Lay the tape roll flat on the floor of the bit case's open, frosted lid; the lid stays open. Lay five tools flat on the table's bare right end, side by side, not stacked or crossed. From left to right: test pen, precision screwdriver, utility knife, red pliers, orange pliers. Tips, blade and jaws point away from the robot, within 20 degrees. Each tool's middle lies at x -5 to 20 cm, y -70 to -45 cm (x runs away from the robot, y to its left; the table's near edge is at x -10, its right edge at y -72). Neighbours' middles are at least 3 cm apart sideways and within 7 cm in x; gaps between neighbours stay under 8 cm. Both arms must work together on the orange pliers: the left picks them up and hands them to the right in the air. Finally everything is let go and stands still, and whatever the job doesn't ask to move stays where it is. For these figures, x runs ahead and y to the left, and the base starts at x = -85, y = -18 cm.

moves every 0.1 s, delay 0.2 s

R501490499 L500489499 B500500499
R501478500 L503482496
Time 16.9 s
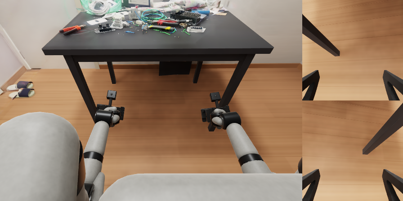C545 R583659383510568573598482503089e575603267 L446657385487567573598519500089e457603268

R502463499501500502500 L502466495500501498500
R502456498 L501459493499500497500
R506448497501501502500 L498450492499500497500
R504446496 L500449491499500497500
R503444496501500503500e503498502 L501446493500501497500e498498503
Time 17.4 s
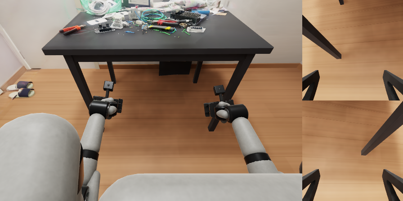C545 R584645382510568573598483502089e578603265 L446639384488566574598518500089e454603267

R503443496501500503500e503497506 L502447493499501497500e499496508
R504440498502501503500 L501443494500501497500
R502439499502500503500 L502441496500501496500
R501439498502500503500 L503442495500501496500
R501438498502499502500 L502443495500501497500
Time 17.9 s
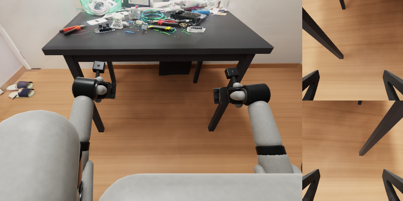C545 R587619379509569572599486501089e580601267 L444612380490567574599515501089e451600269

R501439498502499502500 L503442495500501497500
R502438498502500503500 L503442496500501497500
R502438497502500503500 L494440494502502499500e476460507
R503459498 L494458495499499500500
R505457498 L498461496501502499500
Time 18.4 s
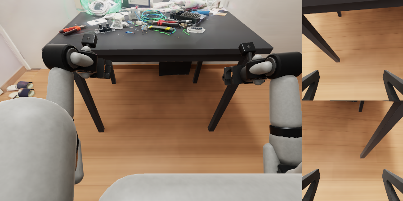C545 R587592377505568573600492501089e584594276 L445584378495565575600508499089e445591278

R502473497 L504477496498501498500
R500482499 L504487496495499499500
R502468499501500501500 L501474496498501499500
R500474497 L502478495496499498500
R502456498501500502500 L501466496500502498500
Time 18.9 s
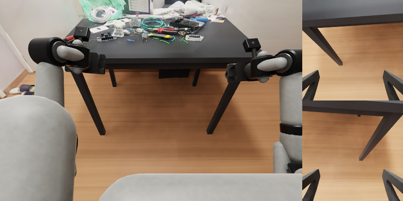C546 R588590375506568573600491500089e587591274 L442579376496564577600508499089e441588277

R499467499e496472499 L500474496499500499500
R499479500 L502485496496498499500
R499468499 L501474496499500499500
R498474497 L505477495497500498500
R502456498502500502500 L503464496500503498500
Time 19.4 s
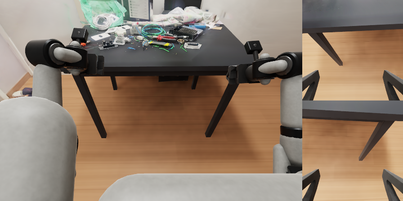C546 R589592376504568573600493501089e587593274 L441581376496564576600507500089e442589277

R500466499 L501474496499501499500
R500479499 L501485496496498500500
R498469499 L501474496499500499500
R499474497 L504478495496500497500
R502456498501500502500 L502464496500502498500
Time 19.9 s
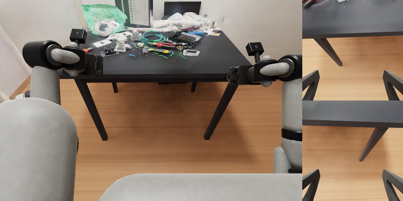C545 R590593373504568573600494500089e586594272 L441581375497564577600505499089e440590276

R499466499e495470499 L501472496497499499500
R500456498 L499464496500501499500
R498468499 L501475496498500499500
R499479500 L503485496496498499500
R501467499501500501500 L501474496498500499500
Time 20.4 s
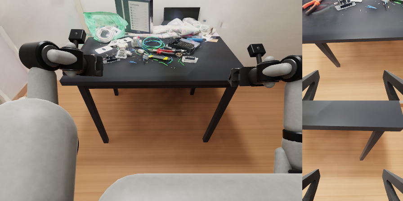C546 R590592372502569573600496501089e586594271 L441579373500563577600503498089e440590274

R500473497 L504478495496500498500
R502458498502501502500 L503470496499502498500
R500469499 L502478496497499499500
R500460498 L500472496499500499500
R498472498 L502480496497499499500
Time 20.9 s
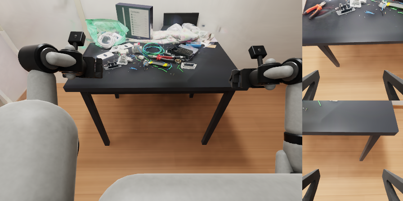C546 R591593372503568573600497500089e587595271 L440581372500564577600501499089e441591274

R499474499 L504490497497500499500
R499477500 L503498497497500499500
R499482499 L502503497
R498483500501499502500 L503505498
R498486500 L503505498
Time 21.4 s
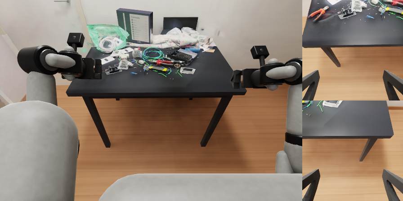C546 R593595367504568573600497497089e585597267 L441585372502564576600501497089e439594273

R502487500 L503505498
R502489499 L502503498
R502488499 L501502499
R501490500
R502493500
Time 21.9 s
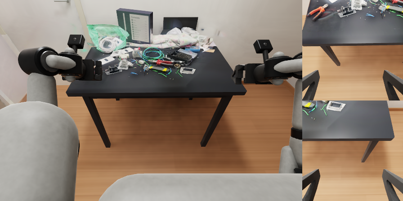C546 R592590367502568573600499498089e587595268 L441586371502565576600501497089e440594273

R501496499
R500496499
R500496500
R500496500
R500497500
R500497500
R500498500
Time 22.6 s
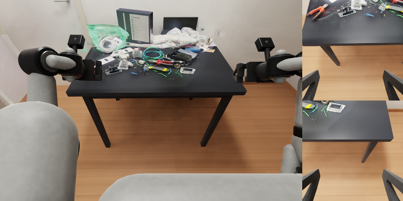C546 R592589367502568574600499498089e588594269 L441586371502565576600501497089e440594273

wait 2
B505501500
B510501501
B515502501
B518502502
B519503502
B519503502
B519503502
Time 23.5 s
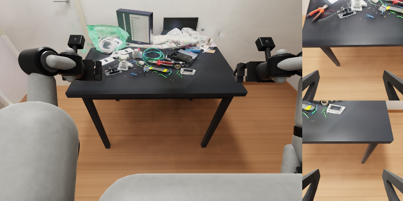C546 R589587370500567574600499501089e587593271 L438585370500565576600501500089e439593271

B519503502
B519503502
B519503502
B519503502
B519503502
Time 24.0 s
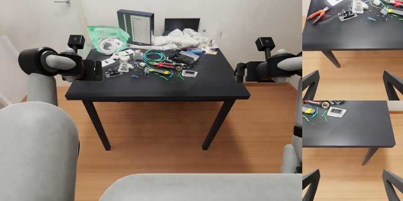C546 R593588370500567574600499500089e591594272 L442586371500565576600501499089e443594273

B519503502
B519503502
B519503502
B519503502
B519503502
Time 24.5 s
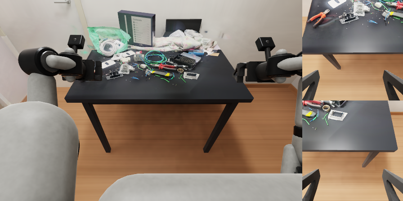C546 R592587371500567574600499501089e591593272 L441585371500565576600501500089e442593272

B519503502
B519503502
B519503502
B519503502
B519503502
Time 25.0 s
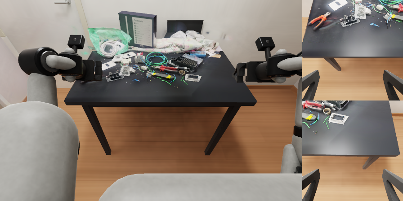C546 R589589369501567574600499500089e587595271 L438587371501565576600501499089e439595273

B519503502
B519503502
B519503502
B519503502
B519503502
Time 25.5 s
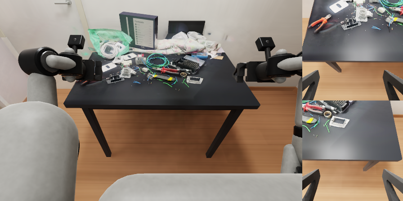C546 R593585369500567574600499501089e592591271 L442583370500565576600501499089e443591271

B519503502
B519503502
B520503502
B520503502
B520503502
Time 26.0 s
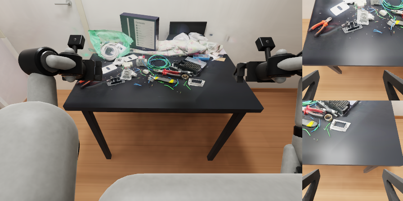C546 R587586369500567574600499500089e585592271 L436584370500565576600501499089e437592272

B519503502
B519503502
B519503502
B519503502
B519503502
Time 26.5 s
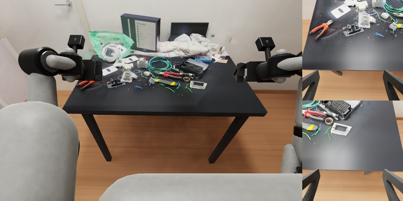C546 R594587373500567574600499500089e593592275 L443585374500565576600501499089e444592275

B519503502
B519503502
B519503502
B519503502
B519503502
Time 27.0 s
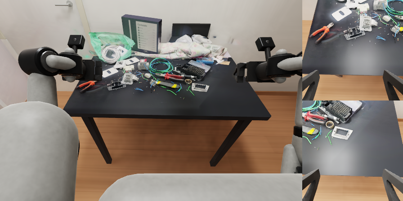C546 R592589370501567574600499500089e590595272 L441587372501565576600501499089e441595273

B519503502
B519503502
B519503502
B519503502
B519503502
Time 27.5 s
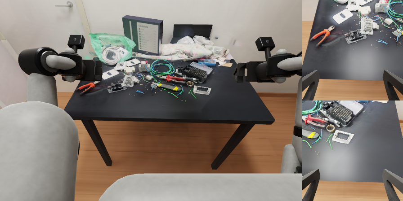C546 R590583371500567574600499500089e589589273 L439581372500565576600501499089e440589273

B519503502
B519503502
B519503502
B519503502
B519503502
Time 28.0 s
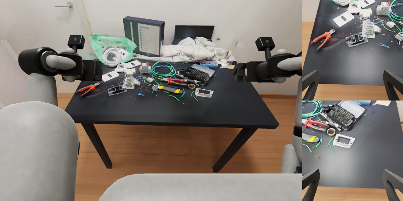C546 R594589368501567574600499499089e591595270 L443587371501565576600501498089e442595272

B520503502
B520503502
B520503502
B519503502
B519503502
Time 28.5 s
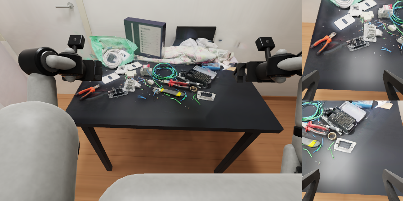C545 R591589375501567574600499500089e588595277 L439587376500565576600501499089e440595278

B519503502
B519503502
B519503502
B519503502
B519503502
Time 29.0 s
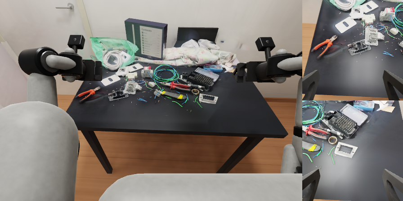C546 R590586371500567574600499500089e589592273 L439584372500565576600501499089e440592274

B519503502
B519503502
B519503502
B519503502
B519503502
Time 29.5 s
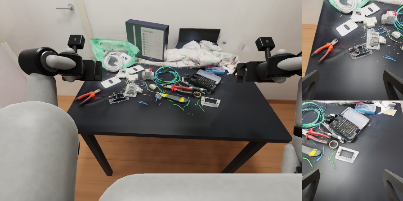C545 R595589377500567574600499501089e594594278 L444587376500565576600501500089e446594278

B519503502
B519503502
B519503502
B519503502
B519503502
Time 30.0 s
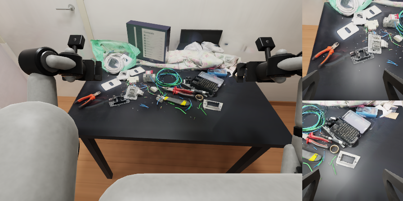C546 R591589368500567574600499500089e589595270 L440587369500565576600501499089e440595271

B519503502
B519503502
B520503502
B520503502
B520503502
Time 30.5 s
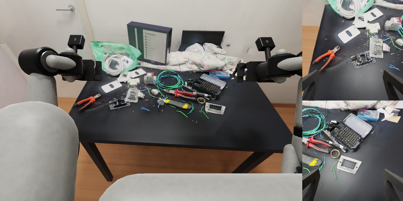C545 R593589370500567574600499501089e592595272 L442588370500565576600501500089e444595272

B519503502
B519503502
B519503502
B519503502
B519503501
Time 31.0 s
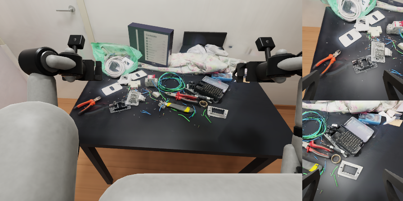C546 R595587372499567574600499501089e594593274 L443585371499565576600501500089e446593273

B519503502
B519503502
B519503502
B519503502
B519503502
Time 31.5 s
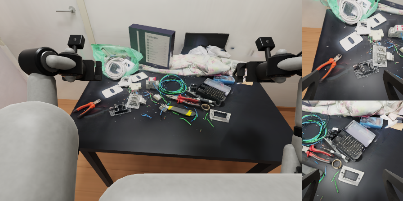C546 R593588365500567574600499501089e591594267 L442586365500565576600501499089e443594267

B519503502
B519503502
B519503502
B519503502
B520503502
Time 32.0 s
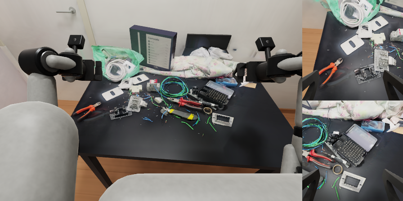C546 R593588368501567574600499500089e590594269 L441586369501565576600501499089e442594271

B520503502
B520503502
B519503502
B519503502
B519503502
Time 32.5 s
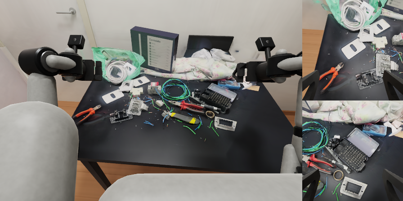C546 R590588369501567574600499500089e588594271 L439587371501565576600501499089e440594272

B519503502
B519503502
B519503502
B519503502
B519503502
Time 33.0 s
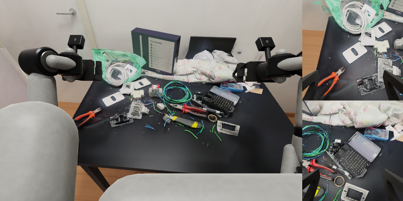C546 R593591373501567574600499500089e590597275 L441589374501565576600501499089e442597276

B519502502
B519502502
B519503502
B519503502
B519503502
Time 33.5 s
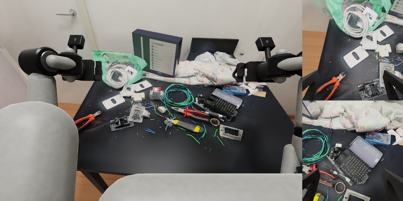C545 R594587370500567574600499500089e592593272 L442585372500565576600501499089e443593273

B520503502
B520503502
B520503502
B519503502
B519503502
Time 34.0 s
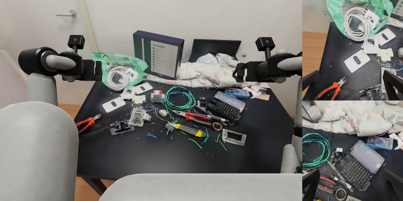C546 R590589373501567574600499500089e588595275 L439587375500565576600501499089e439595276

B519503502
B519503502
B519503502
B519503502
B514502501
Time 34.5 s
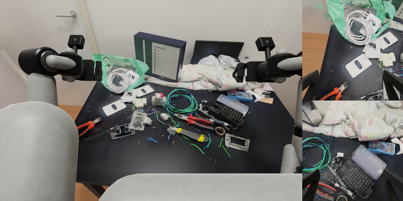C546 R589590371501567574600499500089e586596272 L437589373501565576600501498089e438596274

B509502500
hold
hold
hold
hold
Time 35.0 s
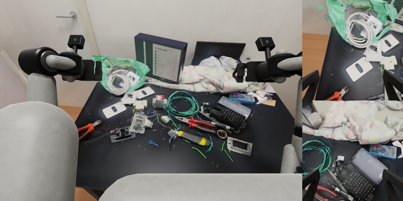C545 R592585373500567574600499501089e591591274 L440583373500565576600501500089e442591275

R498507496497498499495
R496515492495496499495
R493526486491493498488
R490535482489491498491
R494526487492494498500
R494525487492494498489
R490528486491492498489
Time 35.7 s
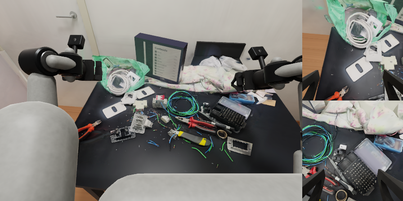C545 R590594368496575566599497510075e596589270 L440583373500565576600501500089e442591275

R491530484490492498494
R492533483489492498490
R492533483489492497489
R493531484490492497494e510492493
R493531484490492498489
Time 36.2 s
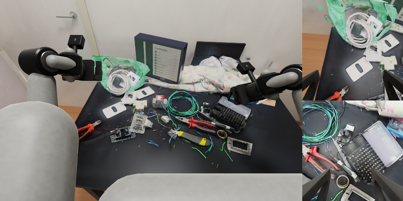C545 R586605362492583555598496521059e602586266 L440583373500565576600501500089e442591275

R493532482490492497489
R493530483490493497494
R495530484490493497491
R494530485490492497491e515477504
R497521489493494497495
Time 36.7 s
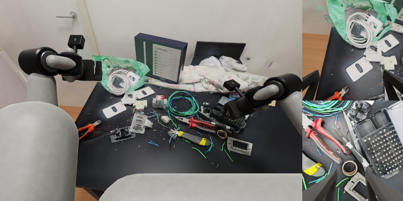C545 R581623353488593535593498537038e607581264 L440583373500565576600501500089e442591275

R500518492495496498495
R499518495496496498495
R497520492495495498500
R499516495497497499500
R502511501
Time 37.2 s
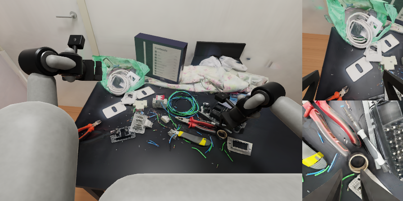C545 R578635347488597523589500546025e611575266 L440583373500565576600501500089e442591275

R502510501e503492503
R500510498e503492503
R501506499
R502505501
R500507500
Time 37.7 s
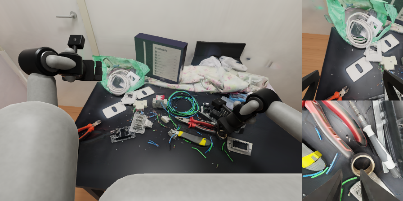C545 R578641346488597521588500548025e612572267 L440583373500565576600501500089e442591275

R500508499
R500506500
R499504499
R498502499
R498501500
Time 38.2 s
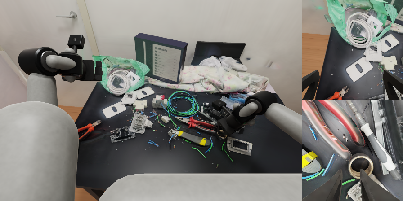C545 R579643346489597521588499548025e612572267 L440583373500565576600501500089e442591275

R498501500
R498501500
hold
hold
hold
hold
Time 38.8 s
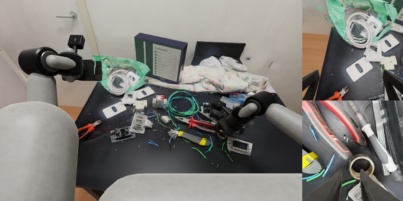C545 R578644346489597521588500548025e612572267 L440583373500565576600501500089e442591275

R500503499500496500500
R500505498500493500500
R503506497499492499500
R506504501500492498500
R505507500501492499500
R505510500501493499500
R505512499500496498500
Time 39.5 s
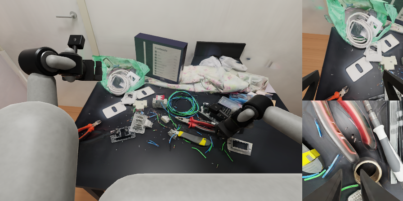C545 R577648345485597519581501559025e613568268 L440583373500565576600501500089e442591275

R503511500
R501505502500500500475
R499501501500500501475
R500498501500500500488
R500499500500500500492
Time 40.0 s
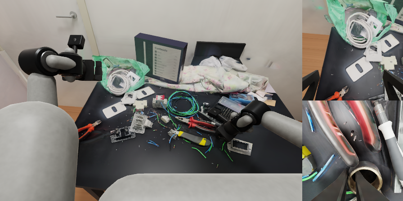C545 R578653344486597518578500563010e613568269 L440583373500565576600501500089e442591275

R500499500500500500492
R500499500500500500492
R500491500
R500484500
R501474500
R503468502
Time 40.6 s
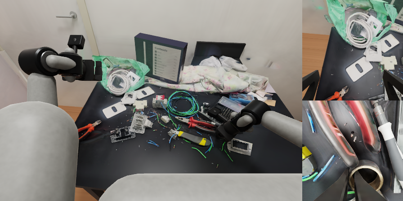C545 R578652344485597518578500563009e613567269 L440583373500565576600501500089e442591275

R504466503
R505468501
R505481500
R505491501
R503498500
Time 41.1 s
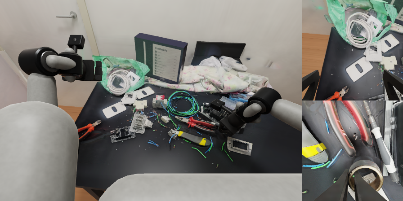C545 R577639345484597518578501563008e616562269 L440583373500565576600501500089e442591275

R503499499
R503499498
R502498499
R502499499
hold
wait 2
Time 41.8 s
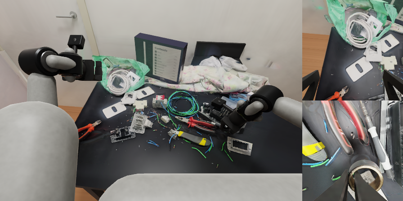C545 R578638345485597518578500563008e616560269 L440583373500565576600501500089e442591275

R507499508500502500492
R513499516500504500492
R519498526500505500492
R520496532501505500492
R516495527502504500492
R513498525501503501492
R514499529501504501492
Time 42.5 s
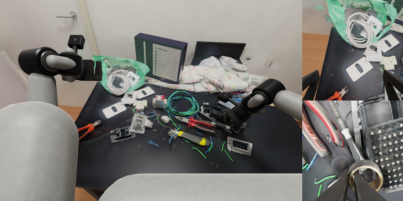C545 R586638353488598518582500557008e615560272 L440583373500565576600501500089e442591275

R519497534501505500492
R508495524
R508496523502502501493
R512499526501503501492
R520500531501505500493
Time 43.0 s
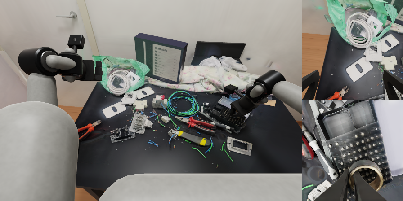C545 R596637365489597520587499549008e610560281 L440583373500565576600501500089e442591275

R508495524
R506495524501502501493
R512498528501503501493
R517497531501504500493
R508505528501502501493
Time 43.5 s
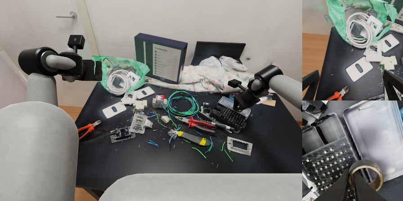C545 R604638375490597520590500543008e605559288 L440583373500565576600501500089e442591275

R502512524502501501493
R497515516
R493516507
R492514504
R493511504
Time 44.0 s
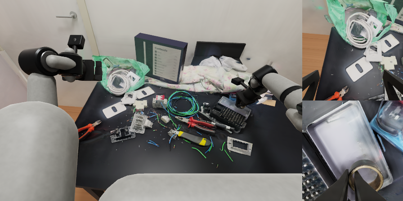C545 R613644385493597521593499536008e591557301 L440583373500565576600501500089e442591275

R493510503
R494507502
R494508501
R494509500
R495510499
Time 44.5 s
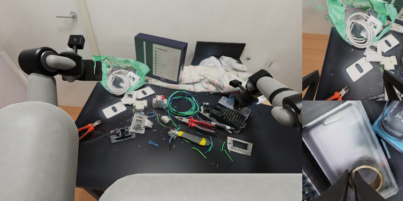C545 R612648386492597523593499536008e585559304 L440583373500565576600501500089e442591275

R494510500
R494507501
R491503502
R492500503
R496498503
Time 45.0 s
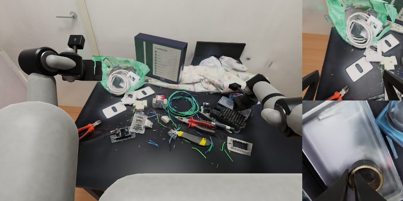C545 R613652385493597521593499536008e582563304 L440583373500565576600501500089e442591275

R497499503
R497498503
R497499502
R497500501
hold
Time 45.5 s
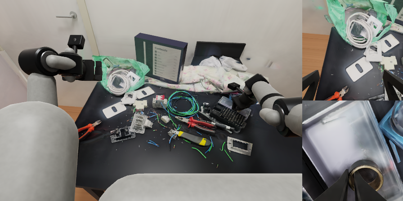C545 R611652386492597522593500537008e581563304 L440583373500565576600501500089e442591275

hold
hold
hold
hold
hold
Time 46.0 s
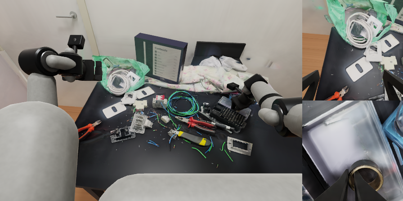C545 R610652386491597522593500538008e581564304 L440583373500565576600501500089e442591275

hold
hold
R500499500500501500515
R500499500500501500515
R500499499500500500512
hold
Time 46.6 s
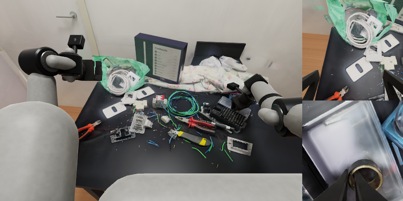C545 R610652386491597522593500538015e581564304 L440583373500565576600501500089e442591275

R502499499
R505498499
R503498500
R501489499
R499479500
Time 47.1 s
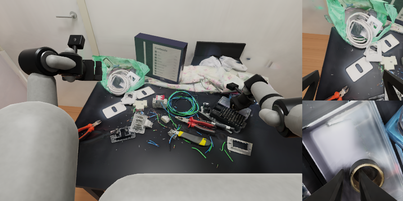C545 R610652386490597522592501538021e581564304 L440583373500565576600501500089e442591275

R504463501500499499500e509451508
R510451504500498497500e501441511
R506454513501492496500
R495467520501485497500
R487491512497481498500
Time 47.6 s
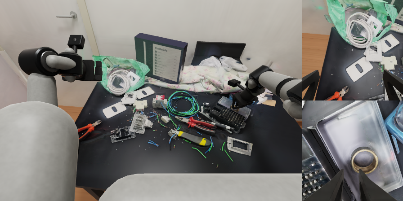C545 R609644383491598517592501540021e585550306 L440583373500565576600501500089e442591275

R483504507495480498500
R479507503495480498500
R477505501496480499500
R477501493497481498500
R486500490498488498500
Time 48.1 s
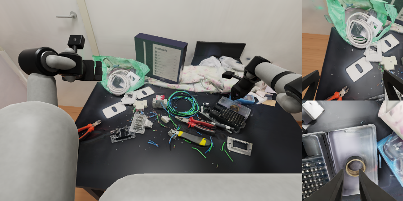C545 R605635390492599512574498567021e584548307 L440583373500565576600501500089e442591275

R490497484498489498500
R492493477499491498500
R487496468499493499500
R491498466499495498500
R495499464499496498506e529491477
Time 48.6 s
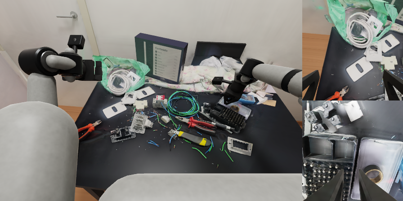C545 R594636382492600506556499583021e591544302 L440583373500565576600501500089e442591275

R492498465499497499506e525492478
R493500469499498500500
R495506468498498499500
R494506472
R492506475498498500500
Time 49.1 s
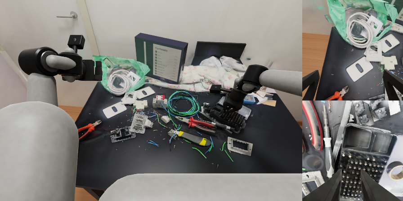C545 R589635367494600505550498587027e603540292 L440583373500565576600501500089e442591275

R497504485
R500508491
R500511493
R497514492
R496512493
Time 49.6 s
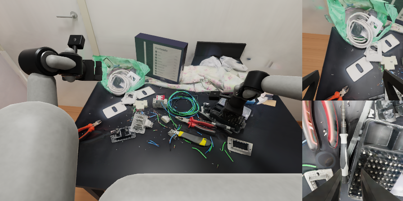C545 R587637361495600504547499588027e606539289 L440583373500565576600501500089e442591275

R497509496
R497508497
R497509498
R497510498
R496508499
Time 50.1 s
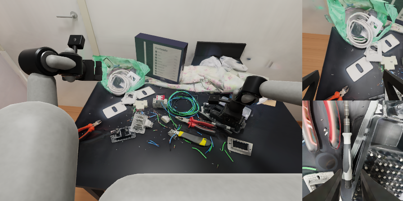C545 R587642358495600503548499588027e606541289 L440583373500565576600501500089e442591275

R497505500
R497501501
R497500501
R498501500
R498500500
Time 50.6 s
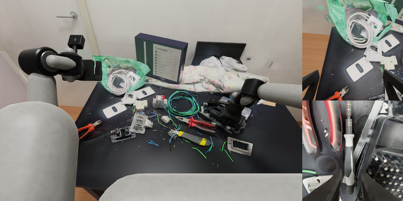C545 R587644358495600503548500588027e605543289 L440583373500565576600501500089e442591275

R498500500
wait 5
R497507499
R494514499
R494517498499499500500
R497514498
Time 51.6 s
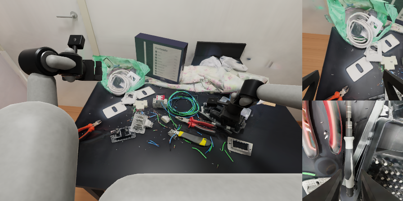C545 R586646358495600503548500588027e605543289 L440583373500565576600501500089e442591275

R500506500500500500473
R501501501500500500473
R501498501501500500484
R501498501500500500484
R502499501500500500484
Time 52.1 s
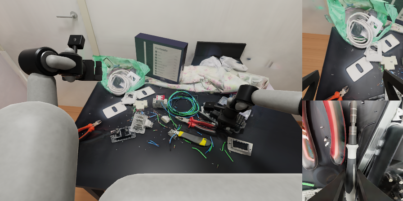C545 R584650357494600502547501588017e604547290 L440583373500565576600501500089e442591275

R502492501
R502485501
R502478500
R503473500
R503472498
R503473497
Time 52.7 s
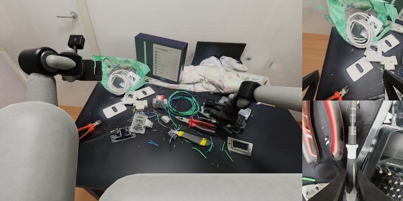C545 R584646359494600504546499589016e604545290 L440583373500565576600501500089e442591275

R503483497
R503493497
R502499496
R501500495
R502500495
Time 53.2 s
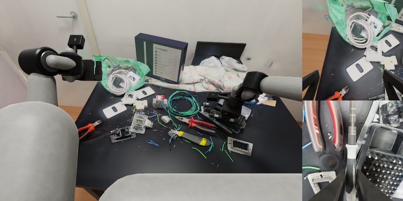C545 R584637360495600505546498589016e606538288 L440583373500565576600501500089e442591275

R501500497
hold
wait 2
R504500495501504500490
R509499490501507500490
R518500484502512500490
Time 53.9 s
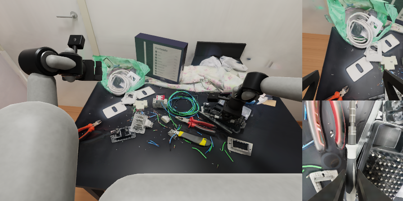C545 R585637358494600503547500588016e607538288 L440583373500565576600501500089e442591275

R523499482503515501490
R526499477503517501490
R529499474502518500490
R530499473502519500490
R530499474503520500490
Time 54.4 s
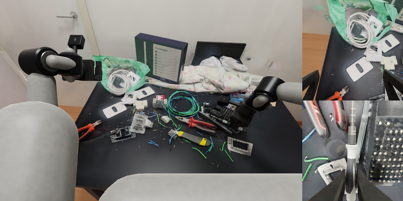C545 R592637348493599508566499575016e613536280 L440583373500565576600501500089e442591275

R529499474504519501490
R528499475504519501490
R529498475504519500490
R529498475503519500490
R528499473503519501490
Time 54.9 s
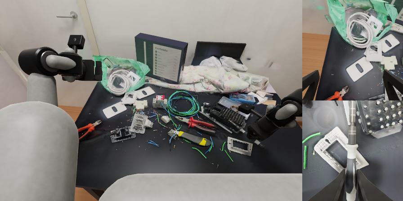C545 R605637335495599514588498548016e618531269 L440583373500565576600501500089e442591275

R528500473503519501490
R528499473503519500490
R529498474503519500490
R527499475503518500490
R527501475503518500490
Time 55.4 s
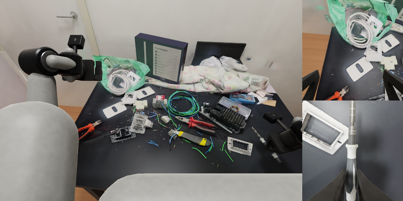C545 R618637321498598520599499517016e620524260 L440583373500565576600501500089e442591275

R520512482503514500490
R515520488502509499490
R509521493501505499490
R501519497
R500516501
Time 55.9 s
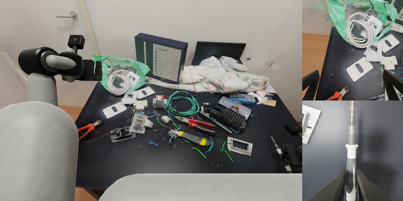C545 R627642312502597524600499494016e621522257 L440583373500565576600501500089e442591275

R500513502
R501510503
R501507504
R501506505
R501506505
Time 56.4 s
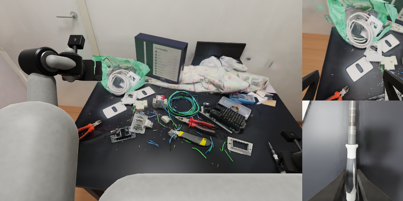C545 R627649310502597522600500492016e621528259 L440583373500565576600501500089e442591275

R502506505
R502506505
R502504505
R502501505
R502499505
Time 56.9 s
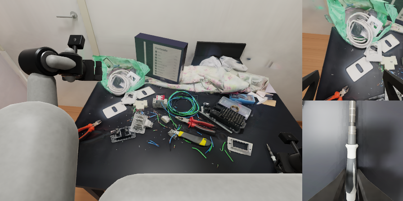C545 R627652310502597522600500491016e621530260 L440583373500565576600501500089e442591275

R501499505
R501499504
R501499504
R501499503
R501499502
hold
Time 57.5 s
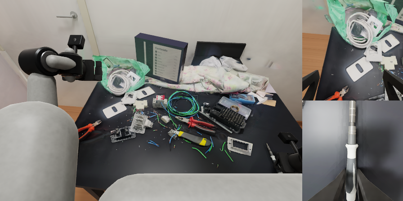C545 R627653311502597523600500492016e621531260 L440583373500565576600501500089e442591275

hold
hold
R501500500500500500519
R501499500500500500519
R500500500500500500517
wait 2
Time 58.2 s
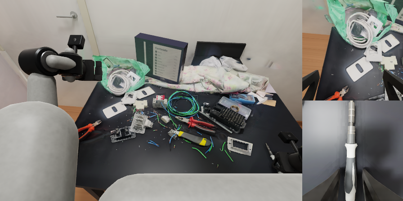C545 R628653311503597524600499492032e621531260 L440583373500565576600501500089e442591275

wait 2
R499489500
R499478500
R500463502500499500500
R501454503499498499500
R492464513499493499500
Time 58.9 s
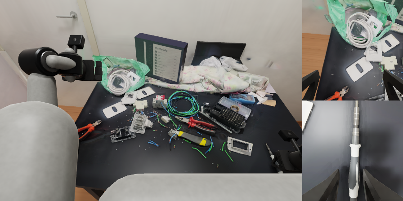C545 R627650312502597525600500493034e621529259 L440583373500565576600501500089e442591275

R483477522499488500500
R480489521499488501500
R475494523499487501495
R475497526499485500495
R477498524500487501500
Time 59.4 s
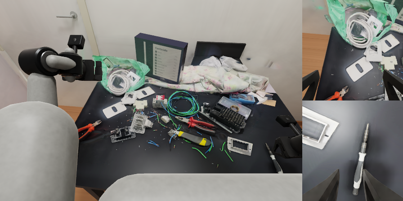C545 R622636319500597523600498508033e620522258 L440583373500565576600501500089e442591275

R477498524499487501500
R478499524498486500500
R480497525500488500500
R477498524500487501495
R478499524498485500495
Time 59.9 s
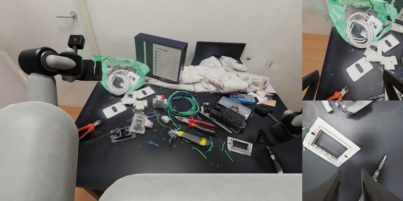C545 R612636330495598521596498529029e620527264 L440583373500565576600501500089e442591275

R480498523499488500500
R477497525500488501500
R478498524498486500500
R483498519499489500500
R483498519500491500500
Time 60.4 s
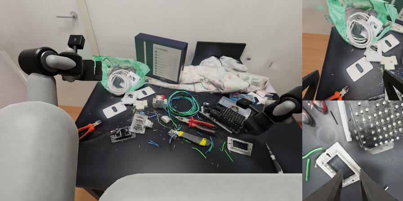C545 R601636342490598519587499550024e618533271 L440583373500565576600501500089e442591275

R487501517499491500500
R488501515499492500500
R490504510500495500500
R497508505
R499509502
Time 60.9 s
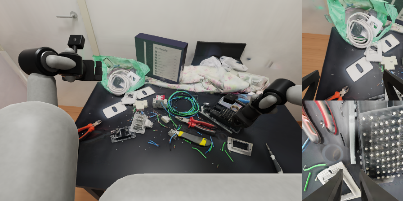C545 R593637351487598516576500565024e614537278 L440583373500565576600501500089e442591275

R497509500499499500500
R497507501
R498506501
R499506500
R500507500
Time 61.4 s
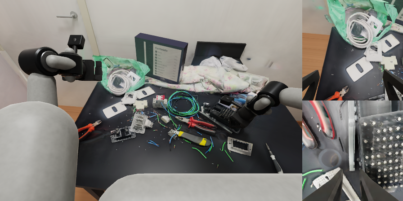C545 R592641353488598515575499567024e613541280 L440583373500565576600501500089e442591275

R500506500
R500503500
hold
hold
hold
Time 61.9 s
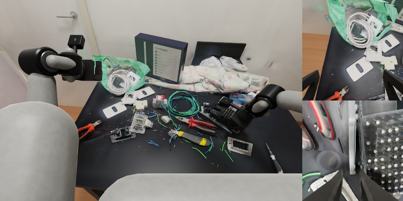C545 R592644353488598515575499567024e612543281 L440583373500565576600501500089e442591275

hold
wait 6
R499505499
R498513499
R497518498
R497519497
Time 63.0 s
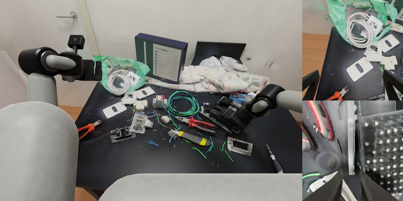C545 R592644353487598515575499567024e612543281 L440583373500565576600501500089e442591275

R499514499
R500510500
R500505500500500500476
R500502500500500500476
R500500500500500500489
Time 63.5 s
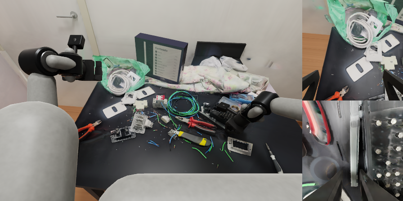C545 R592652352487598515574500567017e611548282 L440583373500565576600501500089e442591275

R500500500500500500490
R500500500500500500490
R499495497
R498489494
R500478494
R504470496
R506464500
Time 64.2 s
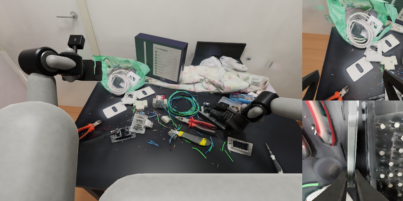C545 R590650352486598515574501567011e611546282 L440583373500565576600501500089e442591275

R505464500
R503478497
R503492495
R501501494
R500502494
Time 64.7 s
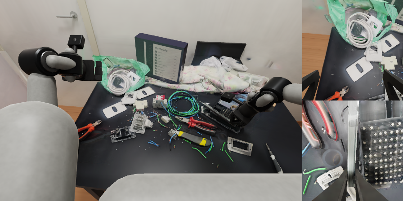C545 R591636353487598517574498567011e614538279 L440583373500565576600501500089e442591275

R500501494
R501501494
R500501496
R501500498
hold
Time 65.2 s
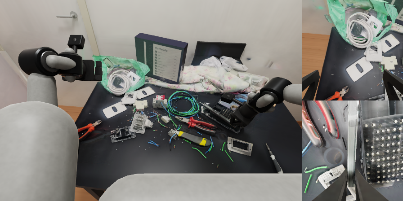C545 R591637352487598516574499567011e614537279 L440583373500565576600501500089e442591275

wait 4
R504499492500504500490
R508499484500507500490
R515500474500512499490
R518500468500515499490
R513500477500510500490
R514499479501510500490
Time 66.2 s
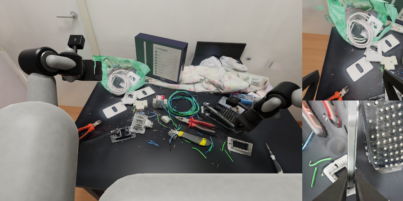C545 R594637344489598516582500557011e616535274 L440583373500565576600501500089e442591275

R515497476502513500490
R515498473501512499490
R518500471500513499490
R516498472501514500490
R516498474501513499490
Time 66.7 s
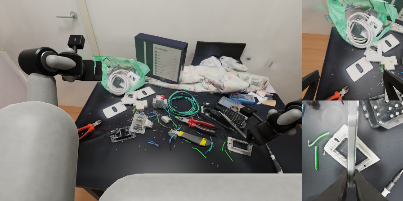C545 R601637330492598518592500539011e619529266 L440583373500565576600501500089e442591275

R518499473501513499490
R516498472501514500490
R516498473501513499490
R517498473501514499490
R516498472501515500490
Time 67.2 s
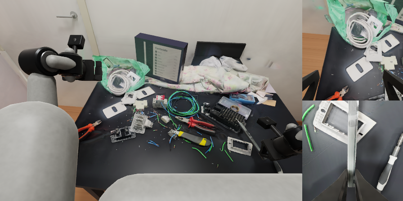C545 R607637316496598519598501519010e620523259 L440583373500565576600501500089e442591275

R516499475501512499490
R514509481501509499490
R509517487501508499490
R507519487500507499490
R503518493500503500490
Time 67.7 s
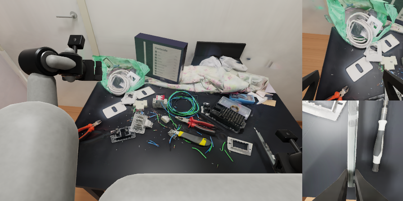C545 R614639302501598520600500496010e620518253 L440583373500565576600501500089e442591275

R500515502
R499514504
R499511505
R500507506
R501505507
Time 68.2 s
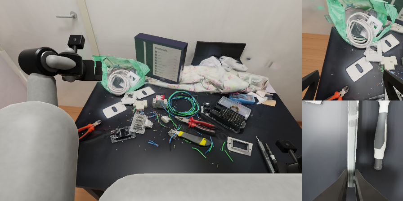C545 R615648298502598518600500491010e620523255 L440583373500565576600501500089e442591275

R500506507
R501507506
R500507506
R501505507
R501502508
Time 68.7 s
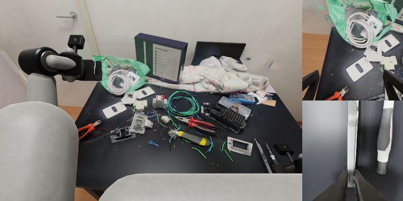C545 R615651298501598518600500491010e621526256 L440583373500565576600501500089e442591275

R501500507
R500499506
R500499505
R500499505
R500499505
R501499503
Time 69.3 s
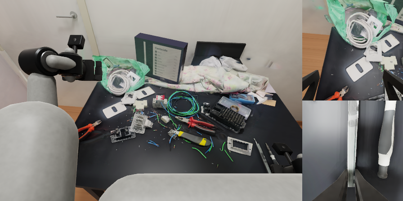C545 R615652298502598519600500491010e621527257 L440583373500565576600501500089e442591275

R501499502
hold
hold
hold
hold
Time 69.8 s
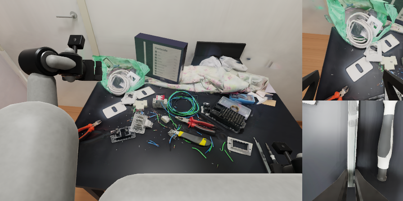C545 R616652299502598520600500492010e621528257 L440583373500565576600501500089e442591275

R500499500500500500516
R500499500500500500516
R500499500500500500514
hold
hold
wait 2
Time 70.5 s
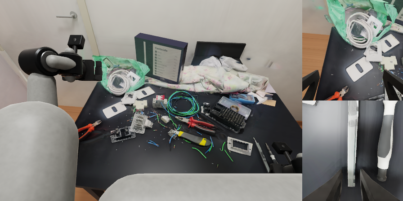C545 R616652299502598520600500492025e621527257 L440583373500565576600501500089e441590274

R500489500 L498504499497502501500
R500478500 L497510497495504502500
R498467501500499500500 L495516495492507504500
R497463500500498499500 L495518494491508505500
R496469499 L495515496492507504500
R487479506499493500505 L494517495491508504493
R477487511499487500505 L494520495489510504493e474474496
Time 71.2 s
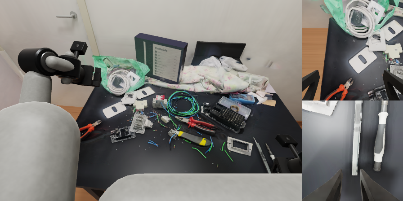C545 R614642301501598521600500494025e620520254 L439589371502573569600505493089e435587272

R476492513500487501500 L493516495491507504500e479477497
R473495517500487501500 L491516495491507506500
R471498517499484500500 L491519494489509506500
R473499515500487501500 L490515495491507505500
R472498515501487501506 L488513496492507506494
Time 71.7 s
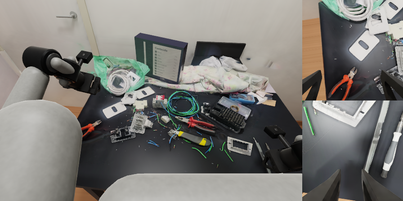C545 R606636306498598521599499511029e620518253 L437598369505583556597509478082e424576270

R471499515500485500506 L490518495490509506494
R473499515500487501500 L489515495491507505500e487458505
R472498516500487502500 L486511497492507505500e491460508
R470499516499484501500 L487512497491509506500
R474498515500487501500 L489510497493507505500
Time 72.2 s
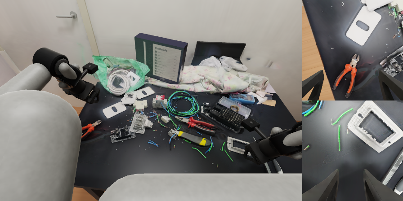C545 R592636315493598520593500536035e620524260 L434610365506593537591510460077e416558272

R473499515500487501507 L491510498493507505493
R472499515499485500507 L490516497490509505493
R474499515500487500500 L492512498492507504500
R474498515501487500500 L496511500493507503500
R473500515500485500500 L496516498490510504500
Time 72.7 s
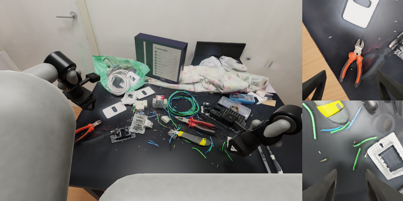C545 R578636323487597518581500558041e619530267 L429620362501598519584509446070e416547277

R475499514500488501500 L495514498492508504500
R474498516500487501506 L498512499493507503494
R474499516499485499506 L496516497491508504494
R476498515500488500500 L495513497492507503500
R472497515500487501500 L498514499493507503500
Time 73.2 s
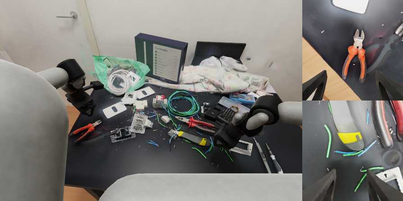C545 R567636330483597515566500575045e615535274 L426628360496600505576506435066e420545283

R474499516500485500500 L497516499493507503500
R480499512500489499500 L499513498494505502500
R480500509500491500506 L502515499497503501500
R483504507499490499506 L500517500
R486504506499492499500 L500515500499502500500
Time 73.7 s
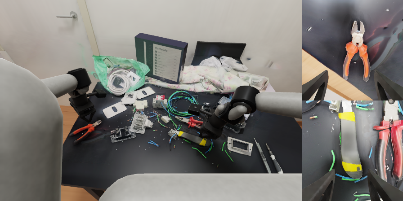C545 R554635339479597513548499588047e610540283 L424636359491599494569501427064e425546288

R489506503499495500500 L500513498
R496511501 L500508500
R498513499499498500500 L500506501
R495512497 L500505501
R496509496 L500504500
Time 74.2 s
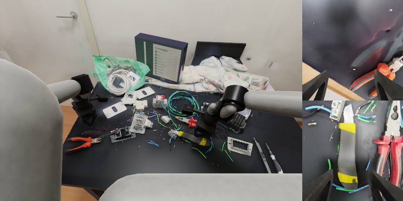C545 R550638343479597511540498592052e607542287 L424641358491599492567500426064e427549289

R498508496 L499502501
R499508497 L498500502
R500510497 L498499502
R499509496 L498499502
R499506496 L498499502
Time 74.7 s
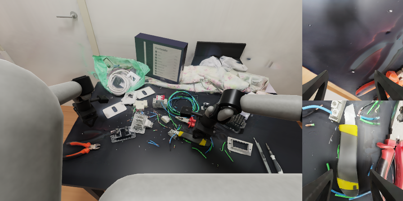C545 R549642343478597510539499592052e606545288 L425643358492599491567499426064e427550289

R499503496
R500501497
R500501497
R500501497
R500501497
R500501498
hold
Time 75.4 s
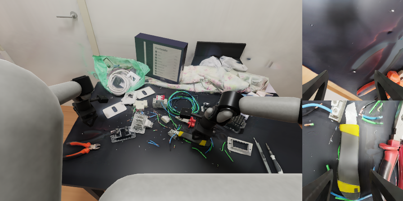C545 R549644342478597510539500592052e605546288 L424643358491599492567500426064e427550289

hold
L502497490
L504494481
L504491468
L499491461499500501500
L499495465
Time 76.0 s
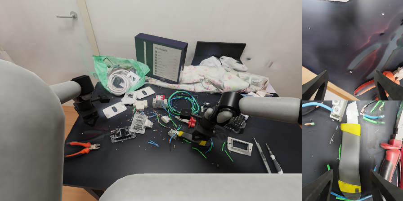C545 R549644342478597509539500592052e605546288 L427641356492600494566501425064e425548286

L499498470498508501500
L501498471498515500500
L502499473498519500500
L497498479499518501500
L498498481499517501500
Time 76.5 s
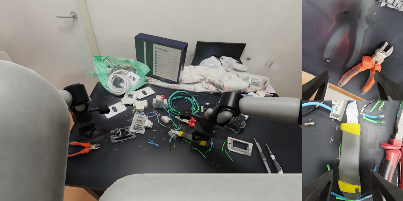C545 R549644342478597509539500592052e605546288 L429640342491599494557500418064e418543278

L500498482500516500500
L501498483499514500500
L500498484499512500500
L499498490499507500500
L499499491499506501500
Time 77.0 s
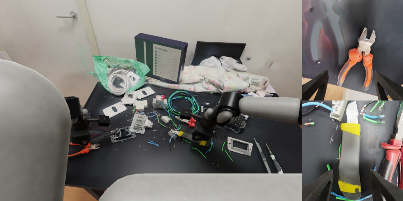C545 R549644342478597509539500592052e605546288 L429641334489599498528501404064e415536271

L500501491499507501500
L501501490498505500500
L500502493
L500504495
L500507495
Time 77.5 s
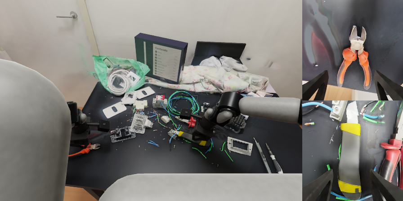C545 R549644342478597509539500592052e605546288 L429641332488599499518501402064e414534269

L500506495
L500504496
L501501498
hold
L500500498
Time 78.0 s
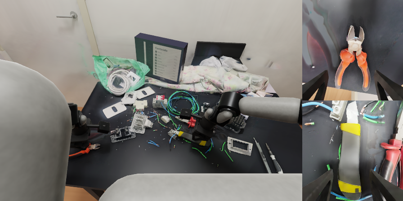C545 R549644342478597509539500592052e605546288 L429643331488599498518500402064e414535269

L500500498
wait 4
R499506499 L501507498500503500500
R498513498 L501514497500505500500
R498517497 L502519496500504500500
R499516498 L502519497
R500513499 L502515500
R499510500 L502511501
R499505501500500500460 L502505502501500499460
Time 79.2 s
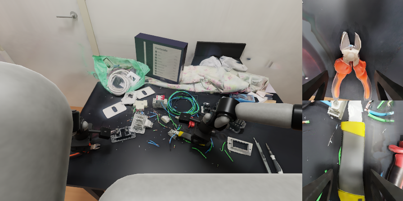C545 R549650341478597509539500592052e604550288 L429649330487599498513500401064e415539270

R499500501500500500460 L501501502501500499460
R500498501501500500461 L500499502500500500460
R500498501501500500461 L500499502500500500460
R500498501500500500461 L500499502500500500460
L500499502501500500460
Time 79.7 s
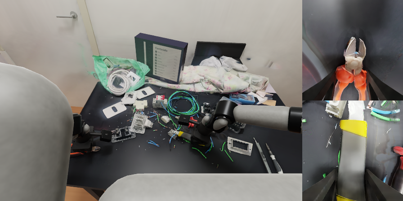C545 R548653341478597509539500592040e603551288 L430653329488599498513499401042e415541271

R500491501 L500491502
R500484501 L500483501
R501473501 L501473500
R504468501 L498465502
R504468501 L496463500
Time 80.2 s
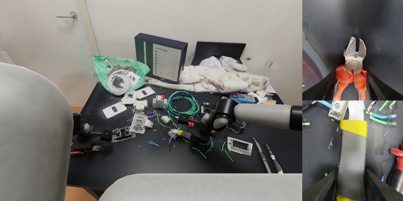C545 R548649341478597509538500593040e604550288 L431650329488599499512500401042e415539270

R504470500 L496465499
R503481499 L497479497
R503491500 L497491497
R503498499 L499497496
R502499498 L499498496
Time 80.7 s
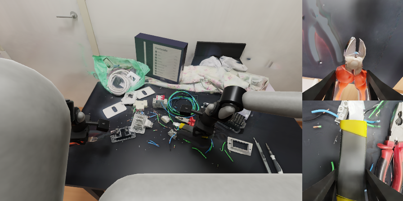C545 R548638342478597510538499593040e607542287 L430637331488599501511502401042e413531267

R502499498 L499498496
R502499498 L499498496
R501499499 L500498497
L500498498
L500499499
hold
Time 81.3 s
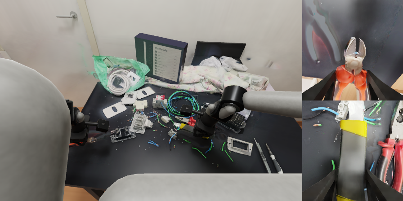C545 R549638341479597509538500592040e607542287 L430637330488599500512501401042e413530267

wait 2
R508499498500504500490 L504497501500504500490
R517499496500507500490 L508496501500507500490
R530500493501511499490 L514494502500513500490
R537501490500514499490 L517494503500516500490
R525501493500510500490 L512495503501511500490
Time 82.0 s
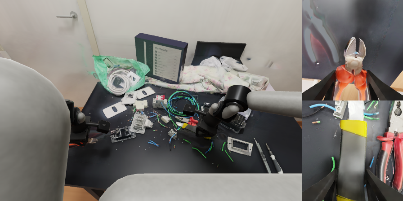C545 R553637340479597510544500590040e609541285 L432636329488599499507500400042e413530266

R524500495501510500490 L512495503501511500490
R527499494502512501490 L515494503501515500490
R531500492501512500490 L516494502501514500490
R535500492500513499490 L515494503501514500490
R532499492501514500490 L515494502500516500490
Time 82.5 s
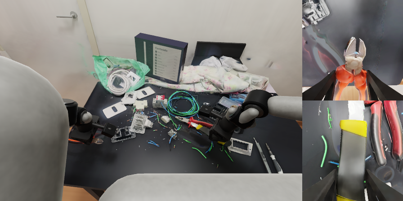C545 R567637336482597514562501579040e614537277 L439634330488599502485500401042e414528266

R530499494502513500490 L515494502500514500490
R533500492501513500490 L516494503501514500490
R534499492501514500490 L518494503501516500490
R533499493501513499490 L517494502500515500490
R533500493501513499490 L518494502500515499490
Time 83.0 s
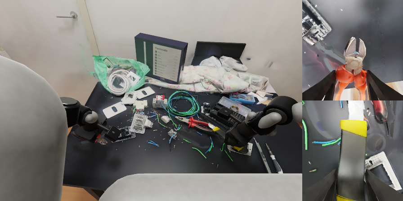C545 R582637331485597518578501563040e618532270 L445632330488599505463500407042e414527266

R536500492501514499490 L519494503501516499490
R535500493500513499490 L518495502501514500490
R536500492500513499490 L518495502501514500490
R535499493501514500490 L520494502500516500490
R534499492501513499490 L519494502500515499490
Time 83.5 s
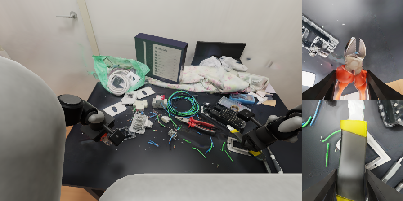C545 R597637327489597520590501544040e620527264 L452629330490599507442500418042e414526267

R536499492501513498490 L519494503501515499490
R536500491501514499490 L519494503501516500490
R534500491500513499490 L518494503501515500490
R535500490500513499490 L519494502501515499490
R535500492501514499490 L519493503501516500490
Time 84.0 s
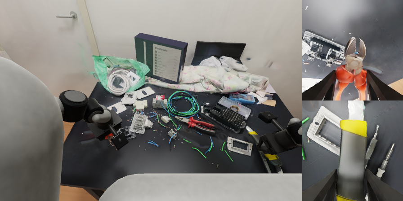C545 R613637323494597522597501523040e620524260 L459627331491599509424500435042e415526268

R534500492501513499490 L519494503501515500490
R534500491501513499490 L520494502500516499490
R535500492501514499490 L520494502500517499490
R530501493500511499490 L516494503501514500490
R523511495500508499490 L514493506502512500490
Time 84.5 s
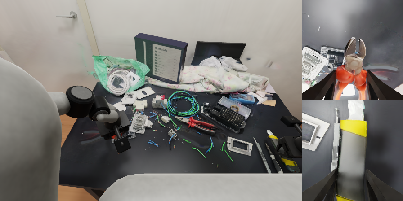C545 R628637318500597523600501500040e620522258 L468625329495599509410499456042e416527271

R516519497501507500490 L513494506502513500490
R511521496500505500490 L513495506501512500490
R503520498 L511495506501509500490
R500516503 L509495505501508500490
R499513504 L507496504501507500490
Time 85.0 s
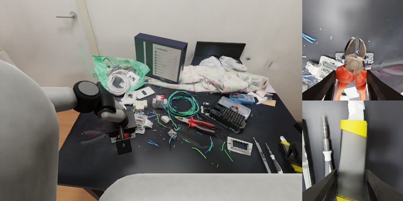C545 R639644314504598522599499487040e621526259 L474624329497599510403500474042e417528273

R499511502 L506497505501506500490
R501509501 L504497505502504500490
R501507502 L505497505502504500490
R501507503 L505497504501504500490
R501508502 L507497503501505500490
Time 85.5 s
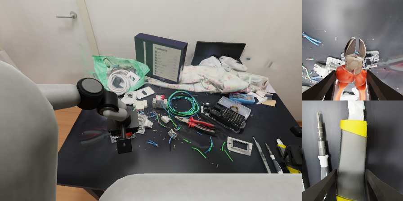C545 R638649315503598522599500486040e621530261 L476623330497599511402499482042e418528275

R500509502 L507496504501505500490
R500506502 L504497505501504500490
R500502502 L502498505
R502500502 L500498504
R502499502 L501498504
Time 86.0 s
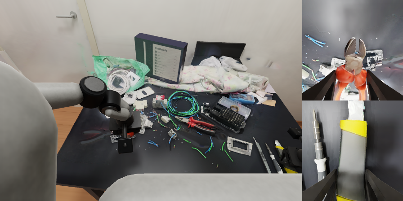C545 R638652315503598522599500486040e621533262 L479622330498599510401500488042e418528276

R502500502 L501498504
R502499502 L501498503
hold
hold
hold
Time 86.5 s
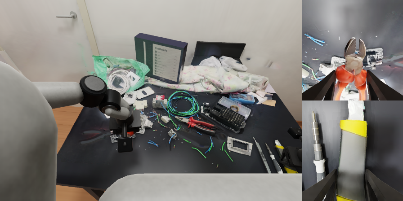C545 R639652315503597523599500486040e621533262 L478622330498599511401499488042e418529276

R500500500501500500514
R500500500500500500510
R500500499500500500509
hold
hold
hold
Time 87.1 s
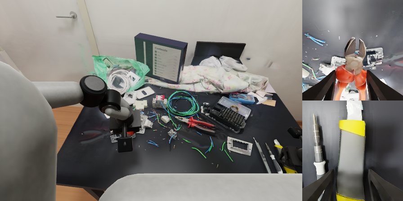C545 R639652316504597524599500486048e621533262 L478622331498599511401499489042e419529276

hold
R499489499 L504500500500504500490
R500478499 L508500501500507500490
R499466500500499500500 L513499500500510500490
R500459502501498500500 L515499500500512499490
R498464502 L513499500500511499490
R487472504501492502500 L516499501500513499490
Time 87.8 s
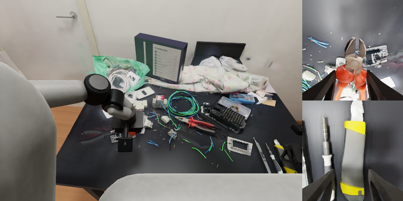C545 R638644316503597524599500489048e621527260 L481622331498599511400498500042e420530279

R475478506502485503500 L520499501500517499490
R480485504501488502500 L517499501500512499490
R481488505502488502507 L518499500500513499490
R475490506502484502507 L519500500500517500490
R466489508503481504507 L525499500500520499490
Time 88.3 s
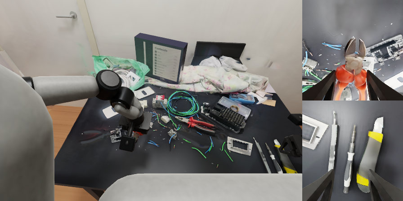C545 R629633319495596526600503506050e620519256 L488622331501599512403498523042e423533284

R466487511504481504500 L527498499499520498490
R468487510504481503505 L526499499499520498490
R468487510503481503500 L525499500499520499490
R467488510503480504505 L525500498499520499490
R466488511504480504500 L526500498499520499490
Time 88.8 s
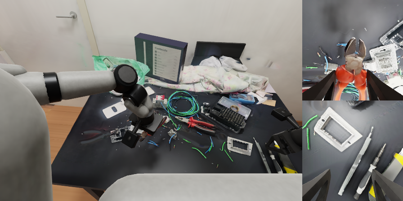C545 R614629322481595526592508538059e619516255 L498622332505599511416498554042e429537291

R464488512504480504505 L526500498499520499490
R463487512504480504500 L526501497499520499490
R464487512504480504505 L525501496498519498490
R464486514504480505500 L523501495498517498490
R464486514504480505505 L519501496498514499490e516501509
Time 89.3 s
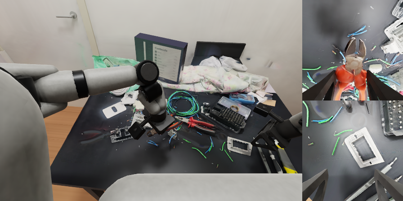C545 R598625326467592521573511567066e619516255 L509621333508599510440497580042e438543299

R463487513504480504500 L517501495498513499490e515492509
R463487512504480504506 L514499498500510500490
R462486512504480505500 L513499498500508499490
R463486512504480505505 L507499497499505499490
R463486512504479504500 L503500496e504483503
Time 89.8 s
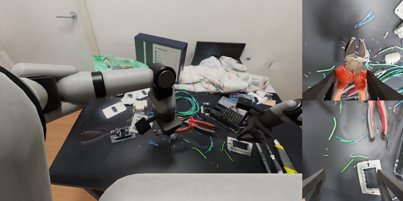C545 R581620331455589512545511588074e619519259 L516622333510599507459498591042e445545302

R463487511504479504505 L500501496e504479503
R464487512504480504500e501516513 L501499497
R464487511504480504505e501518514 L504498498
R464490507503480505500 L503500496
R463494502501480505505 L502500496e503489501
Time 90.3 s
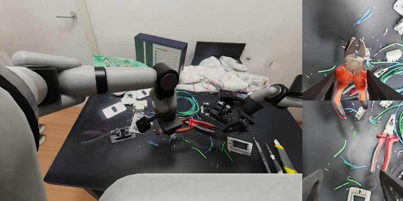C545 R565613338448586500511506599081e619524266 L517622333509599507462497593042e447540303

R467491508503482504500 L501500497e503487501
R480492508503489503500
R482492506502490502500
R484493506502490502500
R484492506502491502500
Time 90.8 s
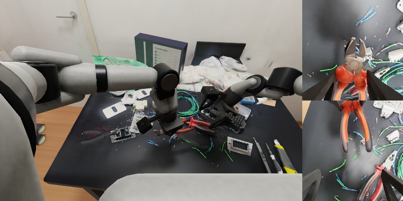C545 R550611339444582488484504599086e617531272 L517622332510599505462499593042e447539304

R486496504502494502500
R488499503501495501500 Le503491501
R488500502501495501500 Le503491501
R489499502501496501500
R492501501
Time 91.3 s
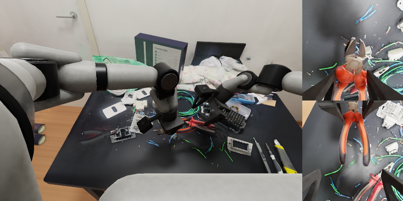C545 R544610341445582482471502596086e615535277 L518622333511599506462499592042e448537304

R494503500
R495505499
R495505499500499501500
R497503500
R498501500
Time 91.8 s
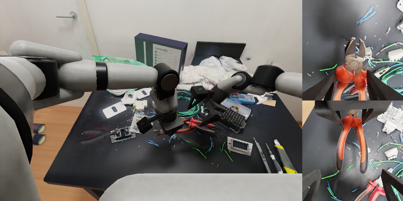C545 R541611341445581481468501595086e614537279 L517622333510599506462499593042e448536304

hold
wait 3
R493506498501501500500
R488512497501502500500
R489512496
R490510496499502500500
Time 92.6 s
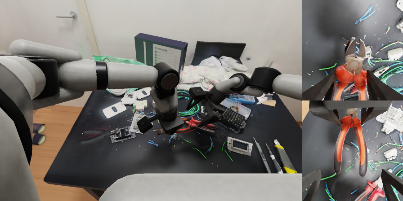C545 R540612341445581482468499595086e614538279 L518622333511599506462499592042e448536304

R492508499
R492508498
R493508497
R495506498
R496505498
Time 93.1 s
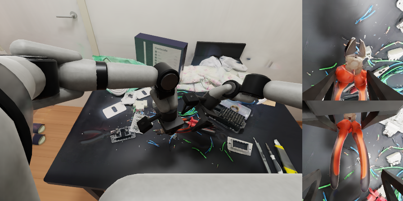C545 R535618340444581483470500595086e613542281 L518622333511599506462499592042e448536304

R496506498
R496508498
R497506498
R499503499499501499460
R501501500500501499460
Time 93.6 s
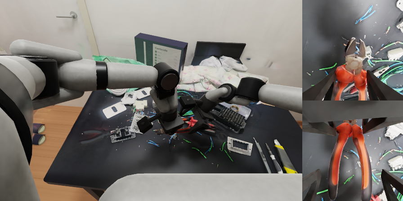C545 R532620339444581482470500595086e612544281 L518622333511599506462499592042e448536304

R501501500500501500460
R501500501500501500460
R500500501500501500460
R500500501500501500460
hold
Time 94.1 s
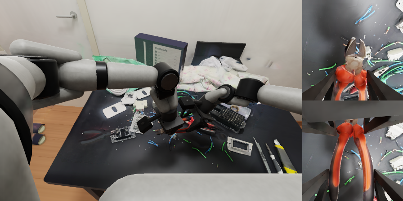C545 R532621339444581482470500595062e612545281 L518622333511599506462499592042e448536304

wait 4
L500499500500500500530
L500499500500500500530
L500499499500500500528
R498497498 L500500500500500500508
R499497498
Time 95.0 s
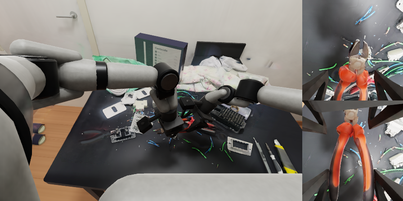C545 R533622339445582484472500596062e612545281 L517622333511599506462499592063e448536304

R499497498
R499498499
R499498499 L495491498
R499498500 L491482496
R508498503 L479477493
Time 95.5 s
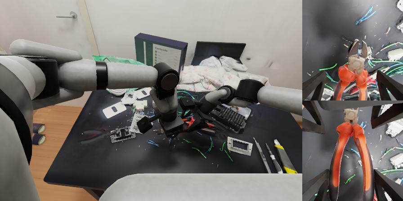C545 R533622339445581483472501596062e612545281 L518621333511599505462499593070e447535303

R517498507 L468479493
R518499508 L472485493
R526502507500503499490 L470490499500497502500
R529502504500504500490 L465492501499496502500
R534501505500506500490 L459492503500495503500
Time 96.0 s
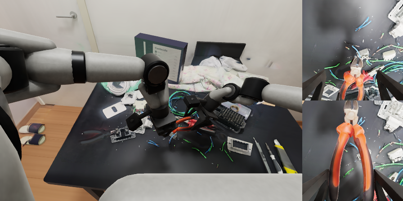C545 R538621341445582483471500596062e613544280 L510613329512599505462499593070e439528298

R536503500499510499490 L458495507500493503500
R533504494499513500490 L461498509499493503500
R533505490500515500490 L460499512499492504500
R534505487499516500490 L459499514499491504500
R536505486499516500490 L458499514499491504500
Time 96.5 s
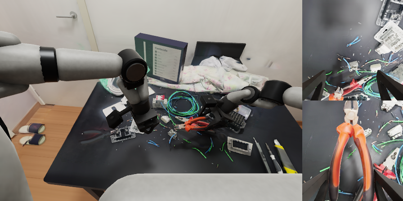C545 R553622341443582491484499599062e617538274 L493610331508600504454500589070e432523292

R532504489500514500490 L464499513499493503500
R532504488500514500490 L469499511499494503500
R533504487499515500490 L471499511499494503500
R531504488499514499490 L473499510500494503500e500490496
R532504489500514499490 L475499509500495502500e501489496
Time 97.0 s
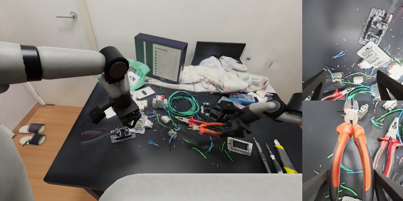C545 R568624335442581506509500600062e620530265 L478610336503600501444501583070e429521288

R532503488500515501490 L478498507500496502500
R531504489499514500490 L482498506500496502500
R533505488499514499490 L482499505500496502500
R536505488500515500490 L484499504499497502500
R534505489500514499490 L486499504500497502500
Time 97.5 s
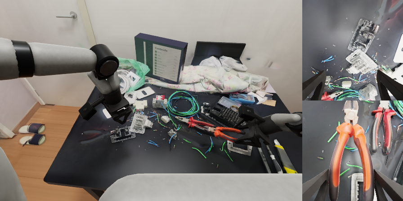C545 R582626330445581518531500595062e621523258 L469610339501600501439500579070e429518287

R536505488499515499490 L490499502e504491499
R535504488500516500490 L493499501e505489500
R533503489500514499490 L495498502
R536504488499515498490 L501498503
R535504487500516500490 L500499502
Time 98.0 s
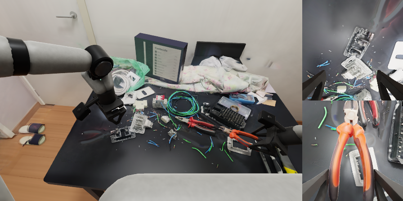C545 R597628325450581531553500585062e621519255 L464610339499600500436499577070e430516286

R533504488500514500490
R535505487499514499490
R536504488500515499490 Le504494501
R534503489500514499490 Le505493501
R535504487499515499490
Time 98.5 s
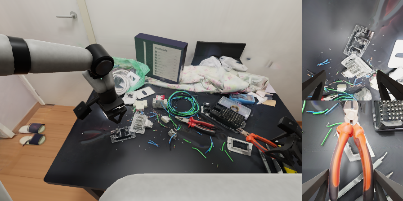C545 R612630320458581542572501570062e620517253 L465610340500600500436500577070e430516286

R536504486499516499490 L501498501
R534503487500514499490
R535503487500514499490
R536504487500515499490
R534504487499514498490
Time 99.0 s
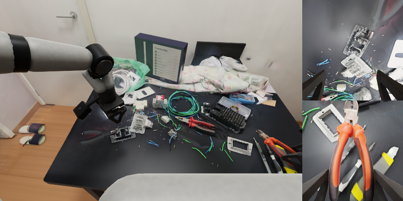C545 R628632314469581550586501551062e620517252 L465610340499600500436499577070e431514286

R534503486499514499490
R536503486500516499490
R535503487500514499490
R532504486499514499490 Le504494501
R535504486499515500490 Le504494501
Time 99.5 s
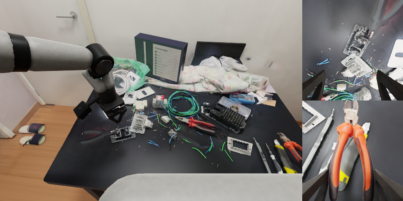C545 R644633309483581556596500528062e620518252 L465609340500600500436499577070e431514286

R531504487499513500490 L500498501
R531505486499513500490
R532507486500515500490
R528506487499513500490
R522515489499509500490
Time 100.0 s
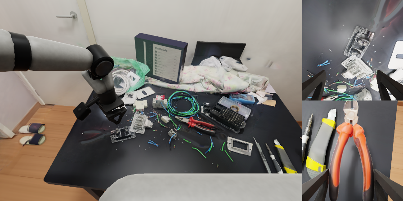C545 R659635304497581559600500505062e621521253 L464610339499600500436500577070e432513287

R517522493499508500490
R513523493499507500490
R505520496500503500490
R505516498
R504513500
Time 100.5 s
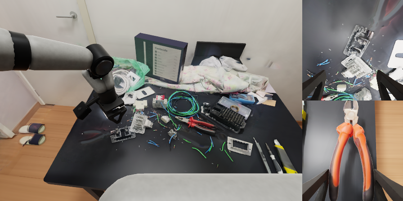C545 R667642300505582558600500491062e622528255 L465610340499600500436499577070e432513287

R504510500
R503507500
R503506500
R504505500
R503506500
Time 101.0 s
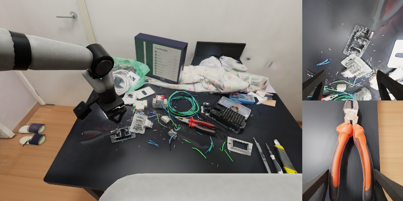C545 R668649299505582557600500491062e622535256 L465610340499600500436499577070e432513287

R503506500
R503505500
R503501500
R502500499
R502500499
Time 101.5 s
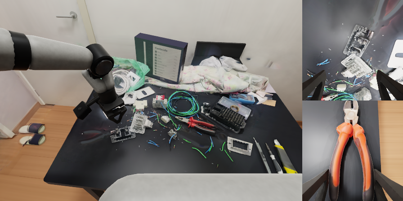C545 R669652300506581558600500491062e622538256 L465610340499600500436499577070e432513287

R502500499
R502500499
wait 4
R500500499499501500521
R500500499499501500521
R499500499500500501519
hold
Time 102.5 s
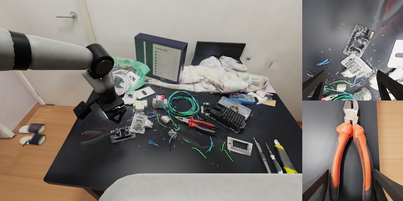C545 R669652300506581558600499490070e622538256 L465610340499600500436499577070e432513287

hold
hold
hold
R500488501
R500477501
R498461503499499499500
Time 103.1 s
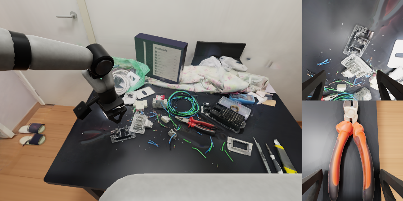C545 R669652299506581558599500490081e622537256 L465610340499600500436499577070e432513287

R497451504499498498500
R486462511498495497500
R478479514497492497500
R468491517497490498500
R479495509498494499500
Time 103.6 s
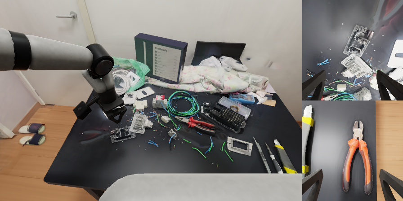C545 R664636303504582557600498495081e621523253 L465610340499600500436499577070e432513287

R482495509498494498500
R478497510496492497500
R467498517496490498500
R478498514498493499500
R478497516499493499495
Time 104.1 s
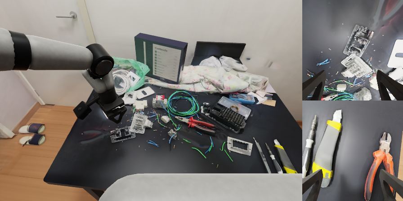C545 R651636309498585553600497508081e620519253 L465610340499600500436499577070e432513287

R473499515497492498495
R466498521498490498500
R476498517499493499500
R478498514498493499500
R474499514497491498500
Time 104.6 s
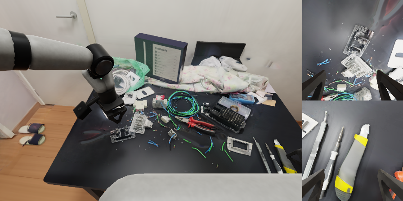C545 R637636317493587549598496521076e620518253 L465610340499600500436499577070e432513287

R466498521498490498500
R475498516499493499500
R477498514499493498500
R474499515498491497500
R466497521498490498500
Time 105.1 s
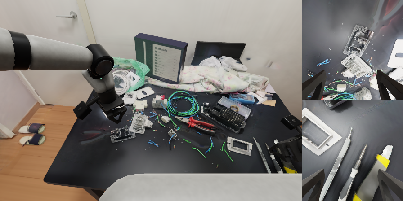C545 R625636323489589544594495534076e621520255 L465610340499600500436499577070e432513287

R474497517499493499500
R477498515499493498495
R474499515497491498495
R467498521498489498500
R474496517499492499500
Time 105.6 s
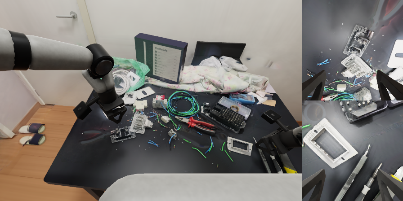C545 R613636330486591538589494545072e621524258 L465610340499600500436499577070e432513287

R475498514499493499500
R473499515497491498500
R466498521498489498500
R474496516499492499500
R475497514499493499500
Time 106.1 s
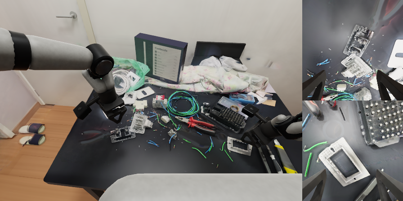C545 R601637336484593533582494556071e620528263 L465610340499600500436499577070e432513287

R474499515498492498500
R465498522498490499500e495522517
R476497516499493499500e496516512
R476500512498493499494
R472505508495491498494
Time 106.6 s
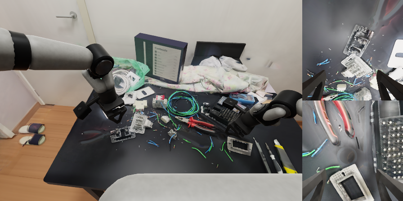C545 R586635347481594528573495568071e618536271 L465610340499600500436499577070e432513287

R465500518497489498500
R475495516500493499500
R477497514499493499500
R476500514497492498500
R468499518497490498500
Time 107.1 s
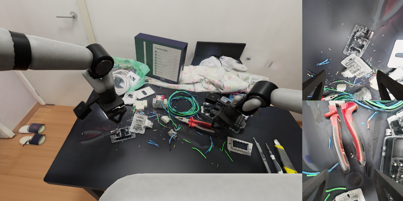C545 R572636353479595521563497578065e613543279 L465610340499600500436499577070e432513287

R466499518498490498500
R472500516498492498500
R477501512498493498500
R487500507499496499500
R494505504
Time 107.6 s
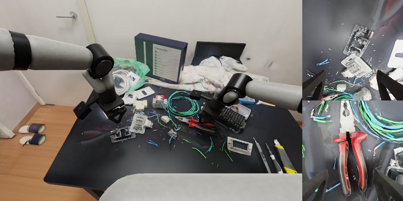C545 R559636360478597513551500586065e605548289 L465610340499600500436499577070e432513287

R499510503500499499500
R498512503
R494511501500498499500
R496508500
R498507500
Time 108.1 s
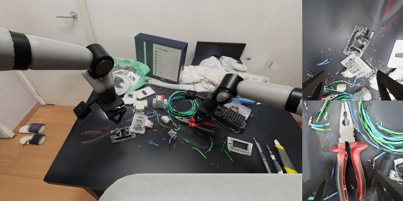C545 R556639363479597512549500587065e602550292 L465610340499600500436499577071e432513287

R500508500
R500509499
R500508499
R500505499
R500502500
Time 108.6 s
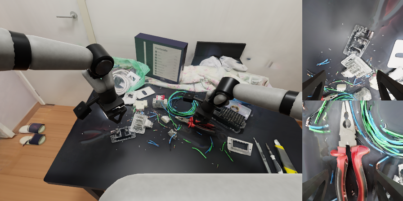C545 R555643363479597512549500587065e600552293 L465610340499600500436499577071e432513287

hold
hold
hold
hold
hold
hold
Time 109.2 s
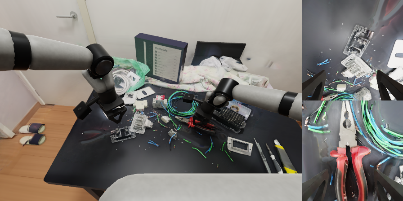C545 R555644363480597512548500588065e600553293 L465610340499600500436499577071e432513287

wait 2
R500507499500501500500
R500514498500502500500
R500517498
R500515500500502501500
R500510503
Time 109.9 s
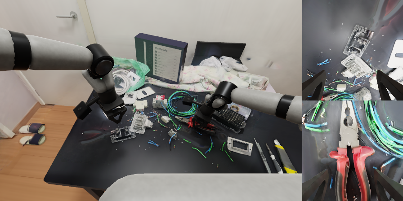C545 R555648361480597511549500587065e599555293 L465610340499600500436499577071e432513287

R500507504
R499503503501500500460
R500499503501500500460
R499497502500500500460
R499498501500500500460
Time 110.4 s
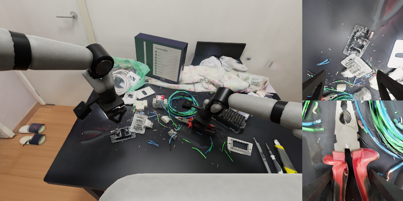C545 R555653362480597512550500587051e598558293 L465610340499600500436499577071e432513287

R499497502500500500460
R499497502500500500460
R500490501
R500484500
R501472502
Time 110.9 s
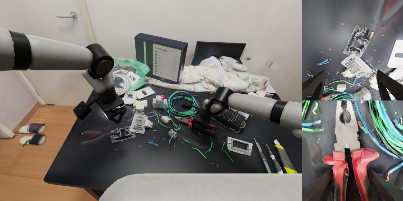C545 R555653362480597512550500587050e598558293 L465610340499600500436499577071e432513287

R503465504
R504463505
R504465504
R503479502
R504490501
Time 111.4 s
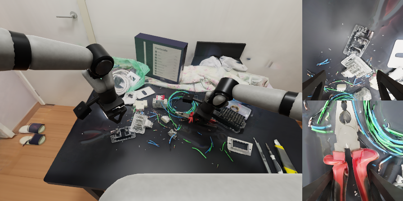C545 R554641362480597511549500587050e600552293 L465610340499600500436499577071e432513287

R503497500
R503497500
R502497500
R502497500
R502497500
R501497501
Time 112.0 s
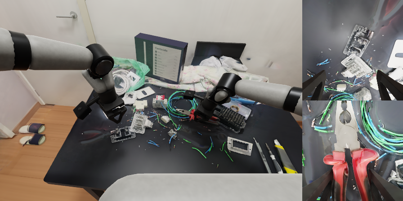C545 R555638362480597512550500587050e601550292 L465610340499600500436499577071e432513287

R500497501
R500497501
R500498500
hold
hold
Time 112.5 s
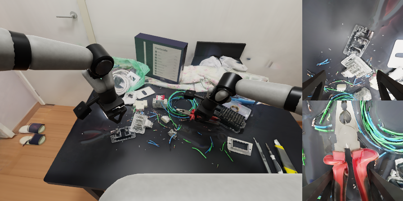C545 R555638362480597512550500587050e602549292 L465610340499600500436499577071e432513287

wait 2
R509499497500504500490
R519499493500507500490
R531501489500510500490
R538503485500512499490
R531503487500510499490
R530502488500510499490
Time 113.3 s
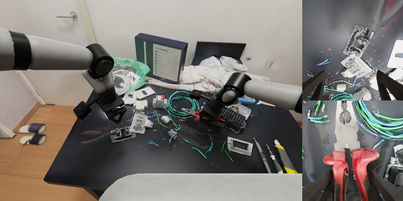C545 R562637359481597514558500581050e606548288 L465610340499600500436499577071e432513287

R531501487500511500490
R536501485500512500490
R539502485500512500490
R537501486500512500490
R536501487501512500490
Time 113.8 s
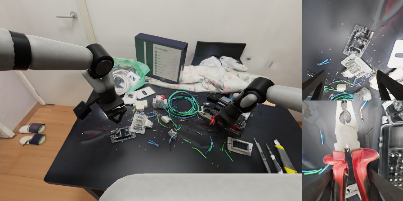C545 R578637352484597516573500569050e613545280 L465610340499600500436499577071e432513287

R537501486501512499490
R537501485500513499490
R537501486500513500490
R537500488501512500490
R539500486501512499490
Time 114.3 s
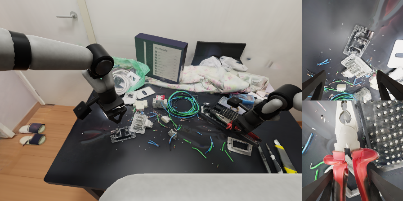C545 R595637345488597519585501552050e618539272 L465610340499600500436499577071e432513287

R540501485500513499490
R540501485500513499490
R540500486501513499490
R539500486501513499490
R540501485500512499490
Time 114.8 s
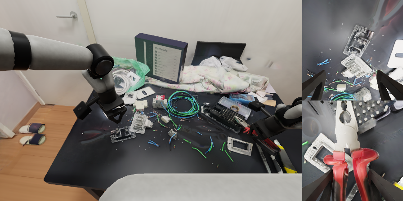C545 R610637338491597521594501535050e621534266 L465610340499600500436499577071e432513287

R539502484500512499490
R539501483500513499490
R538501483500513499490
R539502483500512499490
R538502483500512499490
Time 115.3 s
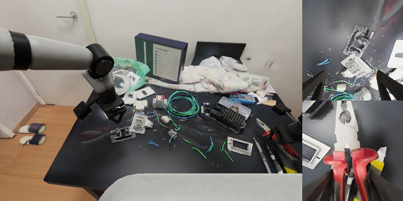C545 R629637331497597523599500513050e622529262 L465610340499600500436499577071e432513287

R538502482499513500490
R538503483500513500490
R535503485500511499490
R528511489500508499490
R520518493501506500490
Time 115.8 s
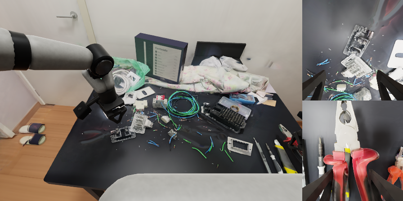C545 R647638323502597523600500491050e622528261 L465610340499600500436499577071e432513287

R512521495501505500490
R503522497
R501518500
R502513502
R503511501
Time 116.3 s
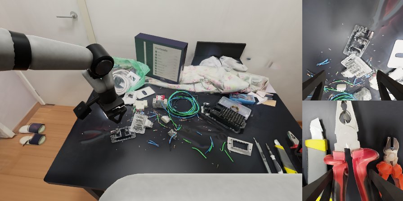C545 R654645320504597522599500483050e622533262 L465610340499600500436499577071e432513287

R503509499
R502508500
R502507501
R503508501
R503509500
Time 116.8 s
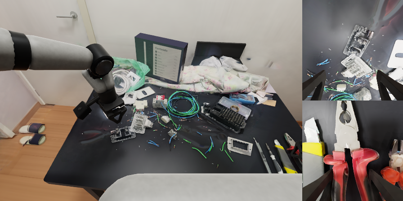C545 R654650320504597522598500482050e622538263 L465610340499600500436499577071e432513287

R502506500
R502503499
R502501500
R503501500
R503501500
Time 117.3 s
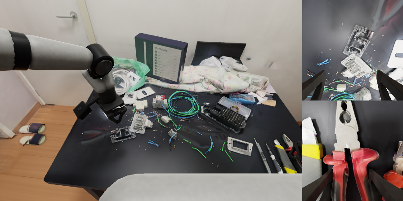C545 R654652321504597522598500482050e622540263 L465610340499600500436499577071e432513287

R503501500
hold
hold
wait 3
R500499500500500500514
R500499500500500500509
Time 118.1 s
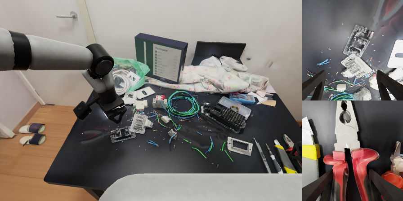C545 R654653321505597523598499483050e622540263 L465610340499600500436499577071e432513287

R500499500500500500508
hold
R499500498
R499500498
R499490498
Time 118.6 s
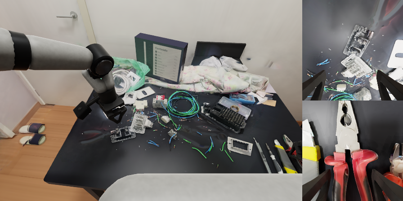C545 R655652321505597523598499483058e622539263 L465610340499600500436499577071e432513287

R499480499
R503464500
R505455500
R513451499499500500512
R520452498499501500512
R523460499499501500519
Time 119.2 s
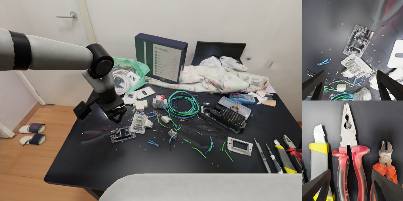C545 R655639322504597524599500484061e622530261 L465610340499600500436499577071e432513287

R525465501500500499513
R522474500500500499515
R519479497499501500509
R511488498499501500505
R504494499
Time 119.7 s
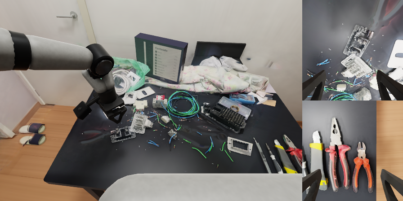C545 R665622322504597524599500483087e622522259 L465610340499600500436499577071e432513287

R500499497
R500500496
R500500497
R501500497
R500500498
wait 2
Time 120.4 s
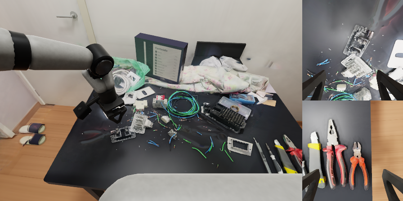C545 R667620322504597524599500483089e622521259 L465610340499600500436499577071e432513287

hold
hold
hold
hold
hold
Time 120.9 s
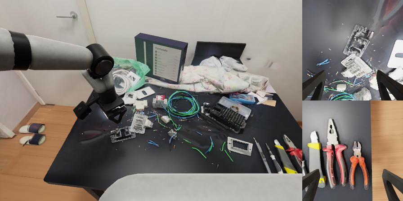C545 R667620322504597523598500483089e622521259 L465610340499600500436499577071e432513287

hold
hold
hold
hold
hold
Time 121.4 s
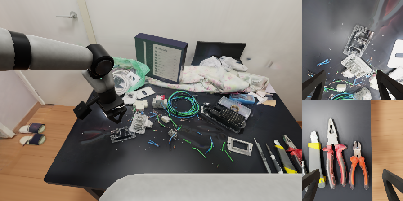C545 R667620322504597523598500483089e622521259 L465610340499600500436499577071e432513287

hold
hold
hold
hold
hold
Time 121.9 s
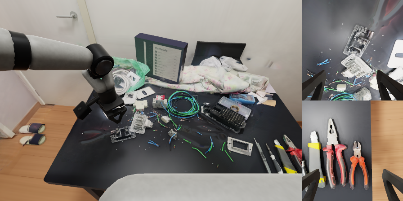C545 R667620322504597523598500483089e622521259 L465610340499600500436499577071e432513287

done
